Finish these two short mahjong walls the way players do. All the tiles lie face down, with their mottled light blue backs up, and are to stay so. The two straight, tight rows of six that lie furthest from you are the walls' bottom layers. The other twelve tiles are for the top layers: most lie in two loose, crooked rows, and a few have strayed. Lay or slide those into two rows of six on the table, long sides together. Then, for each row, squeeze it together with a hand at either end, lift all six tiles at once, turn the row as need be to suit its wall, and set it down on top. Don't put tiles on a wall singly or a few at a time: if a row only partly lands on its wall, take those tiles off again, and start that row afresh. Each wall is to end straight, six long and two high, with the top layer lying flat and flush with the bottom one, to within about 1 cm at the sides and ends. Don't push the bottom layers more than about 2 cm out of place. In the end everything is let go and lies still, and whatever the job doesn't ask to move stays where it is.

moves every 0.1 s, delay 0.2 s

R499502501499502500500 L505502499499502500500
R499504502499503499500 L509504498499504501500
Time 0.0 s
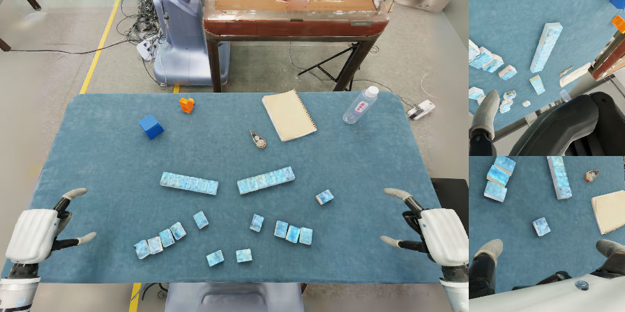C567 R591635268452577542502453588100e616567194 L407637271564561546485451586098e376571192

R497509504497506500495 L520508495497509501500
R496512506496509500495 L528511494496513502500
R493513507495510500500 L532513493496515503495
R492513507495510501500 L532514493496515503495
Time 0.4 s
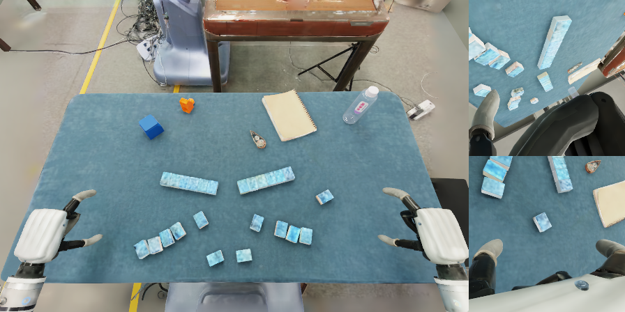C567 R591639270459580543508456589098e616568195 L414640269568564536496454589098e376571194

R493510505497507502500 L525511494497512502500
R493511505497507501495 L526511494497512502500
R495513507496509500495 L530513493496514503500
R493509506497508502500 L526511494497512503500
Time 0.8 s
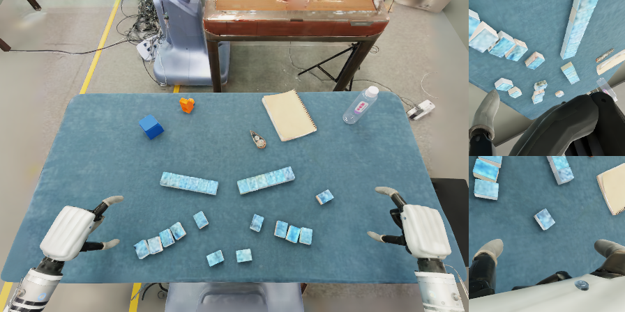C567 R590644272466583543519461590095e616573196 L425645267571568520513459590096e377570199

R494509506497508502500 L525510494497511503494
R495511507496509501500 L530513493496513503494
R494509506497508502500 L527511494497512503500
R494509506497508502495 L526511494498512503500
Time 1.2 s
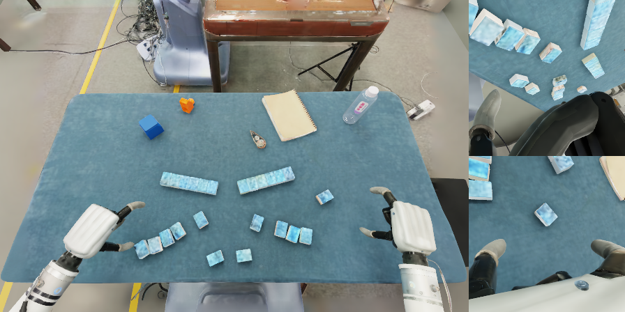C567 R588649274471586542530466589093e614580199 L437649265570571504531464588090e379570205

R495512507496510501495 L529513493497514504500
R494509507497508502500 L526510494497512503500
R493509507498508502500 L526510494498512503495
R495511507497509501500 L530513493497513504495
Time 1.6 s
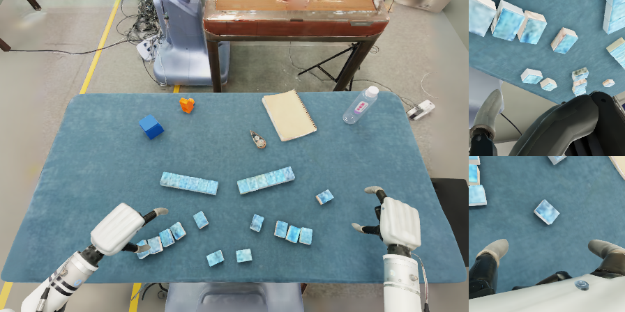C567 R586653276475588541541472587088e611588203 L448653263567574489547469583090e382570212

R494510506497507502500 L527511493497512503500
R496510506497508502495 L526511494498512503500
R497512507496510502495 L529513493498514504500
R495510506497508502500 L526510493498512503500
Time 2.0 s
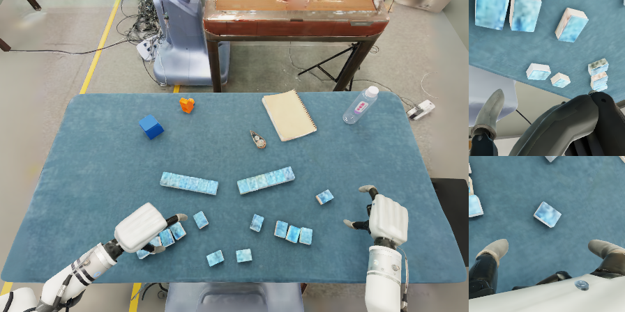C567 R585657278479590539551476583085e607595207 L458658261560576476562475575086e386571220

R495509506497508502500 L526511494498511504494
R496512506496510502500 L530514493498513505494
R495510506498508502500 L527510494498512503500
R496510506498508502495 L526510494499512504500
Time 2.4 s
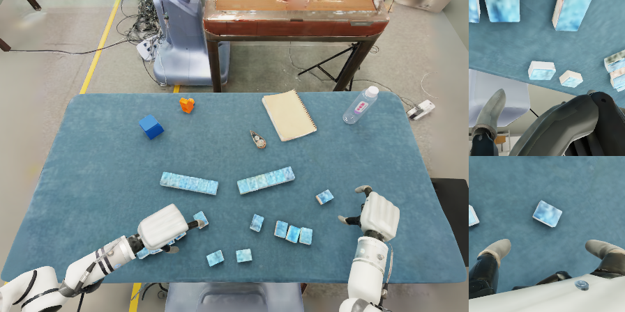C567 R583662280481591536562482577083e601602212 L470663258550578463575481563080e392572228

R497513506496510502495 L529513493499514505500
R496510506497508503500 L527510493499512503500
R496510506497508503500 L526510494500512504494
R497512506497510502500 L529513493499513505494
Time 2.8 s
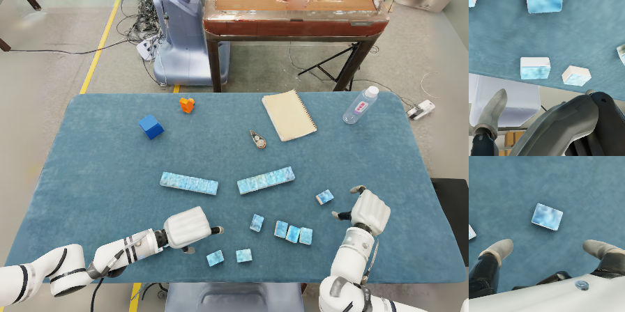C567 R581667283482592534570487570078e594607216 L481667256540580454586486550080e401573236

R495511506498508502500 L526510493499512504500
R496511505497508503495 L525511494500512504500
R498511505497509503495 L525512494500512505500
R496510505498508503500 L525510493500511504500
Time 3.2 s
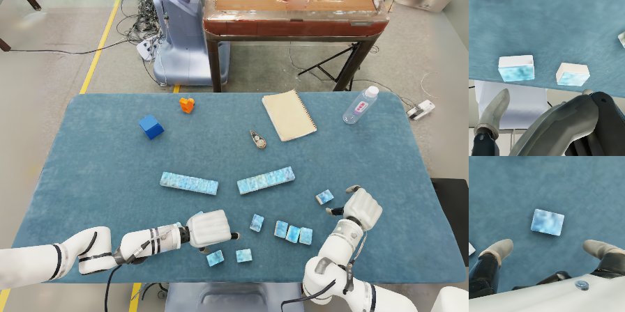C567 R580671285484593532579493561075e588611220 L491671255527581447593492535074e412574242

R498506503498505501500 L514507496500507502500
R498505502499504501500 L511506497500506502500
R499505503499505501500 L512506497500506502500
R498505502499504502500 L513505496501506502500
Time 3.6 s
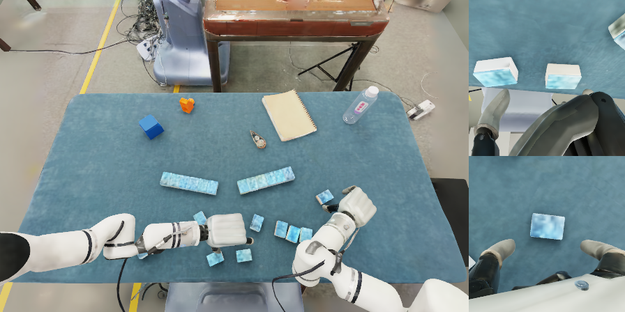C567 R579674286484594531584496554073e583612222 L498675253517581444597496525074e422575246

R498504502499503502500 L509505497501505502500
R499504502499503501500 L508504497500504501500
R498503502 L507503498500503501500
R498503502499502501500 L507503497500503501495
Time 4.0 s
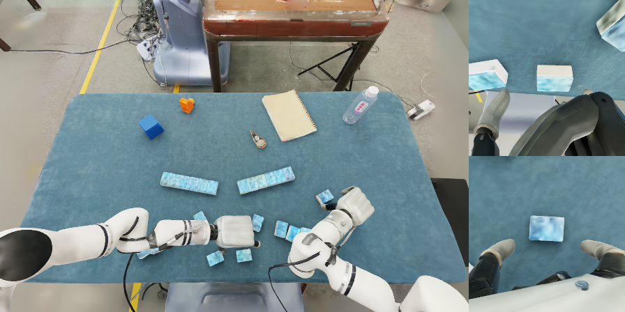C567 R579676287484594531587498550073e581613224 L502676252512582444598498518074e428575248

R498503502499502501500 L507503498500503501495
R498503502500502501500 L505503498500503501500
R498502501e499496506 L503502499
Re500495505
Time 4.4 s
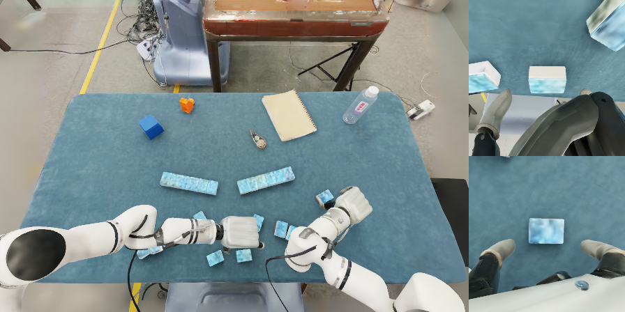C567 R578677287484594530588499548073e579613225 L505677252509582443599500515070e431576248

hold
R502499500
hold
hold
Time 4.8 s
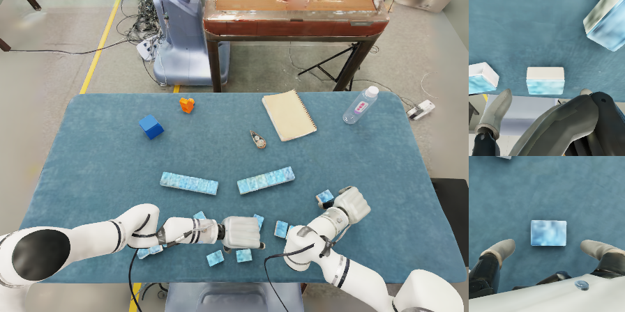C567 R578677288484594530588500547073e578613226 L505677252508582443599500514070e432576248

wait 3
R498507504 L500506494
R496512507 L500511490
R494510506 L500509490
R495509504 L501507494
R496509504 L501508495
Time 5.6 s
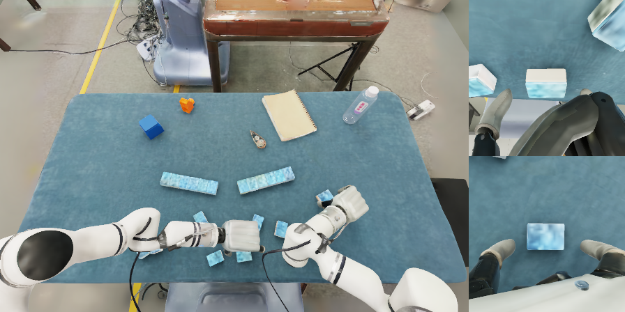C567 R577680289484594530588500547073e576613227 L505680249508582443599500513070e432579248

R496509504e495497507 L500509496
R497507504e496495508 L500507497
R499507503 L500507498
R499507502 L500507499
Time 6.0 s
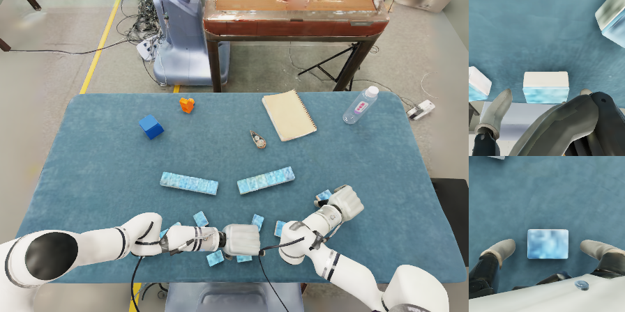C567 R576684290484594531588500547073e574613228 L506683247508582443599500513070e432581247

R497508501 L500507499
R497507501 L500506499
R498504501 L500503499
R497503501e500496504
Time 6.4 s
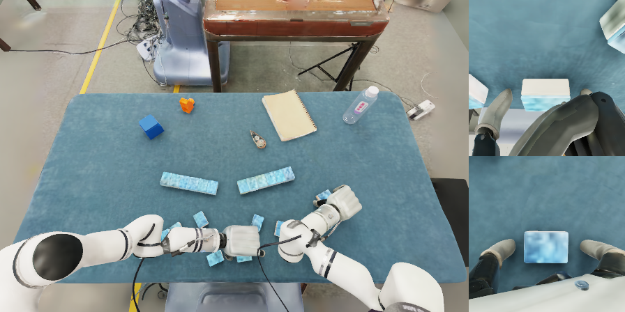C567 R577686291485594531588499547073e573613229 L506686246508582443599500514070e432583247

R497503501e500496504
R498504501
R497504501
R497503501
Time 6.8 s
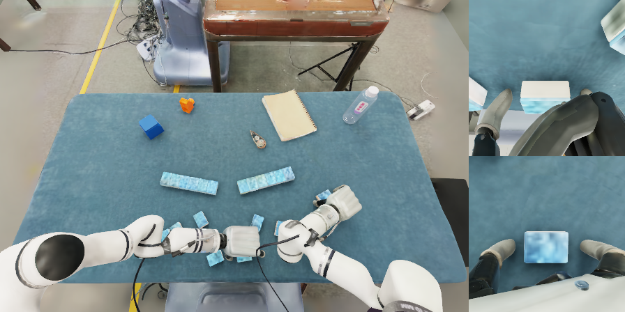C567 R577685291485594531589499547073e573612230 L506686246508582443599500514070e432584247

R498503501
R497504501
R497504501 L500502500
R498503501 L500503500
R498503501 L500503500
R497504501 L500503500
R497504501 L500503500
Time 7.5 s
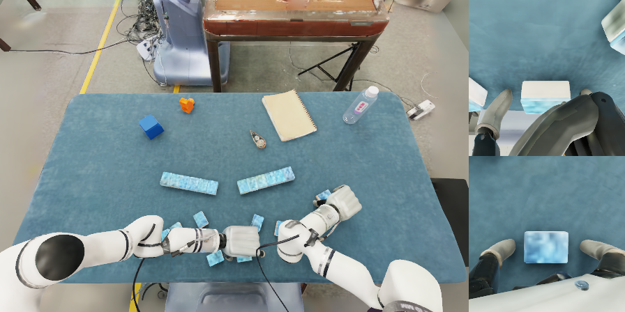C567 R577685291485594531589499547073e573612230 L506686246509582443599499514070e432584247

R498503501 L500503500
R498503501 L500503500
R497504501 L500503500
R497504501 L500503500
R498503501 L500503500
R497501501 L500499500
R497498501 L500496500
R497498501499499501460 L500496500500500501460
R500500500500500501460 L500499502500500500460
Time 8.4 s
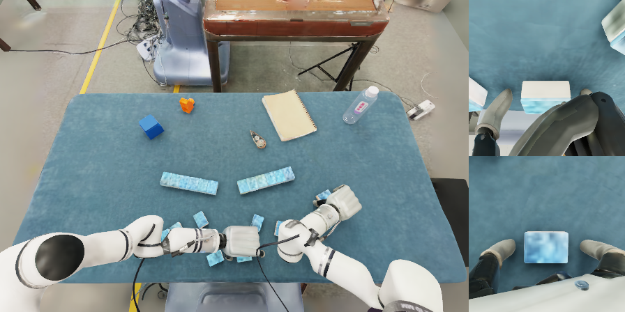C567 R576685291484594531588499547073e573612230 L506686246508582443599500514070e432584247

R500501500500500500480 L500501501500500500482
R500502500500500500485e499496505 L500501500500500500485
R499501500500500500485e499494506 L500501499500500500485
R499501500499499500485 L500500499500500500485
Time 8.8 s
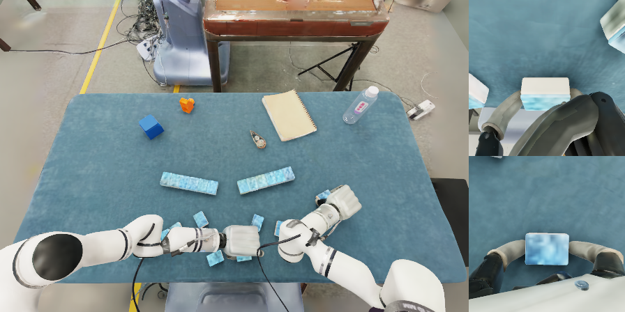C567 R576685291484594531588499547045e573611230 L506685247508582443599500514044e432583247

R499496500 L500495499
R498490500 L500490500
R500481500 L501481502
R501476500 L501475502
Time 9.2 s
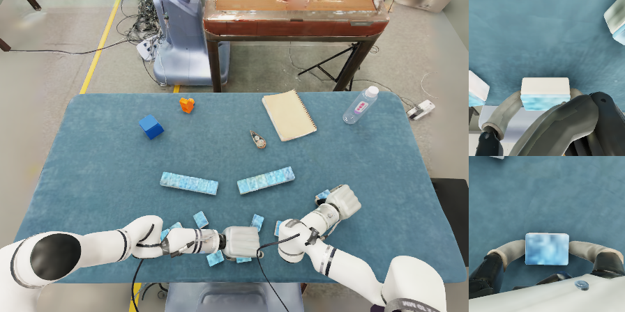C567 R576684291484594530588500548045e574609232 L505684246508582443599500514044e431581247

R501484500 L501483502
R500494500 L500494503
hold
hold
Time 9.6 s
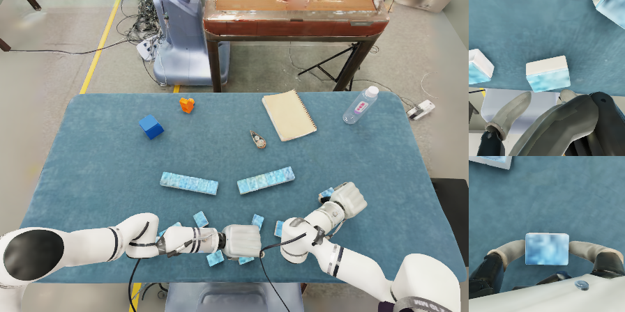C567 R576678291484594530588500548045e576607233 L506678246508582443599500514022e430576248

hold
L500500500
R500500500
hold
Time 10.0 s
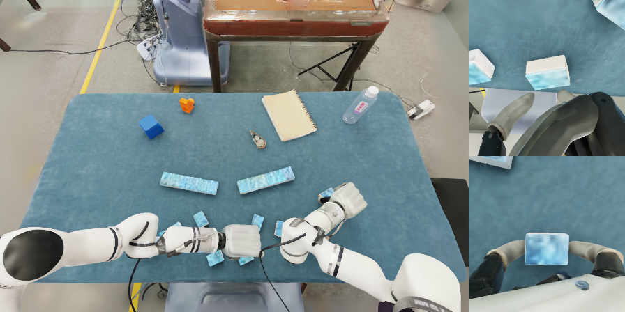C567 R576678291484594530588500547045e576607233 L506678246508582443599500514022e430576248

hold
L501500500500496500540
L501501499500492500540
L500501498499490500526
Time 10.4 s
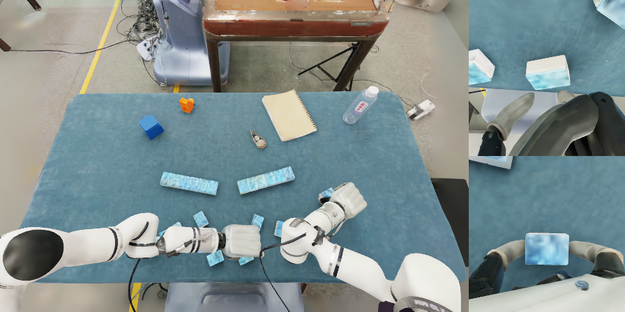C567 R576678291484594530588500547045e576607233 L506678246509582444599500515037e428577247

L500501499498489500510
L501505500498490500506
L501511499498492500500
L502515497499491500500
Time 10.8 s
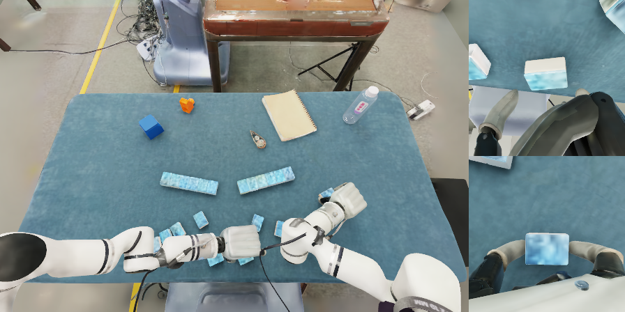C567 R576678291484594530588500547045e576607233 L506679247516583446596500528060e422581245

L502516497499489500500
L501512494496492499500
L501509496497497499500
L500505501501499500461
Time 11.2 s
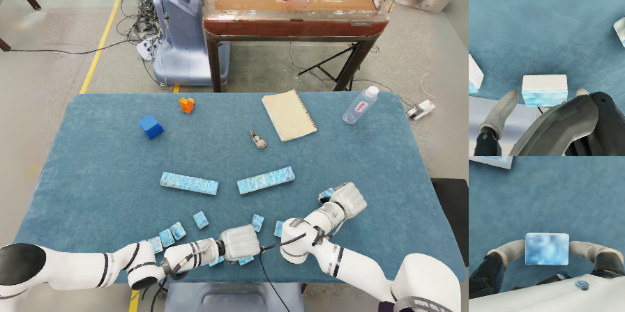C567 R576678291484594530588500547045e576607233 L506684245522582447592500539060e418589242

L501502500500499500461
L501499499499499499482
L501499500500500500485
L500500500500500500485
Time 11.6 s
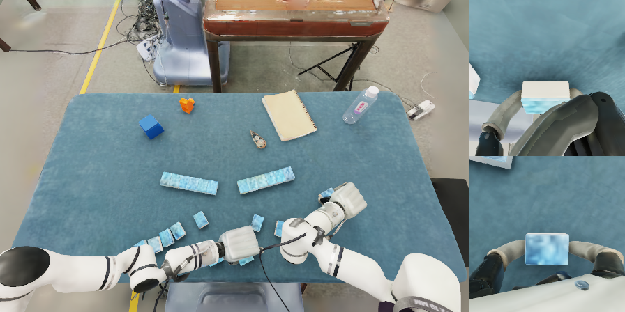C567 R576678291484594530588500547045e576607233 L506686245522582447592500539044e417591241

L501500500500500500485
hold
L500501500
hold
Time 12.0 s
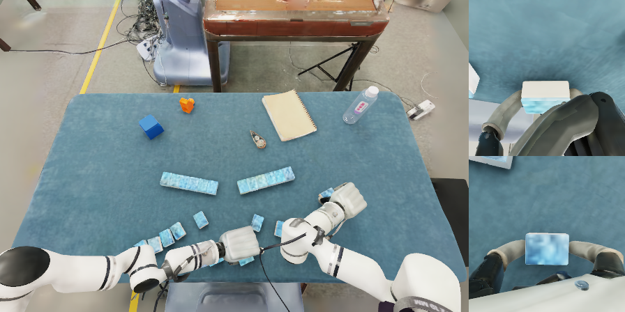C567 R576678291484594530588500547045e576607233 L506686245522582447592500539044e417591241

L500500500
L500494500
L500489500
L500482501
L500477500
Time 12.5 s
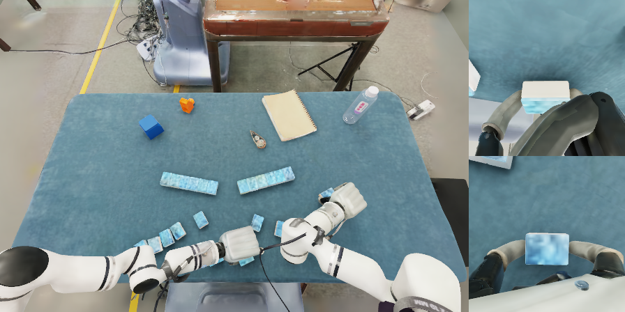C567 R576678291484594530588500547045e576607233 L507684245522582448592500539044e417589241

L500484501
L500495500
hold
hold
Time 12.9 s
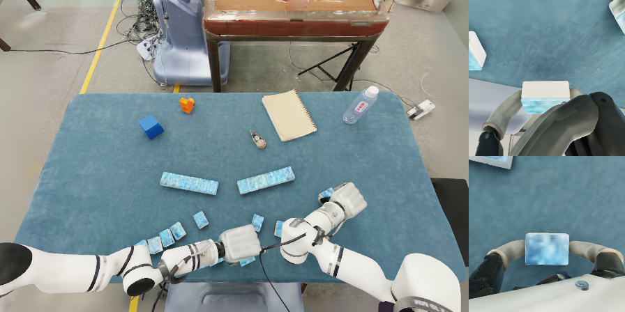C567 R576678291484594530588500547045e576607233 L507678246523582448592500539044e416585242

hold
R499500496500497500490 L499500502500497500490
R498500492500495500490 L499500506500494500490
R497501483500490500490 L500500513499488499490
R496500477500485500490 L500500518499483499490
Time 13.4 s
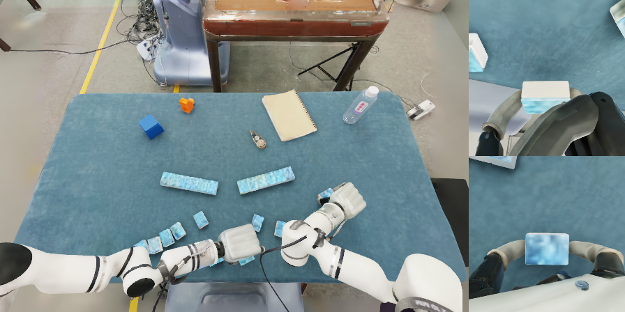C567 R575678290482594529586500551045e579607231 L506678247524582449590500543044e416585242

R496501471499483499490 L499500520499480500490
R495501471500482499490 L499501520499479500490
R493501470500481500490 L499501521499479499490
R494501470499481500490 L499501521499480499490
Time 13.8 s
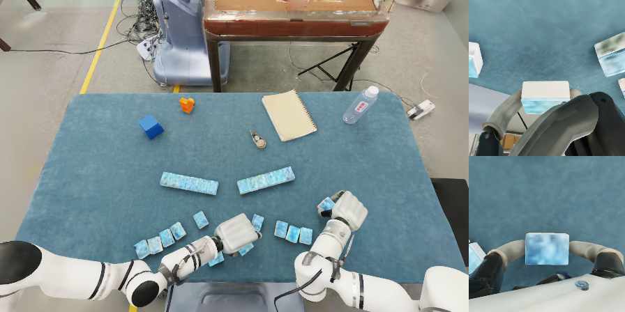C567 R573678280476594525572499570045e588605226 L506678255537582457576500565044e419586243

R494501470499481500490 L500500522499480500490
R494502470499481500490 L501499522500479500490
R494502470499481500490 L500500521500479499490
R494502472499482499490 L500501519499481499490
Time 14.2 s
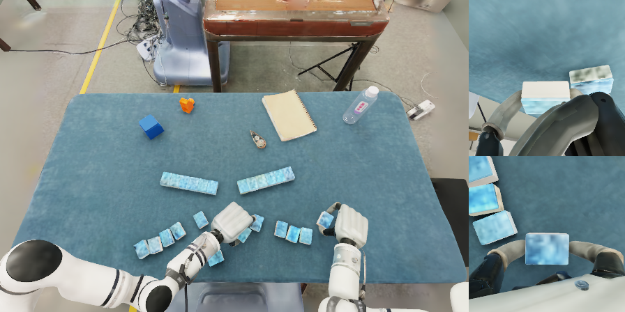C567 R570678268470594517550500587045e597601220 L505678265548582469554500584044e424590243

R497501481499489499490 L500500513500488500490
R496504486500492500490 L502502511500490500490
R495506488500492500490 L502506511500490500490
R496508488499493499490 L501505510500491500490
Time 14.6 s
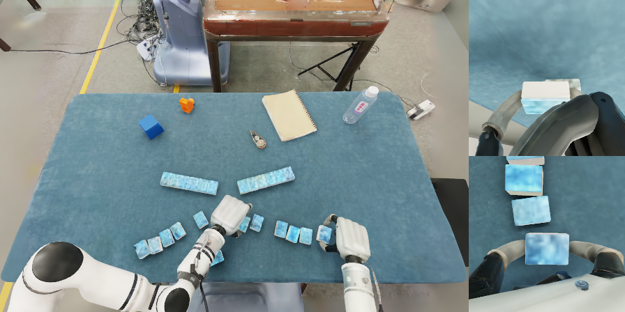C567 R568678260467594512533500594045e601597217 L505679271554582479536500593044e430595243

R498508494500496500490 L502507504500495500490
R498508498 L503508502
R498508498 L503508500
R497507499500499500490 L503507500500499500490
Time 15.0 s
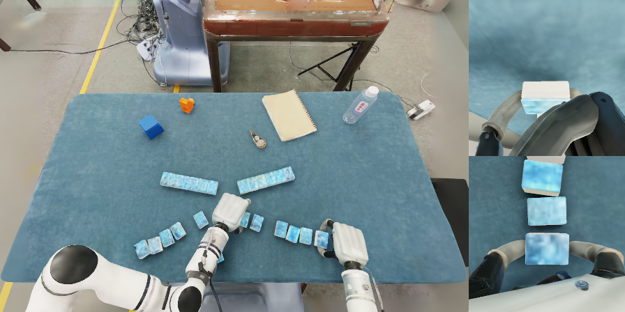C567 R567681257467594509526500596045e602598216 L505682273555582484528500596044e433598242

R497507499 L502507500
R497507500 L502506500
R498506500 L502505500
R499504500500500500522 L501504499500500500522
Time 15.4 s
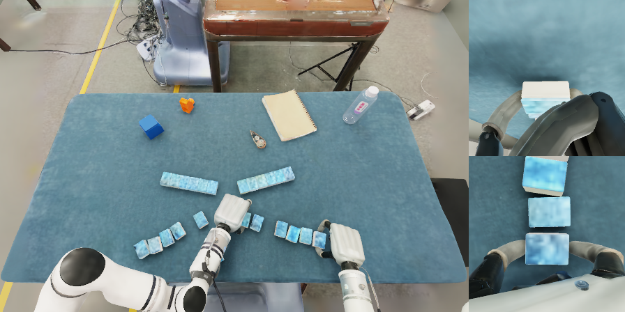C567 R565684257467594508525500597045e601600216 L506684274555582485527500596044e435600241

R500502500500500500522 L501502499500500500522
R500501499500500500513 L500501500500500500513e505497502
R500501499500500500505 L500500500500500500505e504496502
L499500502
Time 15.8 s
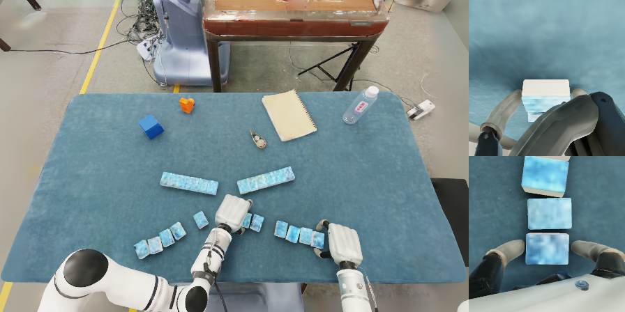C567 R565685257467594508525500597054e600600215 L507685273556582484527500596054e436601240

L499500502
hold
hold
hold
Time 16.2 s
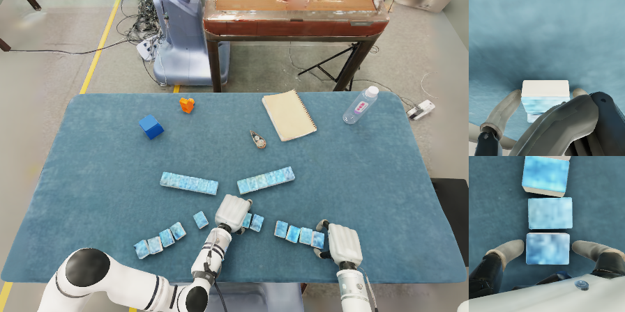C567 R565685257467594508525500597054e600601215 L506685273555582484527500596054e436600241

L499495500
L498491500
L495485499500502500500
L492481498500505500500
L488487495500511500505
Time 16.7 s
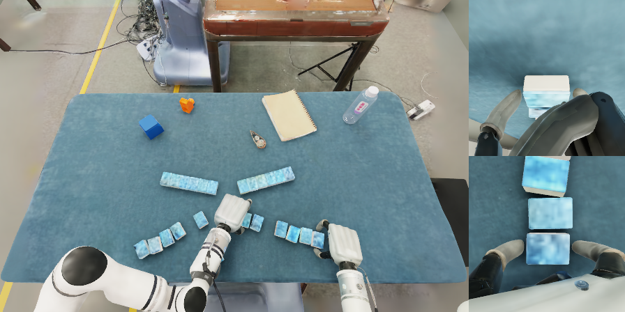C567 R565685257467594508525500597055e600601215 L506682273555582483529500596054e434597242

L485494490500516500505
L483499486500518500505
L483499485500519500500
L482500485500520501505
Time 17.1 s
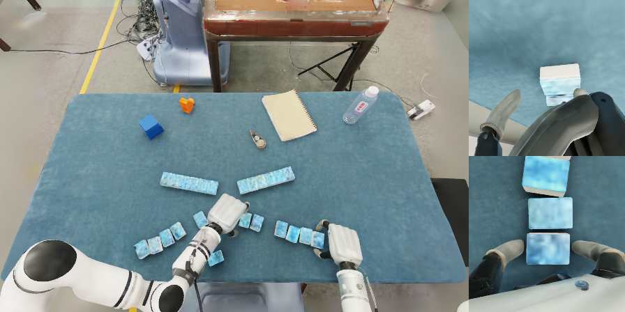C567 R565685257467594508525500597055e600601215 L501678269551581473547500588055e424590243

L482501485501521501505
L482501486501521501505
L481502486501520501500
L481501486501520501505
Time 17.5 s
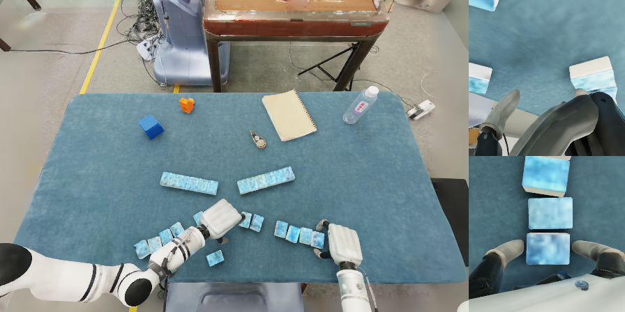C567 R565685257467594508525500597055e600601215 L495678262542581459570500571057e413584241

L482501486501521501505
L482501488503521502505
L483502490504519502500
L490501492503514501500
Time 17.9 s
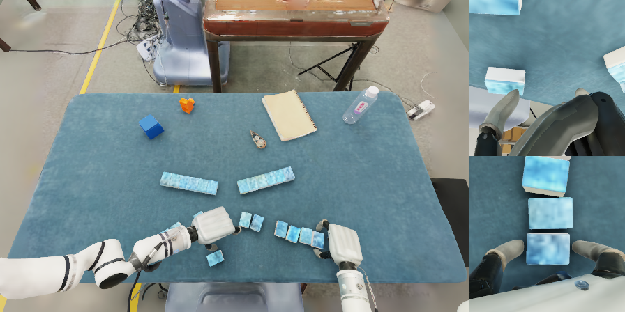C567 R565685257467594508525500597055e600601215 L488678256530580448587500550059e407580239

L493500494502512501500
L494499493500510500500
L494499495501509500500
L494500495501508500500
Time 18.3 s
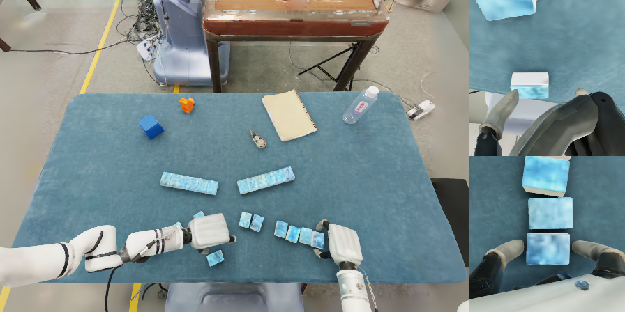C567 R565685257467594508525500597055e600601215 L485678253520581445594500534059e411576242

L496500496501506500500
L496500495500506500505
L496500494500507499505
L498500497500505500500
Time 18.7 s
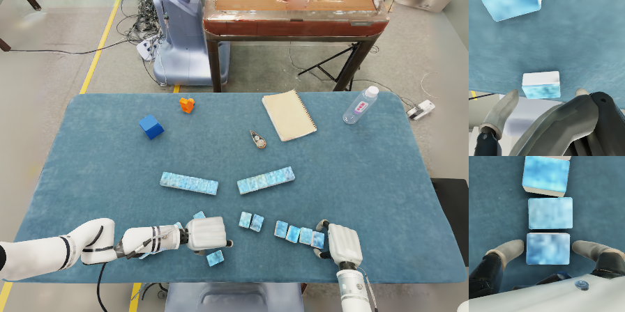C567 R565685257467594508525500597055e600601215 L483678251514582444597500526060e413575243

L500500498
hold
hold
hold
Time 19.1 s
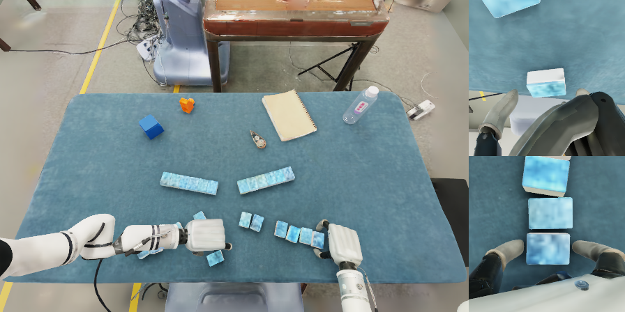C567 R565685257467594508525500597055e600601215 L482678250512582444598500521060e415575244

hold
L503506494
L505512489
L504516487
L503515489
L502512494
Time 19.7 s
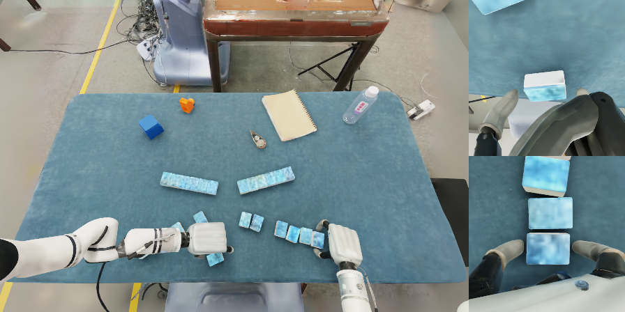C567 R565685257467594508525500597055e600601215 L483682247512582444598500521060e415578243

L501509497
L500505499500500500460
L500502499500500500460
L500501500500500499482
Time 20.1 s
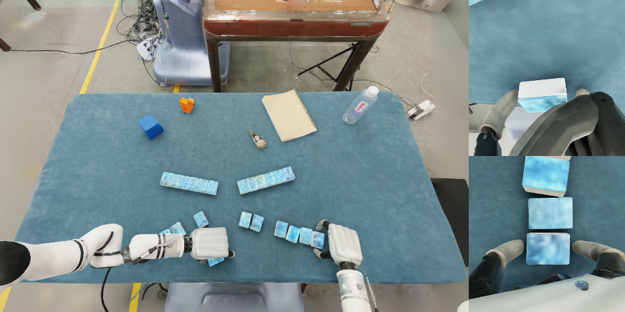C567 R565685257467594508525500597055e600601215 L484686245512582444598500521045e415581243

L500501500500500499483
L500501500500499500483
L500500500500499501483
L499495500
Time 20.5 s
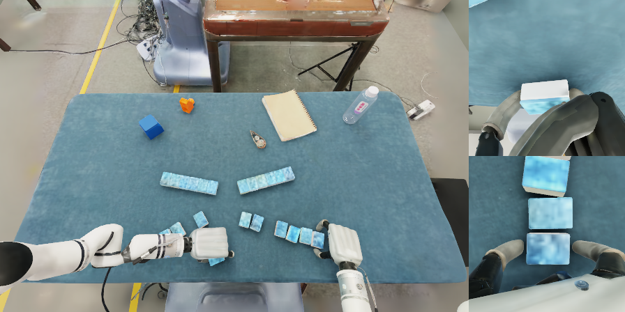C567 R565685257467594508525500597055e600601215 L484686245513582444598499521045e415582243

L499490500
L501482501
L501476501
L501483502
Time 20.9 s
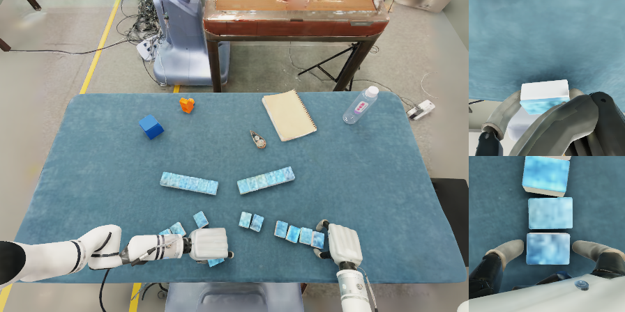C567 R565685257467594508525500597055e600601215 L484682245512582443598501521045e414579243

L500494502
hold
hold
hold
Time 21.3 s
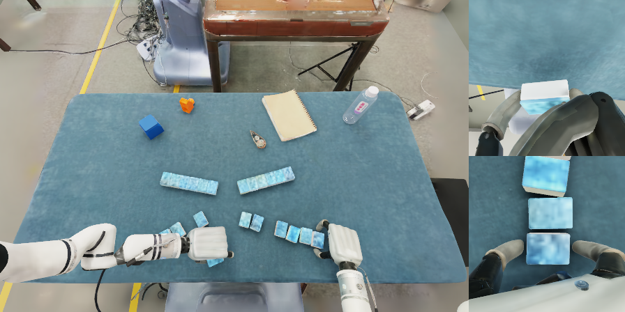C567 R565685257467594508525500597055e600600215 L484678245512582444598500522045e412574243

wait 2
R500497500 L497500501500498499490
R501495500 L493500501500495499490
R501490500 L483500500500488500490
R501487501 L477500499500484500490
R494486503501497500500 L472501499498480500490
R487487505501494501500 L472500500498480500490
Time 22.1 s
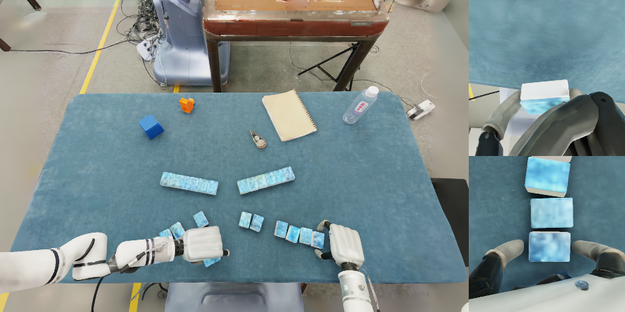C567 R565682256467594508525501597055e601599216 L478678245520583447594499534045e405575238

R475491507500491501500 L471501500499479500490
R468495509500489501500 L472501500499479500490
R462498510500488503505 L473501499498480499490
R462499510500488502505 L474500500499481499490
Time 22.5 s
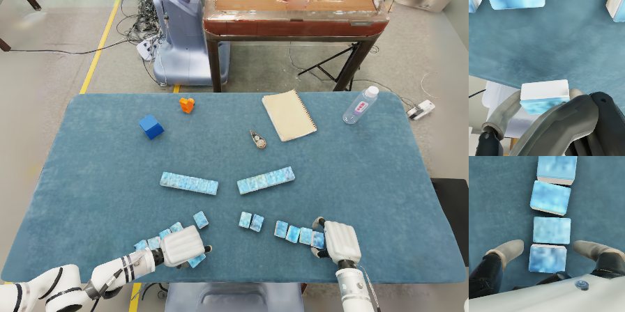C567 R557679259466594505514500599055e600597220 L467679245534582454581500559045e393577227

R474499507501492501500 L482499500499487500490
R475500507501492501500 L483499500499487500490
R470500508500490501500 L479499502500484499490
R474499507500491501500 L482501499499487499490
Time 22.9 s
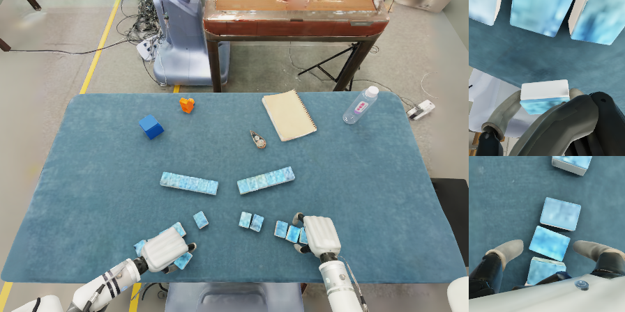C567 R545679261464593501501500600056e596597225 L459678245542582462567500574045e385579217

R475499507500492501500 L482501500500488500490e489505478
R470500509500490501500 L479500500500485500490
R473499507500492502500 L482500500499487500490
R475500507500492501505 L483500500500487499490
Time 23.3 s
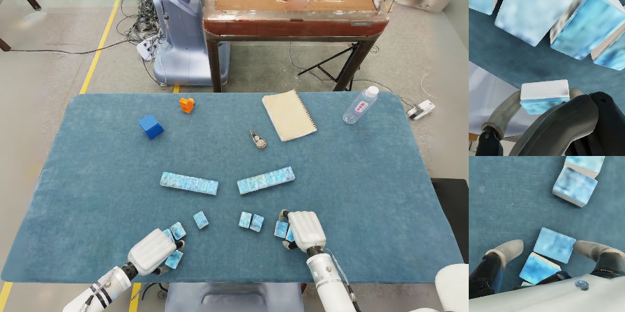C567 R533678264462592495488500599056e592596230 L450679244549582471551500586045e382580209

R470500508499490501505 L479499501501484499490
R474499507500491501500 L483501499500488500490
R475499507500492501500 L484500500500488499490
R469500508500490501500 L479499501500484499490
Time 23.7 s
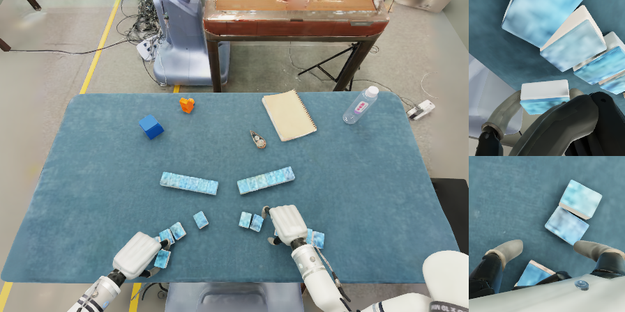C567 R523678266462592490476500597057e587595235 L443679244553582480534500594046e379582201

R473498507500491501500 L482501500499487500490
R475499507500492501505 L484500500500488500490
R470500509499490501505 L480499501500485499490
R474499507500492501500 L483500500500487499490
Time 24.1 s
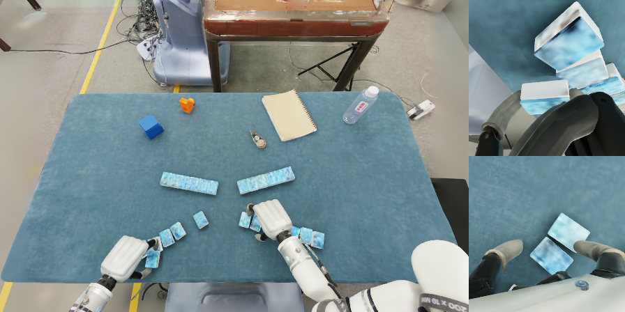C567 R513679269462591485465500594058e582593239 L435679244556582490517500599046e378583195

R475499506500492501500 L483500500500487500490
R469500508499490501500 L480500500500484500490
R474499507500492501500 L483501500500488500490
R475499507500492501500 L484501500500488499490
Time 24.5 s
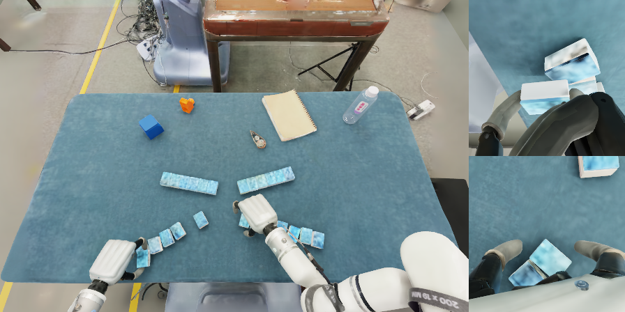C567 R501678271463591480453500588059e577590243 L427679244557582502496500600046e378585189

R469500507499489501500 L479500501500485499490
R474498507500491501500 L483500500500488500490
R477499506500492501505 L489503500501491500490
R476500506500492501505 L492506501501491499490
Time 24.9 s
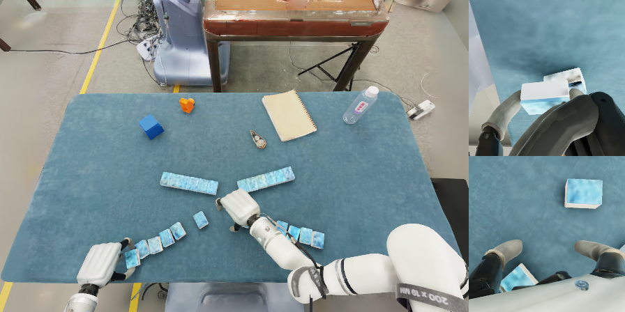C567 R491678274464590475443500582059e571589246 L420679244556582511480500598046e379588185

R475498506500492500500 L491507501500492500490
R484499503500495500500 L494504501500495500490
R487499503500496500500 L498505501
R488500503500496500500 L500507501
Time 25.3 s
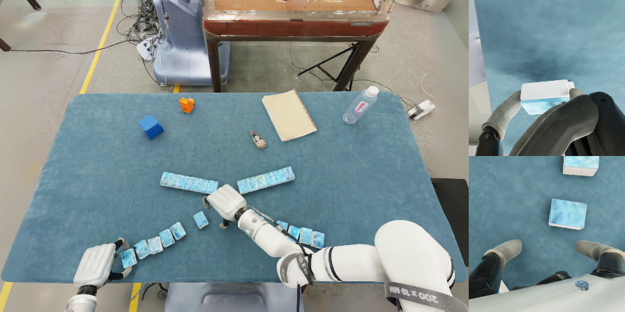C567 R483678275466590471435500576060e566588247 L417681244555582517470500595046e380591183

R487499503500496501500 L501508501
R490499502500497501500 L501506501
R491499502500497500500 L502505501500499500490
R492499502 L502504502
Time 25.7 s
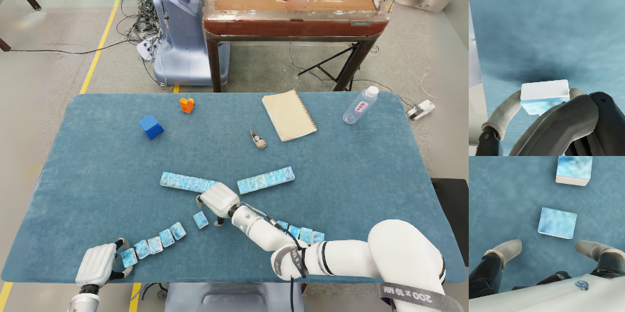C567 R479678276467589469432500573060e564588248 L417684244555582518469500595046e381593183

R492499502500498500500 L501504501
R492499501500497500500 L500504501
R493499501 L501503501
R496499500 L502501501
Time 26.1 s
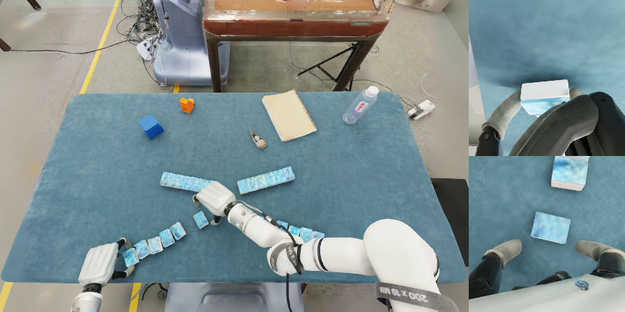C567 R476678277468589468430500571060e562588248 L417685245554582518468500595046e381595183

R498499500
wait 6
R497506496
R494512492
R493516490
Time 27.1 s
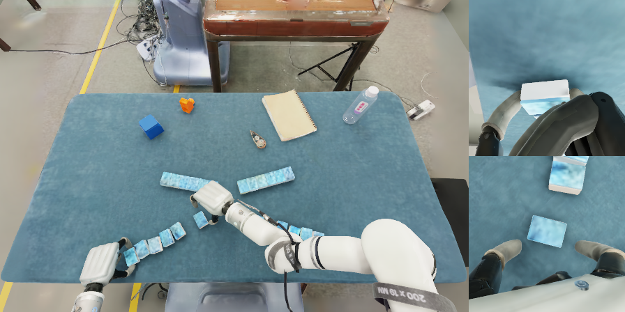C567 R475679277468589468429500571060e561589248 L418686245554582518468500595046e381596183

R494517492
R497513496
R499510497
R500506500500500500461
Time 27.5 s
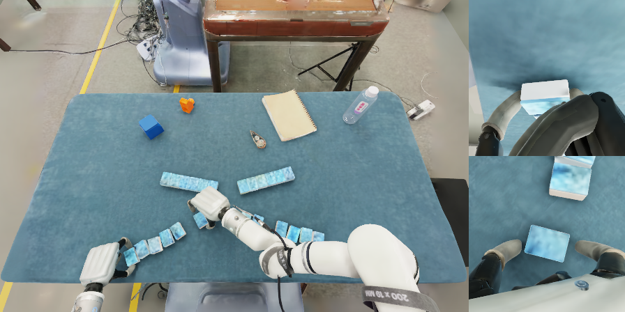C567 R472684274468589468429500570060e559594246 L418686245554582518468500595046e381596183

R501504499499500500461
R501503499500500500482
R501503499500500500482
R501501499499500500482
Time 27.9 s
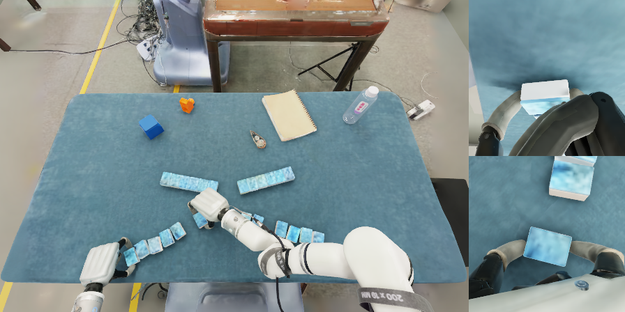C567 R472685274468589468429500570047e558595246 L418686245554582518468500595046e381596183

R500500498 L500499500
R494500494500502500490 L501499501
R487500491500504500490 L502500502500499500490
R483501488499504500490 L503500502
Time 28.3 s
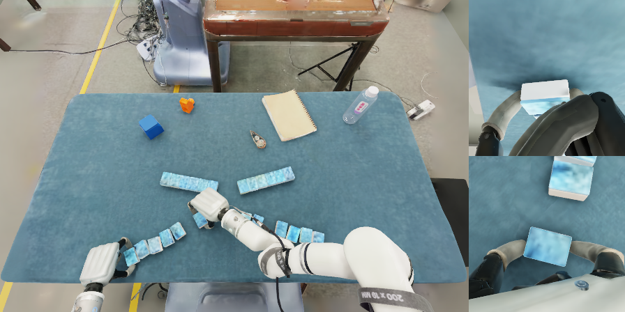C567 R471685274468590469430500571047e557596245 L418686245554582518469500595046e382596183

R484500489499504500490 L503500502
R484500490 L503500501
R484500490 L504500501
R486500492 L504499501
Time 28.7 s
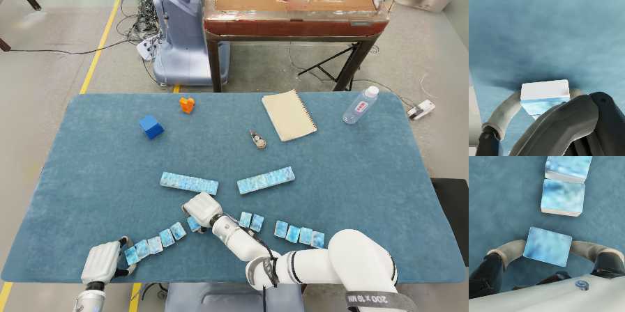C567 R465685270467589470433500575047e551597245 L418686246554582519468499595046e382597184

R487500493 L504500501
R490500495 L505500502
R493500497 L506499503
R495500499 L506499502500499499490
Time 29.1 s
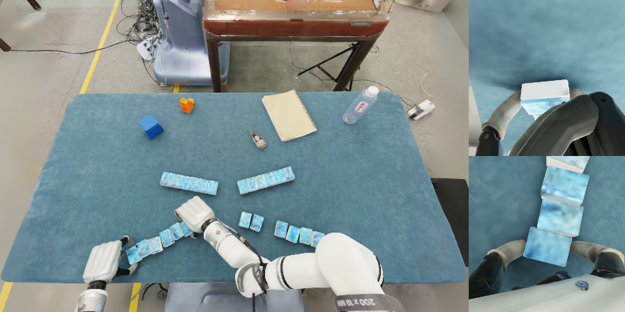C567 R460685267467589469433501574047e547598244 L419686247554582519468499595046e382597184

R494499498499500501490 L507499502500499498490
R494499497 L506498503
R493499495499500502490 L508498503501500497490
R492498493498499503490 L510497503501500497490
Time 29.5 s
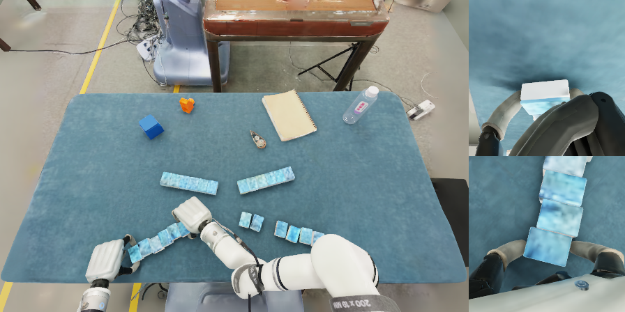C567 R459685267466589470434500575047e546598244 L421686247554582519467500594046e383599185

R491497491498499503490e492496501 L511497504501501497490
R491496492498498502490e492494502 L512495505501501496490
R492496493499497501490 L513494506501502496490
R494494497498498502490 L514491510501502496490
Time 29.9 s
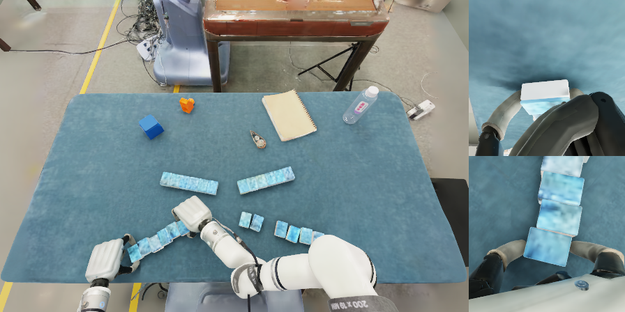C567 R458685268464588470435499576047e545597244 L420686248554582520465500594046e383599185

R495491501498498502490 L515488514502502496490
R495488504498498502490 L515485516502502495490
R495486503497497502490 L515484516502502495490
R494485499497497502490 L514482512502503496490
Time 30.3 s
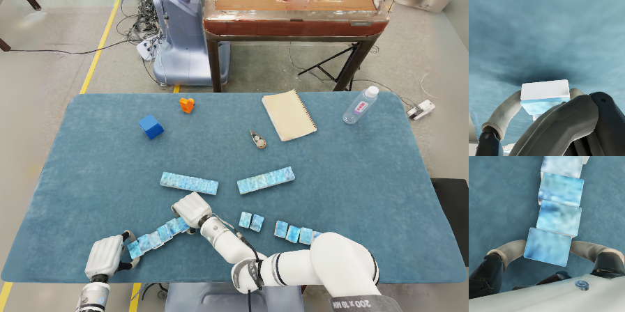C567 R459682272463588469435500576047e546595246 L421683251555581521465500594046e382597187

R494484495498498503490 L513481508502503496490
R493490491498498502490 L513487505501502496490
R493495491498498501490e497496501 L513492504501502496490
R493498490498498501490 L513495503501502497490
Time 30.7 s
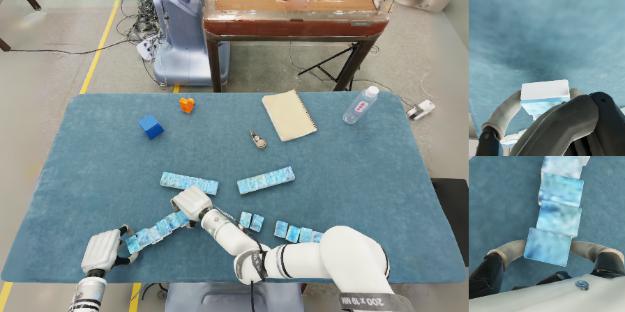C567 R459677274462587468435499576047e547591247 L421678254557580521465500594046e381595189

R493499489498498501490 L513495503501503497490
R494500489498498501490 L513495503501502497490
R494499490498498501490 L513495503501502497490
R494499490499498501490 L513495503501502497490
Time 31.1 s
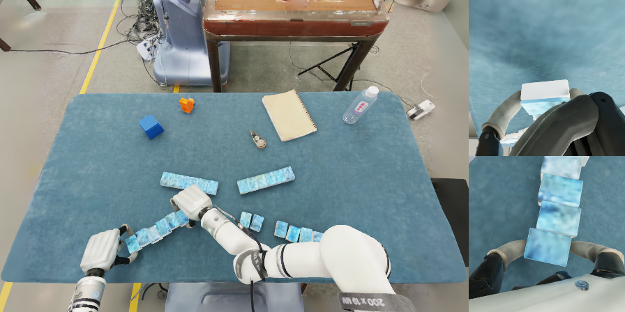C567 R459677274462587468435500576047e547590248 L421678254556580521465500594046e381594189

R494499490499498501490 L513495503502502497490
R493499490498498501490 L513495503502502497490
R493500489498497501490 L512495503501502497490
R493500489498497501490 L512496503501503497490
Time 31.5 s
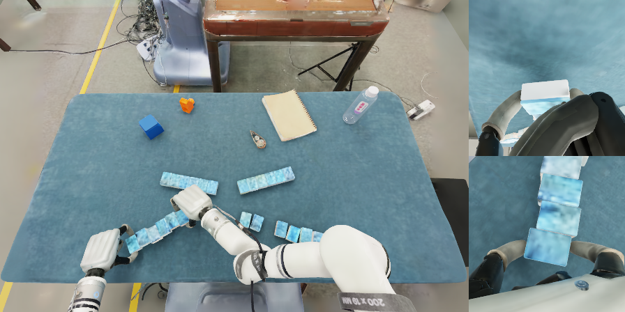C567 R459677274462587468435500576047e547590248 L421678254556580521465500594046e381594189

R493499490498498501490 L513495503501503497490
R494499490 L513495504502502497490
R494499490499498501490 L513495503502502497490
R493499490499497502490 L512495503501502497490
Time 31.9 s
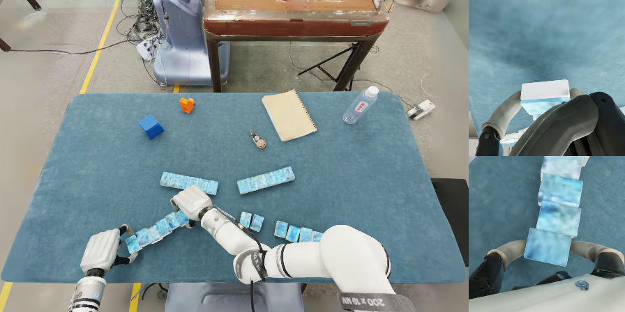C567 R459677274462587468435500576047e547590248 L421678254556580521465500594046e381594189

R493499489498497501490 L512496503501503497490
R494500489498498501490 L513496503501503497490
R493499490 L513495503502502497490
R493499490 L512495503502502497490
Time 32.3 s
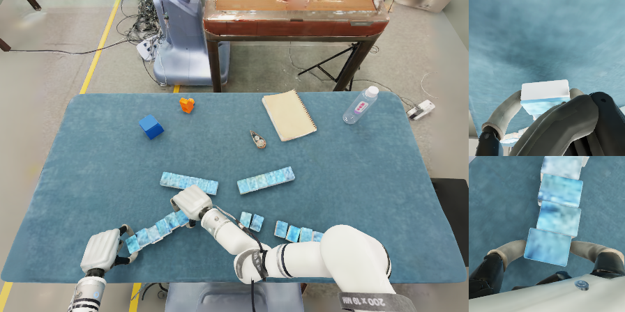C567 R459677274462587468435500576047e547590248 L421678254557580521465500594046e381594189

R493500490 L512495503501502497490
R493500490 L512496503501502497490
R494499490 L512495503501503497490
R494499490 L513495503501503497490
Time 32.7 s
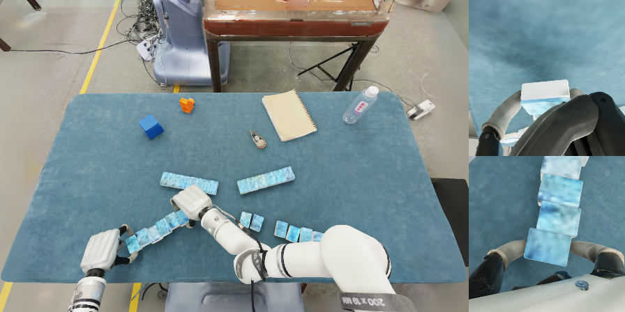C567 R459677274462587468435499576047e547590248 L421678254557580521464500593046e381594189

R494499490 L513495503501502497490
R494499490 L513495503502502497490
R494499490 L513495504502502497490
R494499490 L513496504501502497490
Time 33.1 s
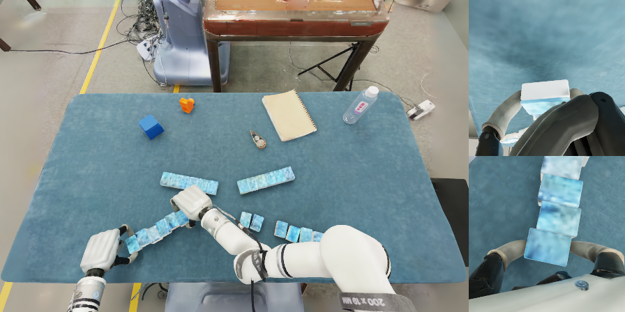C567 R459677274462587468435500576047e547590248 L421678254556580521465500594046e381594189

R494499490 L512496503501502497490
R493499490 L512495503502502497490
R495499491 L513495506502503496490
R496499492498500502490 L514495508502504496490
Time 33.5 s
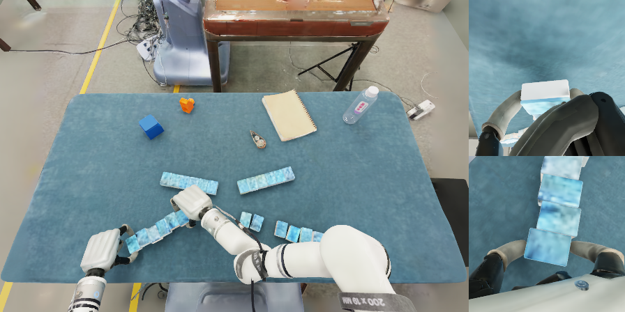C567 R459677274462587468435499576047e547590248 L421678254556580521465500594046e381594189

R499500495497502502490 L516494514502507496490
R501500498497504502490 L517495518501509496490
R503500502497506503490 L519495525501511496490
R505499504498508503490 L521495529502512496490
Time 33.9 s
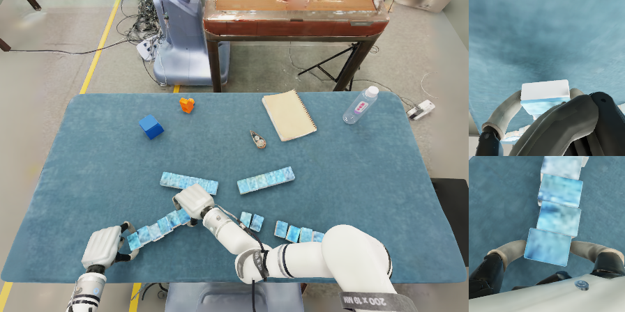C567 R461677276460586469439500579047e548591248 L422678258559579519470500595046e380592192

R506499505498509502490 L522495531501513496490
R505500505498509502490 L522495531501514496490
R504500506498509503490 L523495531501514496490
R504500506498509503490 L523496530501514497490
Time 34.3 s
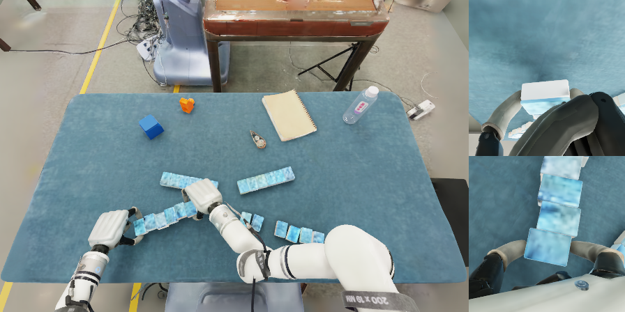C567 R466677282454585475451499587047e549592247 L425678270563577511483500599046e381587201

R504500507498509503490 L524495530501515497490
R503500507498509503490 L525496530500515497490
R503500507498509503490 L525496529500514497490
R502499507498509503490 L526497528500514497490
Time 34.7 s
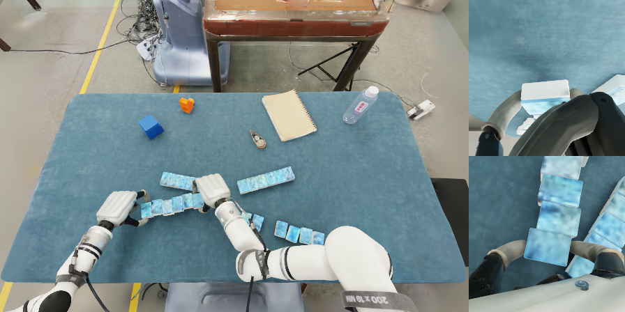C567 R471678289449584482466499594047e550594246 L428678283565576501499500600046e382585209

R501499507499508503490 L526498527500514497490
R500499507499508503490 L525498526500514498490
R496499502499504503490 L521498515500510499490
R494498501499503503490 L520498512501509500490
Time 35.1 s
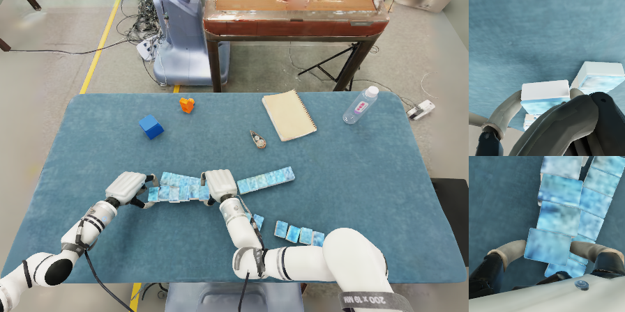C567 R476678295446583490481500598047e549595246 L432677295567573490514501599046e386585215

R495498502499504503490e492499500 L521498513500508497490
R495498503500504503490e491498500 L522497514501509498490
R493497501 L520496509501508498490
R493498500500500501490 L520496507501507497490
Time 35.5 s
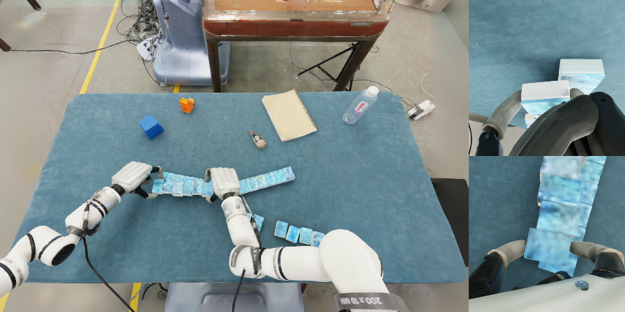C567 R478678297443582494489500599047e547596245 L434678301565574484522501598046e390585223

R493497500500501502490 L520496506501506497490
R493497500 L519495505501506497490
R493497500500500502490 L519495504501505496490
R493498500500500502490 L519496504501505496490
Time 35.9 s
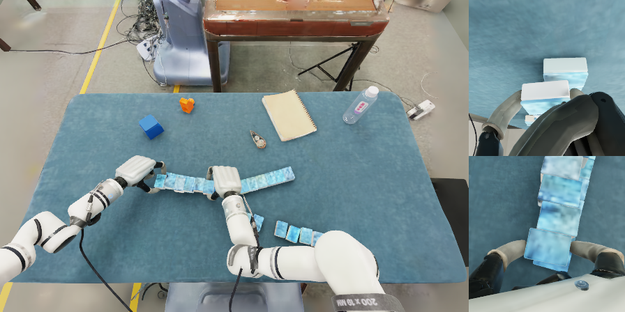C567 R479678299443582496492500600047e546596245 L435678304565574481526502596046e395584228

R493498499500500502490 L519496503500505496490
R493498498500500503490 L519495503501505496490
R492498497 L518495500501504496490
R491498496e495497501 L517496498500503496490
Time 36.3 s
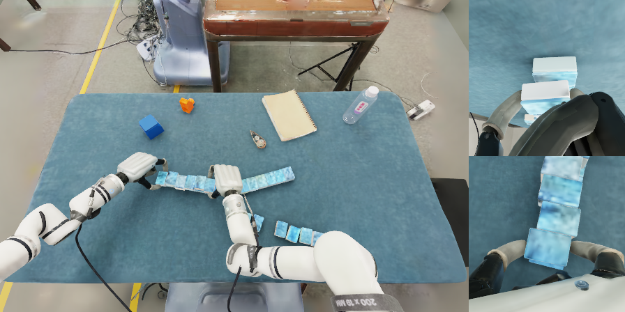C567 R479678300442581498495500600047e546596245 L436678307564574479529501596046e398584231

R490497496e495496501 L516496497500503496490
R491497497 L517495497501503496490
R491497497 L517495497501503496490
R491498497 L517495497500502496490
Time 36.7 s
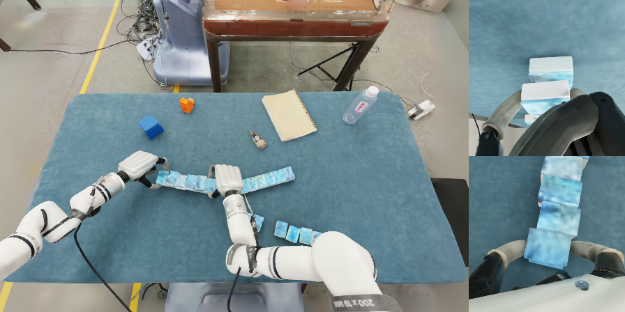C567 R479679300441581498496500600047e545596245 L436678307564574479530501595046e399584232

R491498496 L517495496500502496490
R491498496 L516495496500502496490
R490497496 L516495496500502496490
R490497496 L516496496500502496490
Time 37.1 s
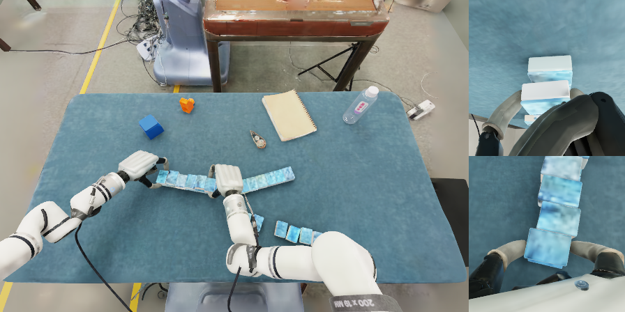C567 R480679300442581498496500600047e545596245 L437678307564574479530501595046e399584232

R490497496 L516496496500503496490
R490497496 L516496496500503496490
R490497496 L516496497500503496490
R491497496 L516496497500502496490
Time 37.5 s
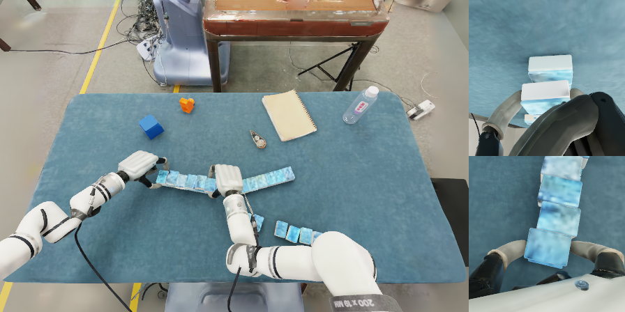C567 R479679300442581498496500600047e545596245 L437678307564574479530501595046e399584232

R491497496 L516496497501502496490
R491498496 L516496496500502496490
R490498496 L516496496500502496490
R490498496 L516496496500503496490
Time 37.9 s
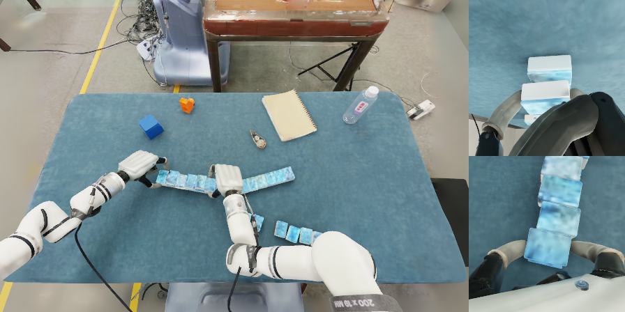C567 R480678300442581498496500600047e545596245 L437678307564574479530501595046e399584232

R490498496 L516496496500503496490
R490498496 L516496496500503496490
R491497496 L516496497500502496490
R491497496 L516496497500502497490
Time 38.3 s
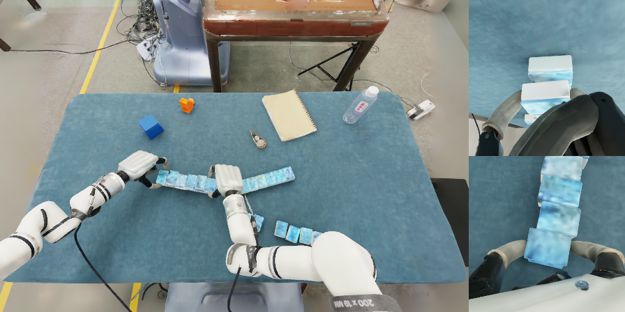C567 R479679300442581498496500600047e545596245 L437678307564573479530501595046e399584232

R491497496 L516496497500502497490
R492499496500499501490 L518497498500504496490
R493501497500500501490 L519500501501505496490
R492503497 L519502500501505496490
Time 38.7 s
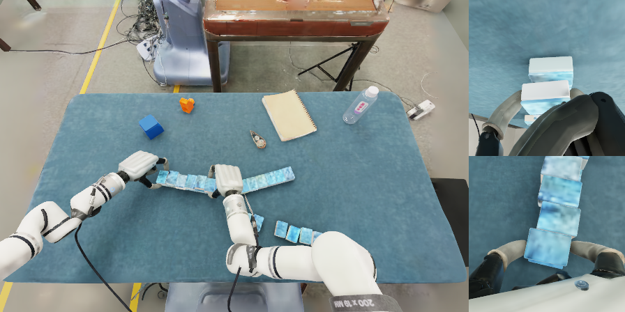C567 R480679300442581498496500600047e545596245 L437678307564573478530502595046e399585232

R491502496 L517501498500504496490
R491501496 L515500497500503497490
R492500496 L514499497500503497490
R494500497 L511498497500502496490
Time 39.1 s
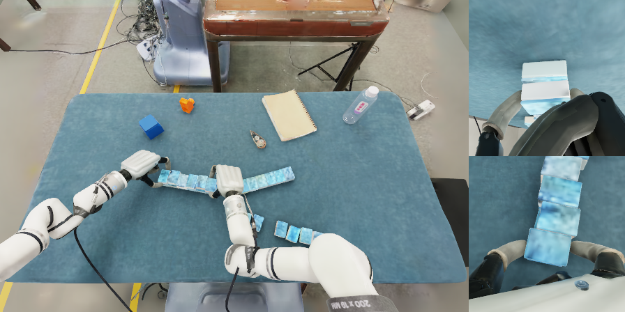C567 R480680300442581499498500600047e544597244 L437680308564574477532501595046e402588233

R496500497 L509498498500503496490
R497501498e497496502 L506499498500502496490
R498501499e497496502 L504500499501502498490
R499500500 L503499499
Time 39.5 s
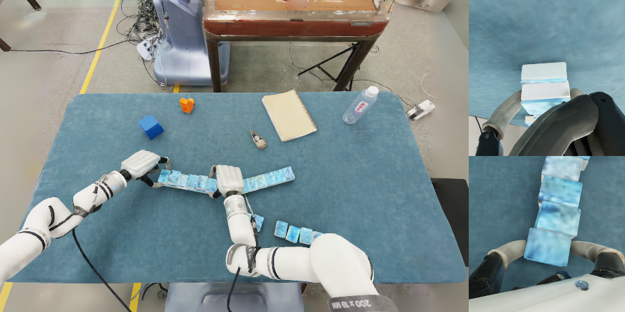C567 R480680300441580498497500600047e544597244 L437680309565572476533501594046e403589233

R499500499500500500520 L503499498500501498520
R499500499500500500520 L503499498500501499520
R499500499500500500513 L503499498500501499514
R500500499500500500505 L501500499500500499505
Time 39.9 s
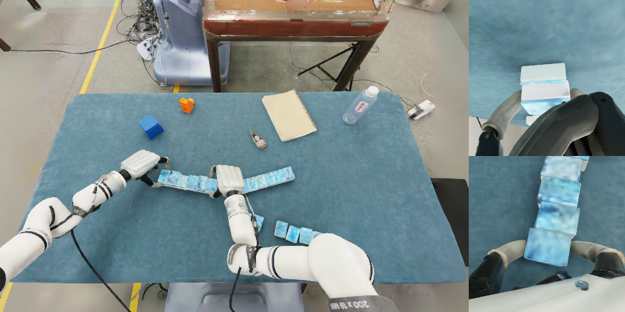C567 R480680300441581498497500600053e544596245 L438680309566572476534500594052e403590233

hold
hold
hold
hold
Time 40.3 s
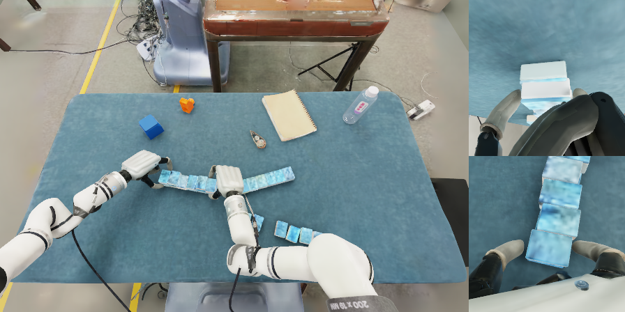C567 R480680300441581498497500600055e544596245 L438680308566571476534499594054e403590233

R501496500 L499497500
R502492500 L499494501
R511486498 L500488501
R519483494500501499500 L501484500500501501500
R529490489500503497500 L508484496
R533497485500504497500 L513488493501501502500
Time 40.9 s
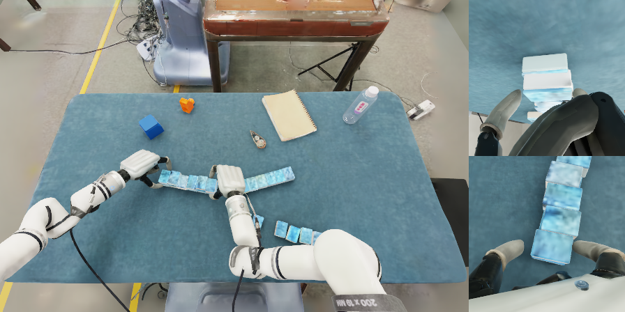C567 R483675299441581498496500600055e548593247 L438677308566571475535500594054e401586233

R533501483499504497500 L517491491
R533501485500503497505 L518493490500500502505
R534501484500503497505 L522495488501501502505
R535502483499503497500 L526495486500501501505
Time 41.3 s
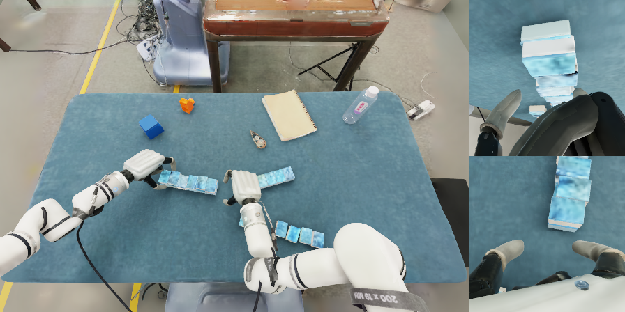C567 R496675293444583501501500600055e555591248 L445673305563574475537499593054e398581232

R523501489500502498500 L515497491
R523501489500503497500 L516498491499499500505
R528501485500503497500 L519500489501500502500
R535503483499503497500 L530499483499501500500
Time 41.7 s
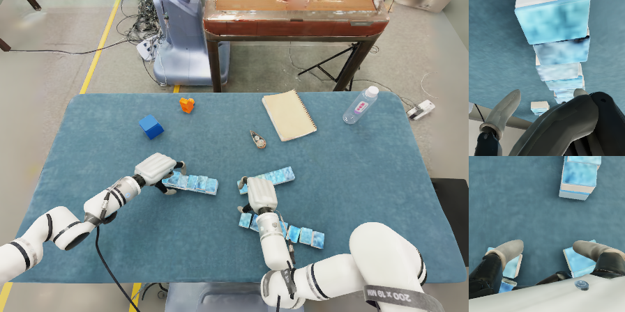C567 R506675287447585503504500600056e561591247 L452671301559577476539499592056e395581229

R524502489499502498500 L520499488
R523502489500503498505 L520498489497499498500
R528501485500503497505 L522500488500501502500
R535503482499504496500 L529499485
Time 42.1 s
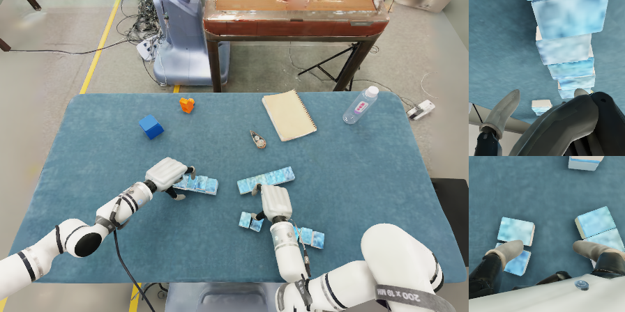C567 R516675282450586504508500600057e566591246 L461671296557578475541500591056e394584228

R523501489500502498500 L517499491500500500500
R523502488500502498500 L516500492501501501505
R528501485500503497500 L521500489502501503505
R535503482499504496500 L529500484501502502500
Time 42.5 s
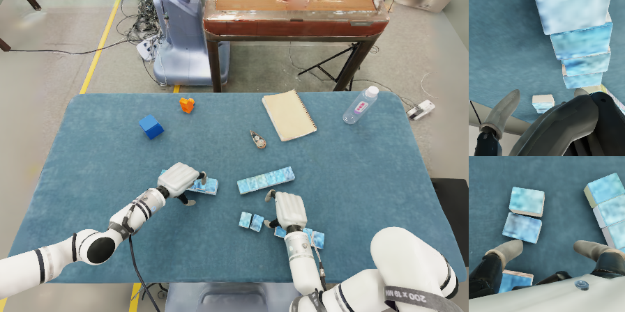C567 R527676277453588506511500599057e570593244 L469671292556579475541500591057e400580234

R523501489499502498500 L519500489
R524501488499502498505e516502492 L517501491500501501500
R528501486500503497505 L521502489501501502500
R536503482499504496505 L529503484501502502500
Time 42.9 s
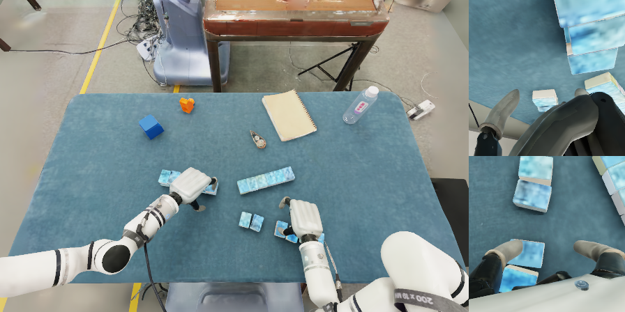C567 R537676272456590507514500599058e576593242 L478671288554581475543500590057e406579238

R522501488 L519503489
R524501488499502498500 L518504490500501501505
R528502485499503498500 L520507489501501502505
R536503482499504496500 L527508484501503502505
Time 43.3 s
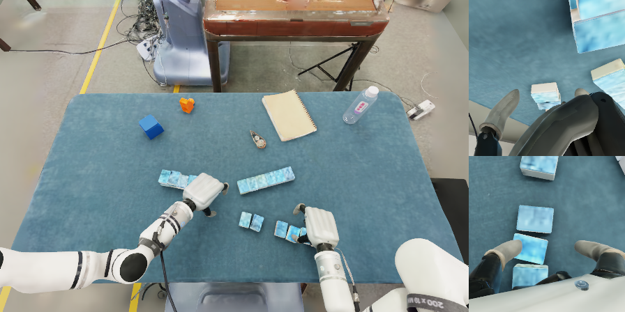C567 R548677267459591507518500598059e581594239 L486672284551582475544500590058e413580242

R523501488500502497500 L518506489
R520501490500502498505 L514505492
R519501489499502499505e515500488 L512506493
R522502489499502498500e516499488 L513506492500501501500
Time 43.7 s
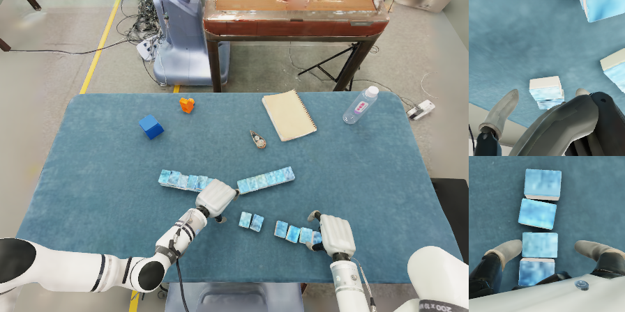C567 R558677262463592509521500598060e586594235 L495675280549583475546499589059e420583244

R517501491499502498500 L510505494
R514501493 L508504496501501501500
R511501494 L507503496
R507501496 L504502498
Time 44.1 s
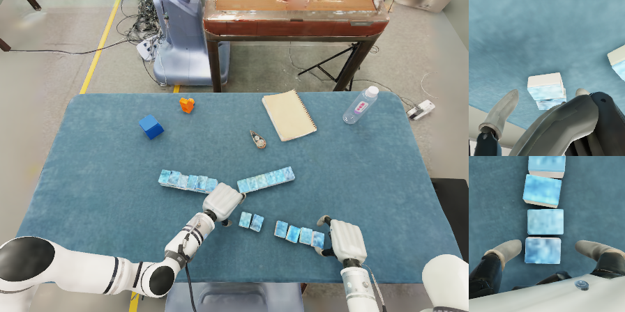C567 R565678258465593508524500597060e590594232 L499677277548584474547500588059e424586245

R507501497500501499500 L503502499
R507500497e508500492 L504502499
R509500496e509499491 L505502498500500501500
R508500496500502499500 L505502498
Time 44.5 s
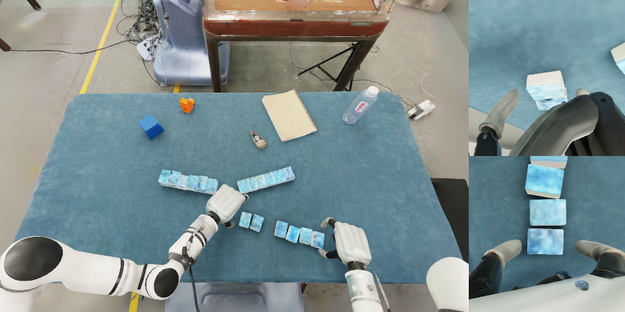C567 R567678257466594508524500597060e592594231 L501678277548584475547500588059e426587245

R508501497 L505501498501501501500
R505501498 L503501499
R503501498
hold
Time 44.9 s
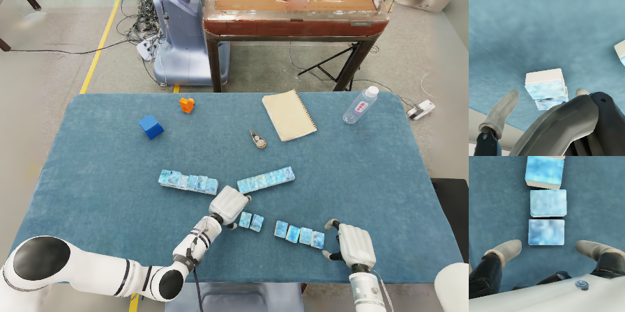C567 R570678256467594509526500597060e594594229 L502678276547585475548500588059e428588245

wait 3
R496506502 L504506496
R490512504 L509512493
R487516503 L511516491
R489515503 L509516494
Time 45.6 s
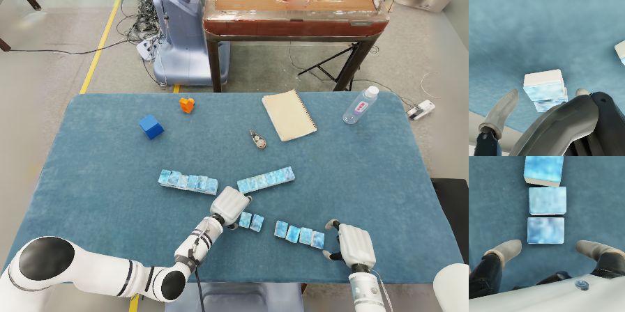C567 R569680256468594509526499597061e593596229 L504680275547585475548500588060e429590245

R493512502 L506512496
R496509501 L503508498
R498506500499500500460 L501505499500500500461
R499504499499500500460 L500503499499500500461
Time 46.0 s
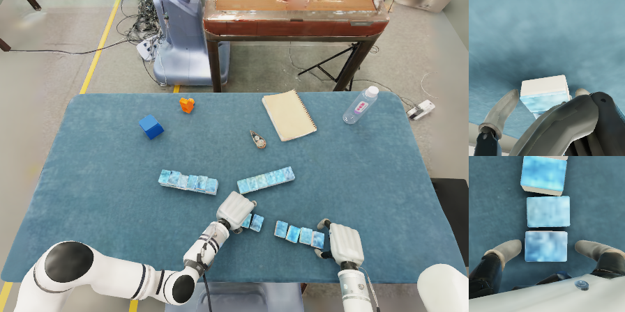C567 R566685257467594509525499597061e590600229 L507685273546585475548500588060e432594243

R499502500500500500483 L500501499499500499483
R499502500500500500485 L500502499499500500483
R499501499499500500485 L500500499500500500483
R499499499499500500485 L501499499
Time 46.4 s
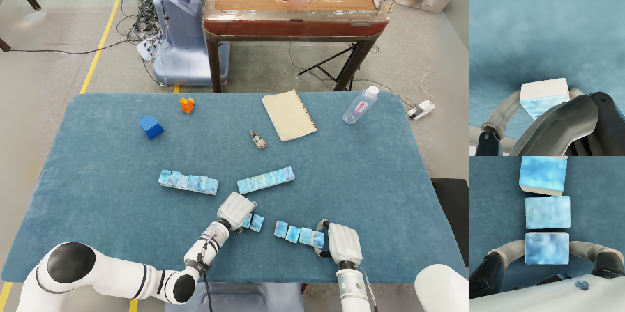C567 R566686258467594509526499597045e590600229 L507686273547585475548499588046e433595243

R495500500e502500498 L508499496
R492500502e500502498 L515499494
R490500503 L519499493
R490500502 L518500494
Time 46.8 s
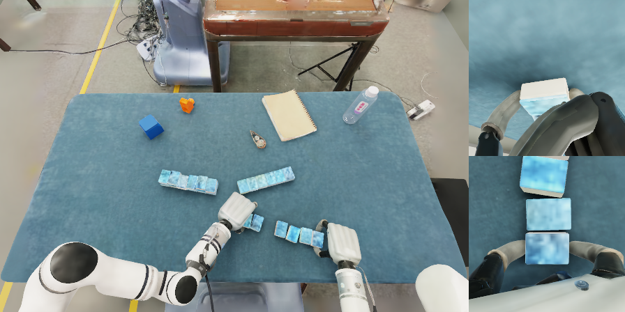C567 R564686258468594509525500597045e590601228 L509686272546585475548500588046e435595243

R490500502 L516499495
R490500502 L516499495
R491499502 L512499497
R492499502 L508499498
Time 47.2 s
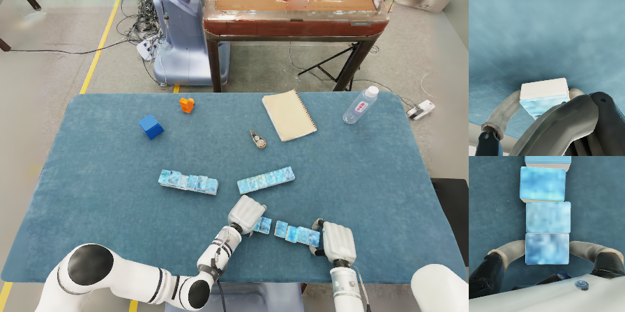C567 R561686258468594509526500597045e589602229 L516686270546585475548500588046e440597243

R492499502500500502490 L506499500
R492499502 L507498499499500499490e507496501
R492499502501500502490 L507498498499500498490e506496501
R490498503501499503490 L508497498
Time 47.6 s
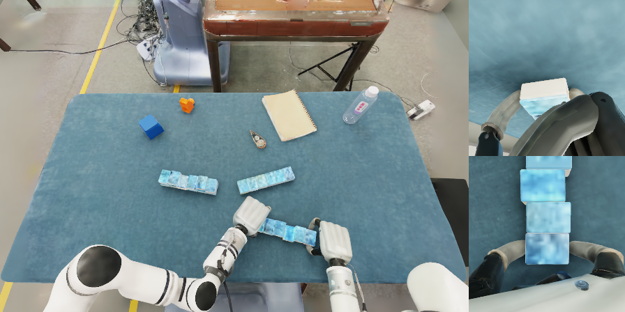C567 R560686259467594509527500596045e588602229 L518686270547585474548500588046e443597242

R488497503501499503490 L509497497499501497490
R486497503501498504490 L510496495498501497490
R486496504501498504490e502500498 L510495495499501497490
R485495504501498504490 L510494496499502497490
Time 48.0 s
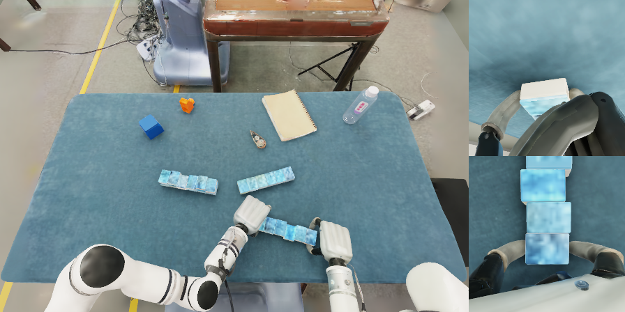C567 R560685259468594509528500596045e588602229 L519686271548584475547500588046e444596243

R485491507501498505490 L509490499499502497490
R484489510501498505490 L508488502498502497490
R484487512502497505490 L508486503498502496490
R485486512502497505490 L508485502498502496490
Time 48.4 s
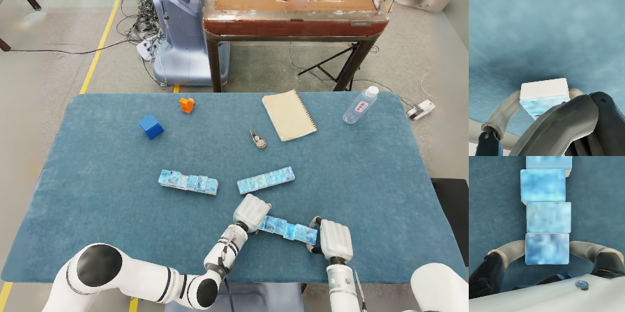C567 R559683261467594510528500596045e589601229 L518684273548584475546500589046e443595244

R485484509501498506490 L508483499498502496490e499485506
R485482507501498506490 L508482497498502497490e500484506
R486488504501497505490 L509488494499503498490
R486494504501497504490 L509493494499502498490
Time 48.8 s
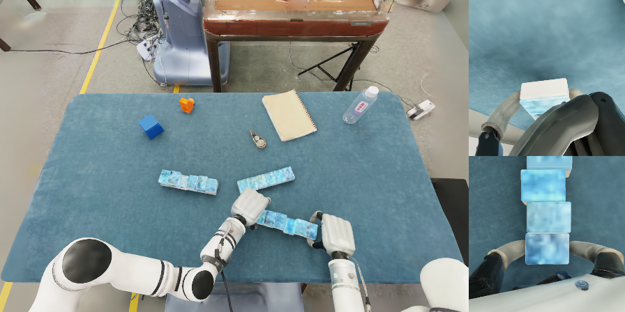C567 R559678263464593510528500596045e590597231 L518679275550582474546500589046e441591245

R486496503501497503490 L509496493499502498490
R486496503501498503490 L509496493499502498490
R486497502501498503490 L509496493499503498490
R486497502501498504490 L509496493499503498490
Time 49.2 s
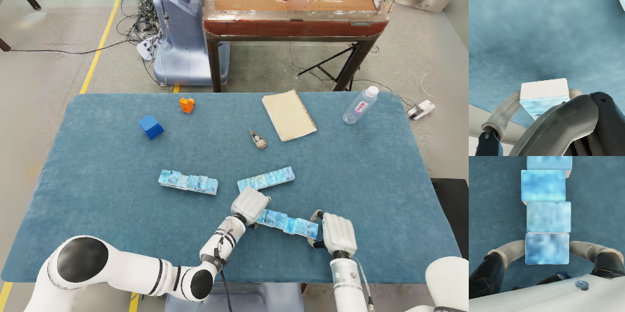C567 R559678264464593510528500596045e590596231 L518678275551582474546500589046e441589246

R486497503501498504490 L509497493499502498490
R487497503501498504490 L509497492499502498490
R487497502501497503490 L509497492499502498490
R487497502501497503490 L510497492499503498490
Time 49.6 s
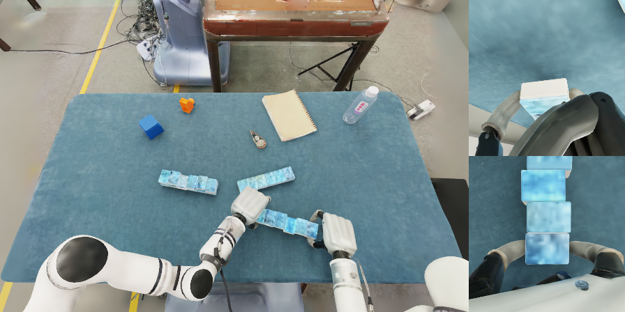C567 R559678264464593510528500596045e590596231 L518678276550582474546500589046e441589246

R486497503501497503490 L510497493499503498490
R486497503501498504490 L509497493499502498490
R486497503501498504490 L509496493499502498490
R486497503501498504490 L509496493499502498490
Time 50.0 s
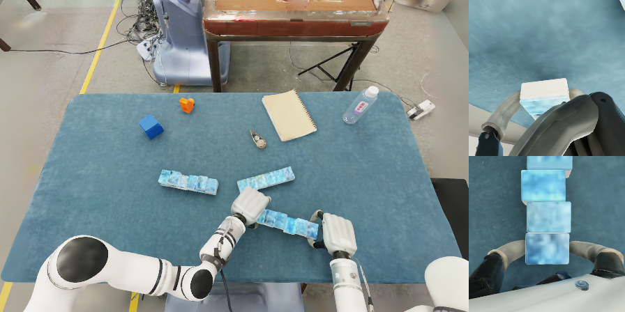C567 R559678264464593510528500596045e590596231 L518678275550582473546500589046e441589246

R487497502501498504490 L509496493499503498490
R487497502501498504490 L510496493499503498490
R487497502501497503490 L510497492499502498490
R487497503501497503490 L509497492499502498490
R486497503501497503490 L509497493499502498490
R486497503501498504490 L509496493499502498490
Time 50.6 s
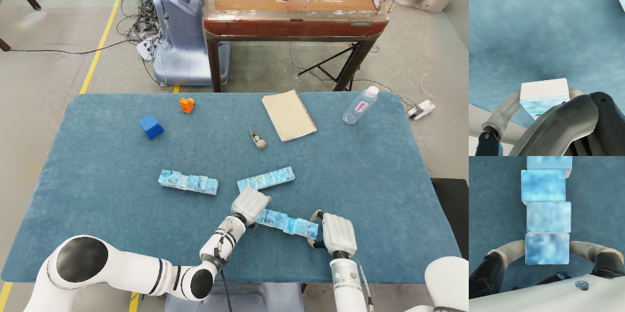C567 R559678264464593510528500596045e590596231 L518678275550582473546500589046e441589246

R486497503501498504490 L509496493499502498490
R486497506502497504490 L508496495499502497490
R485497509502496505490 L508496496499501496490
R484496517502493505490 L505497501498498496490
R483496523502490505490 L504497504498496497490
R481495531502488505490 L502497509498493497490
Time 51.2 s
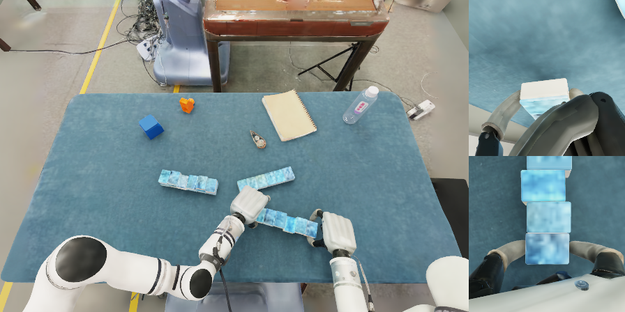C567 R558678266462592509526501597045e591593233 L517678277552581474544500590046e440589246

R481496535501486504490 L502497511499491496490
R479495538501485504490 L501497514499491496490
R478496538501485504490 L501498514498491496490
R478496538501485504490 L502497515499490496490
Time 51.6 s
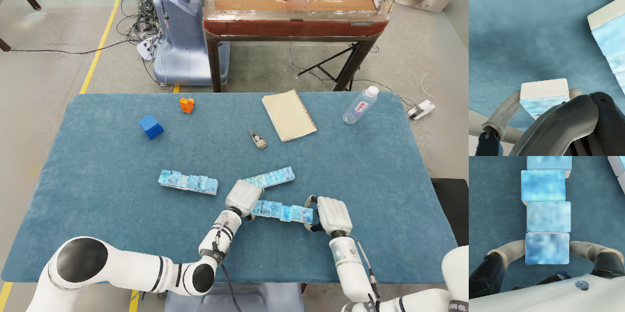C567 R556678279459591504512501599045e590585237 L514678284557580482531500595046e441591245

R478496537501485504490 L503497515499490496490
R478496536501484503490 L504497515499491496490
R478497534501485502490 L505497514499491496490
R480498520501489502490 L508496507499495496490
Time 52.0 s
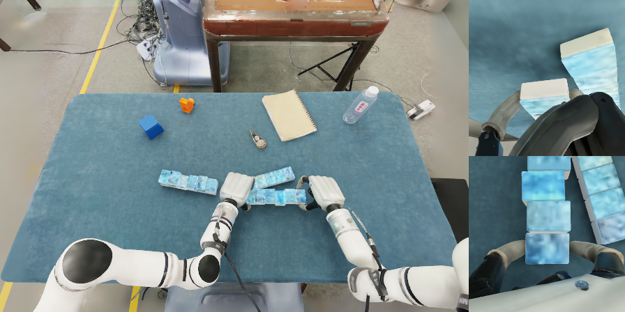C567 R553678294455589498496501600045e588578240 L510678292561579491515500599046e442592245

R481498516500491502490 L509496505500497496490
R480499516499491503490 L508497506500497497490
R479498518500490502490 L508496507500496497490
R482499511500492502490 L510496503499498497490
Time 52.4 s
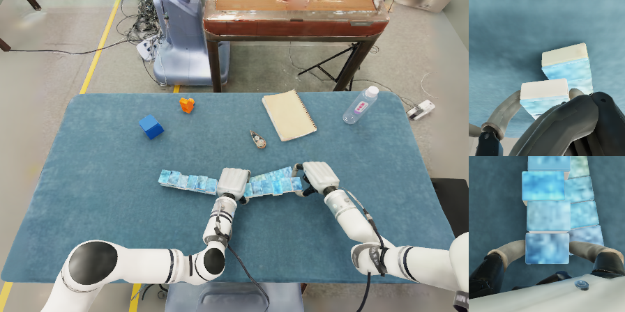C567 R550678303455589493486501599045e587577241 L508678297562578498505499600046e444593244

R482499508500493502490 L510496502499499497490
R482499507500494502490 L510496502500500497490
R482499506500494502490 L510496502500500497490
R483499505500494502490 L511497501500500497490e508495501
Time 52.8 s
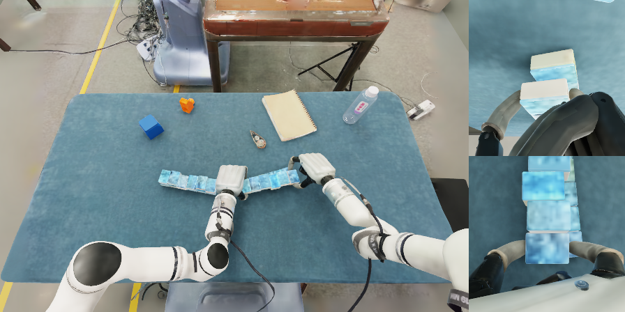C567 R549678308455589490480501598045e585578242 L507678299563578501499500600046e445594244

R483499505500494502490 L511496501500500497490e509495501
R483499502500495502490 L511496500
R483498502500496502490 L511495500500501497490
R483498503500495503490 L511496500500500496490
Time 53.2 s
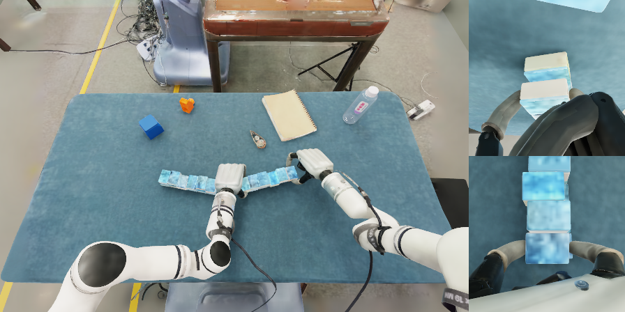C567 R548678311455588489477501597045e584579242 L506678301563577503496500600046e447593244

R483499501500496503490 L511496499500501496490
R484500498500496502490 L512496498500502497490
R485499497500497502490 L512496497500503497490
R485499497500497502490 L513496497500503497490
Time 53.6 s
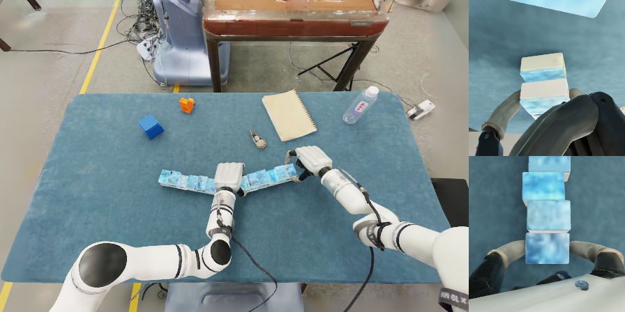C567 R548678312454588488475501597045e583579243 L506678302564576504494500600046e447593244

R485499496500497502490 L512496497500503498490
R485499496500498502490 L512496497500503498490
R485499496500498502490 L512496497500503498490
R484498497500498503490 L512495498501503498490
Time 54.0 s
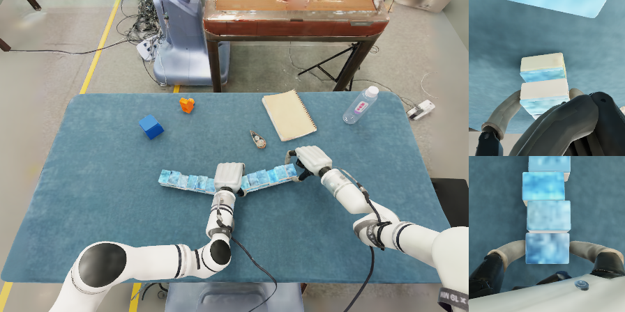C567 R548678312455588487475501597045e583579243 L506678302564576504494500600046e447593244

R484498498500497503490 L512495498501502497490
R484498498500497503490 L512495498501502497490
R485499497500497502490 L512496497500503498490
R485499496500497502490 L512496497500503498490
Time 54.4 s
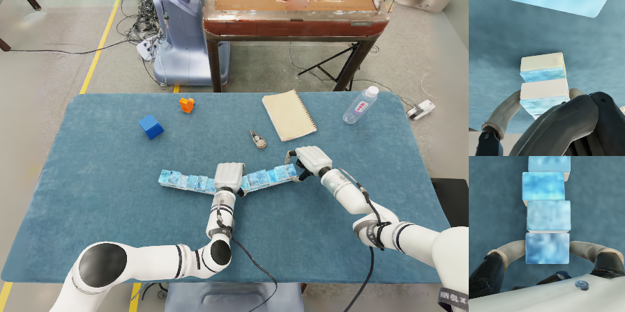C567 R548678312454588488475501597045e583580243 L506678302565576504493500600046e447593244

R485499496500497502490 L512496497500503498490
R484501497500496502490 L512498496500502498490
R483504497500495502490 L511500495500501497490
R483505497500496502490 L511501495
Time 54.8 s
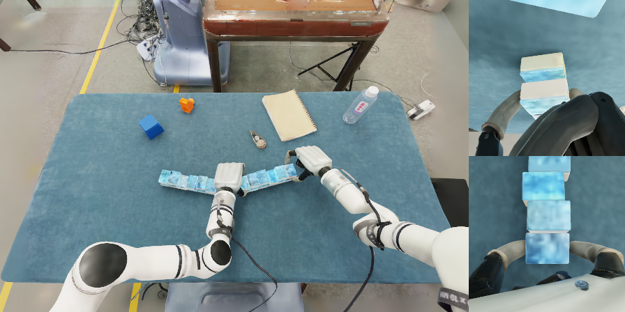C567 R547678312454588487474501597045e583580243 L506678302564577504493500600046e447594243

R484505496500497502490 L512501496500502498490
R486503496500497503490 L512499497500503498490
R488502496500497503490 L511498497500503498490
R490501497500497502490 L509498498500503497490
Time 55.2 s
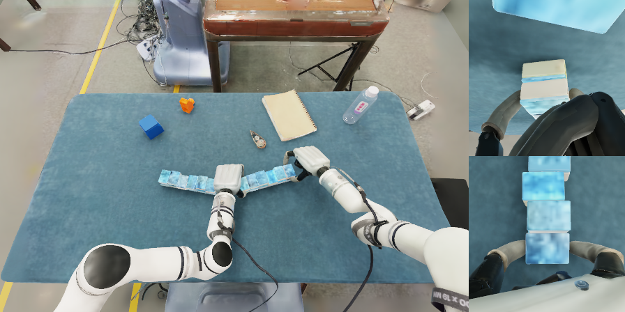C567 R547680313454588486473501596045e582582243 L505680301564576505492500600046e448595243

R492500498500498502490 L506499499501503497490
R495500498 L504499499501502498490e502495502
R498500499 L503499499e503494502
R498500500 L502499500
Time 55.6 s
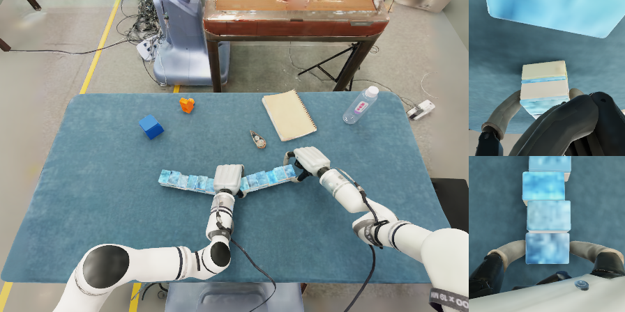C567 R547680312454587486472501596045e582583242 L505681301566575505493500600046e447595243

R498500500501498500522 L502499500500501499520
R498500499501499500522 L502499500500501499520
R497500499501499501513 L502499500500501499512
R498499500500500501505 L500499501500500500505
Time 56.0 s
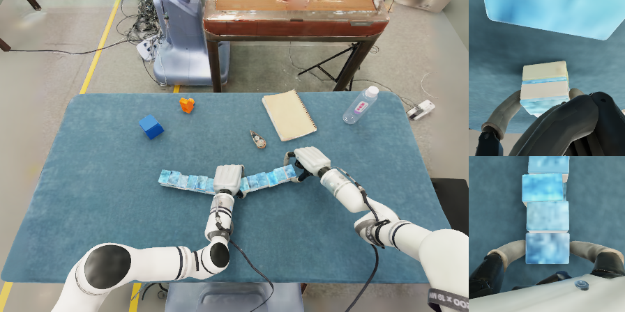C567 R547680312454588485470500595053e582584242 L506681301566575504494500600052e448594243

hold
hold
hold
hold
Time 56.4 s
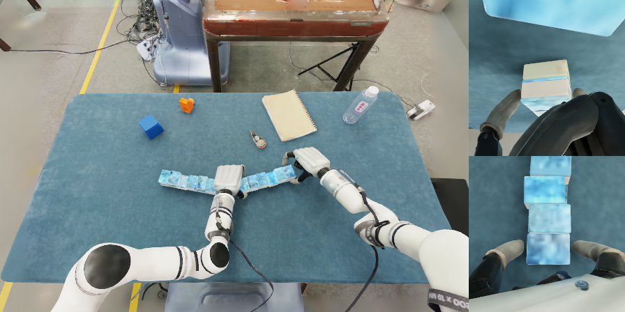C567 R547681312453587485470500596055e583584242 L506681301566575504494500600054e448594243

hold
R500499500 L499496500
R501498500 L498492500
R501495501 L490485498
R501492501 L483481495500501501500
R502490500 L473484493500501501506
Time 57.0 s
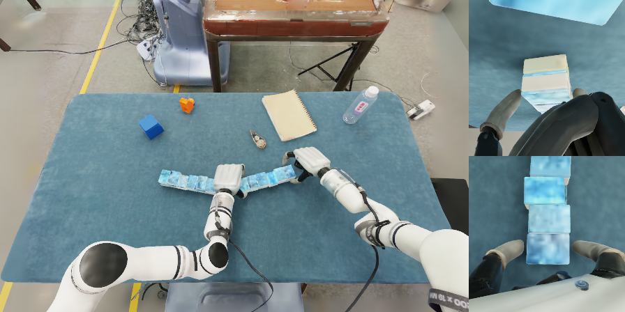C567 R547680312453587485470500595055e583583242 L505677300566575503495500600054e445591245

R504490499 L467489491500501502506
R503491499 L468493490
R504490498500500500505 L468494490500501501505
R504488496500500500505 L466495488500502501505
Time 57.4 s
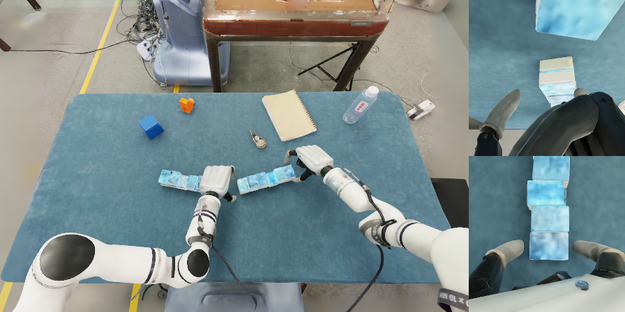C567 R548676312453587485470500596055e584579242 L494672296565576502497500600056e435585246

R506487496 L463494488500502502500
R503493497 L478496493
R505494495500500500505 L478497493501501501505
R507492491500500500505 L472495488500502501505
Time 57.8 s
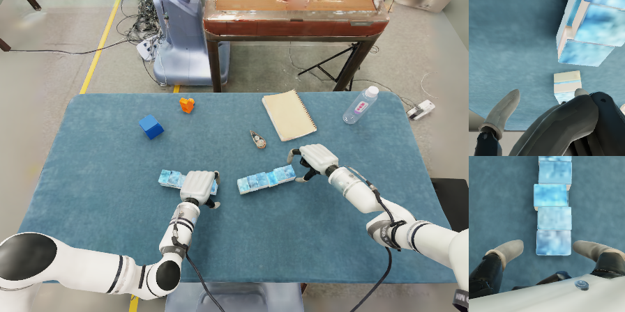C567 R550672311453587486471500596056e586574242 L482670291564577500499500600057e424581246

R510489491 L463495487500501502505
R507494494 L478496494
R508495492500500500506 L478497492500501501505
R510494488500500500506 L472495488500502501505
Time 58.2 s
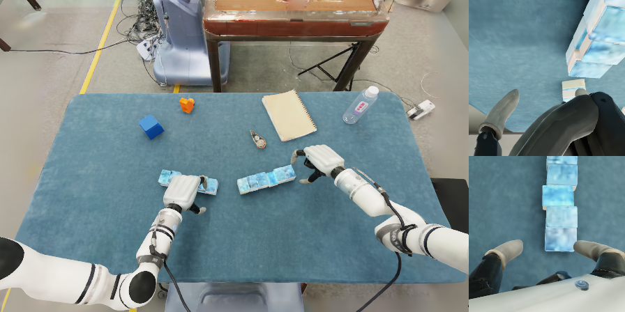C567 R552668308453587486471500596057e588570241 L472668287563578499501500600059e415578243

R513493486500500500505 L463496487500501502500
R508496491 L478497492
R508497491499500500506 L479497491500501501505
R510495488499500500506 L473495488500502501505
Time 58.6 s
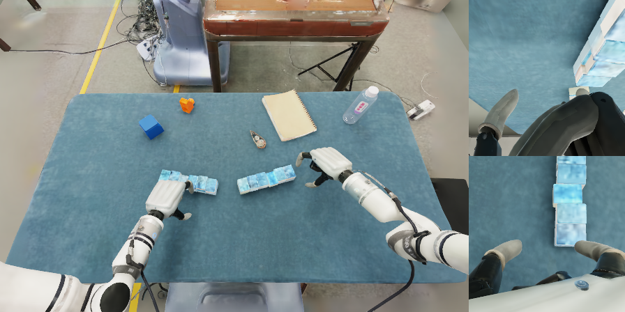C567 R556666304453587486470500595060e591567239 L462666282561579498503499600060e407574240

R514494485500500499505 L463496486499501502505
R509497490 L478497492
R507498491500500500505 L479497491500501502505
R508496490500500500505 L473496487500503501505
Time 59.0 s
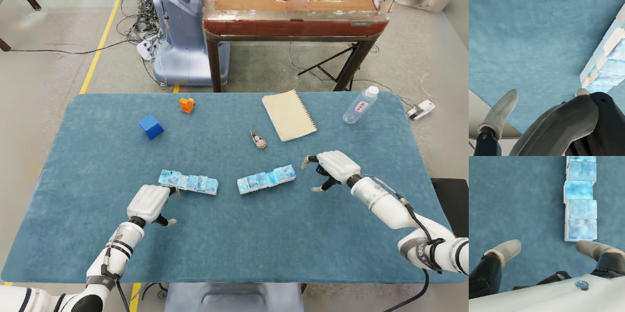C567 R559664300453587485470500595062e593565237 L452664278560580497505500600062e399569234

R511496488500501500505 L464496486500502502505
R507497492 L477498491
R505499493499500500505 L483498492500501501505
R505498494500500500505 L483497491499501500505
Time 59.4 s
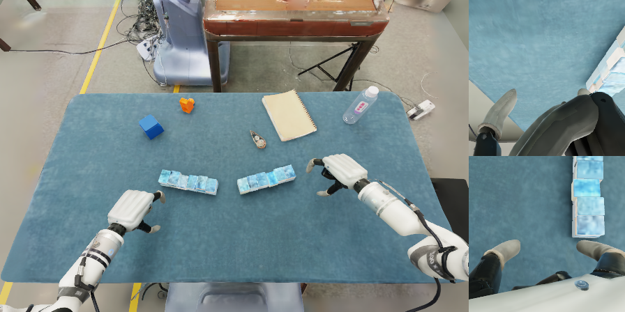C567 R562662297453587486471500596064e595563235 L442662274558581496508499600063e393565229

R506498495 L479498492
R504499495 L483498493500501501500
R503499496 L486499494
R503500496 L488499496
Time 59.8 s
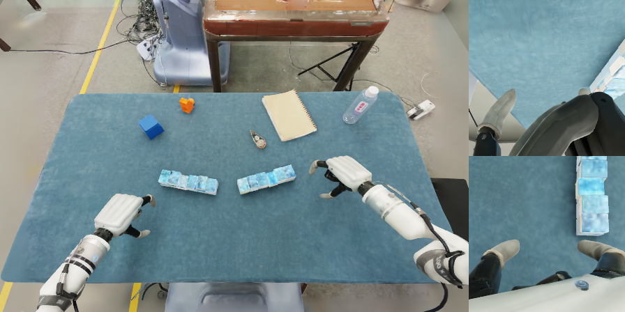C567 R563661296453587486471499596065e596562234 L436661270559581495510500600065e390562225

R502500497 L494500498
R502500497 L494500498500500501500
R502500497 L494500497
R503500497 L492500496
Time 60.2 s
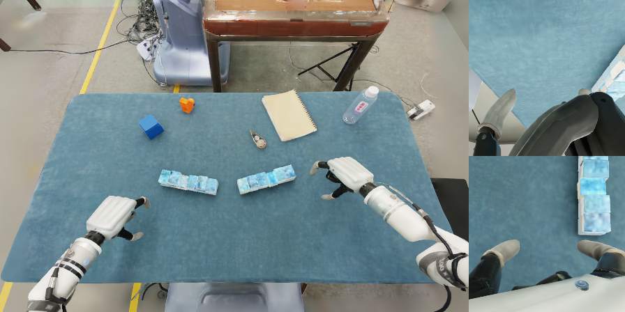C567 R564661295453587486471499596065e596561234 L433660269558581495510499599065e389560222

R503500497 L492500496499501501500
R502500497 L492500497
R501500498 L495500498
R501500498 L498501499
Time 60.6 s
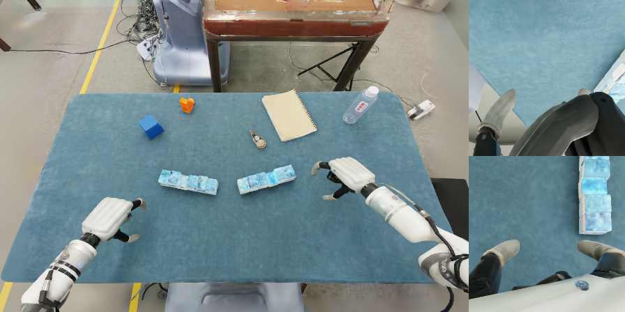C567 R564660294453587486471499596065e597561233 L430660268557582494511500599065e388559221

R502500499
R501501499
hold
hold
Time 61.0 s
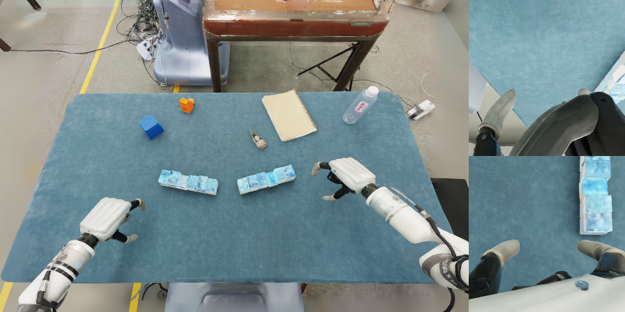C567 R565660294453587486471500596065e597561233 L430660268557582494511500599065e388558221

hold
hold
hold
hold
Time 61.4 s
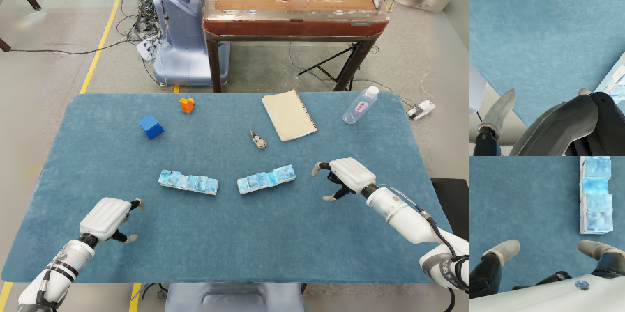C567 R565660294453587486471500596065e597561233 L430660268557582494511500599065e388558221

hold
hold
hold
hold
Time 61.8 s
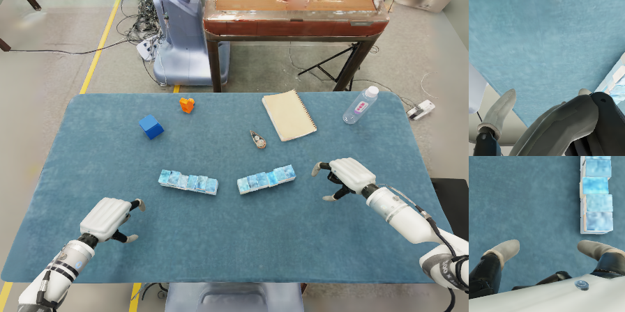C567 R565660294453587486471500596065e597561233 L430660268557582494511500599065e388558221

hold
hold
hold
hold
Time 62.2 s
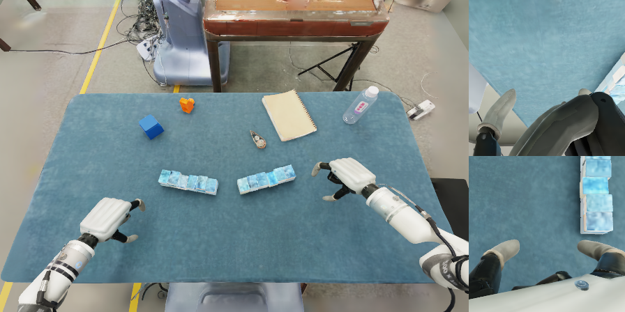C567 R565660294453587486471500596065e597561233 L430660268557582494511500599065e388558221

done
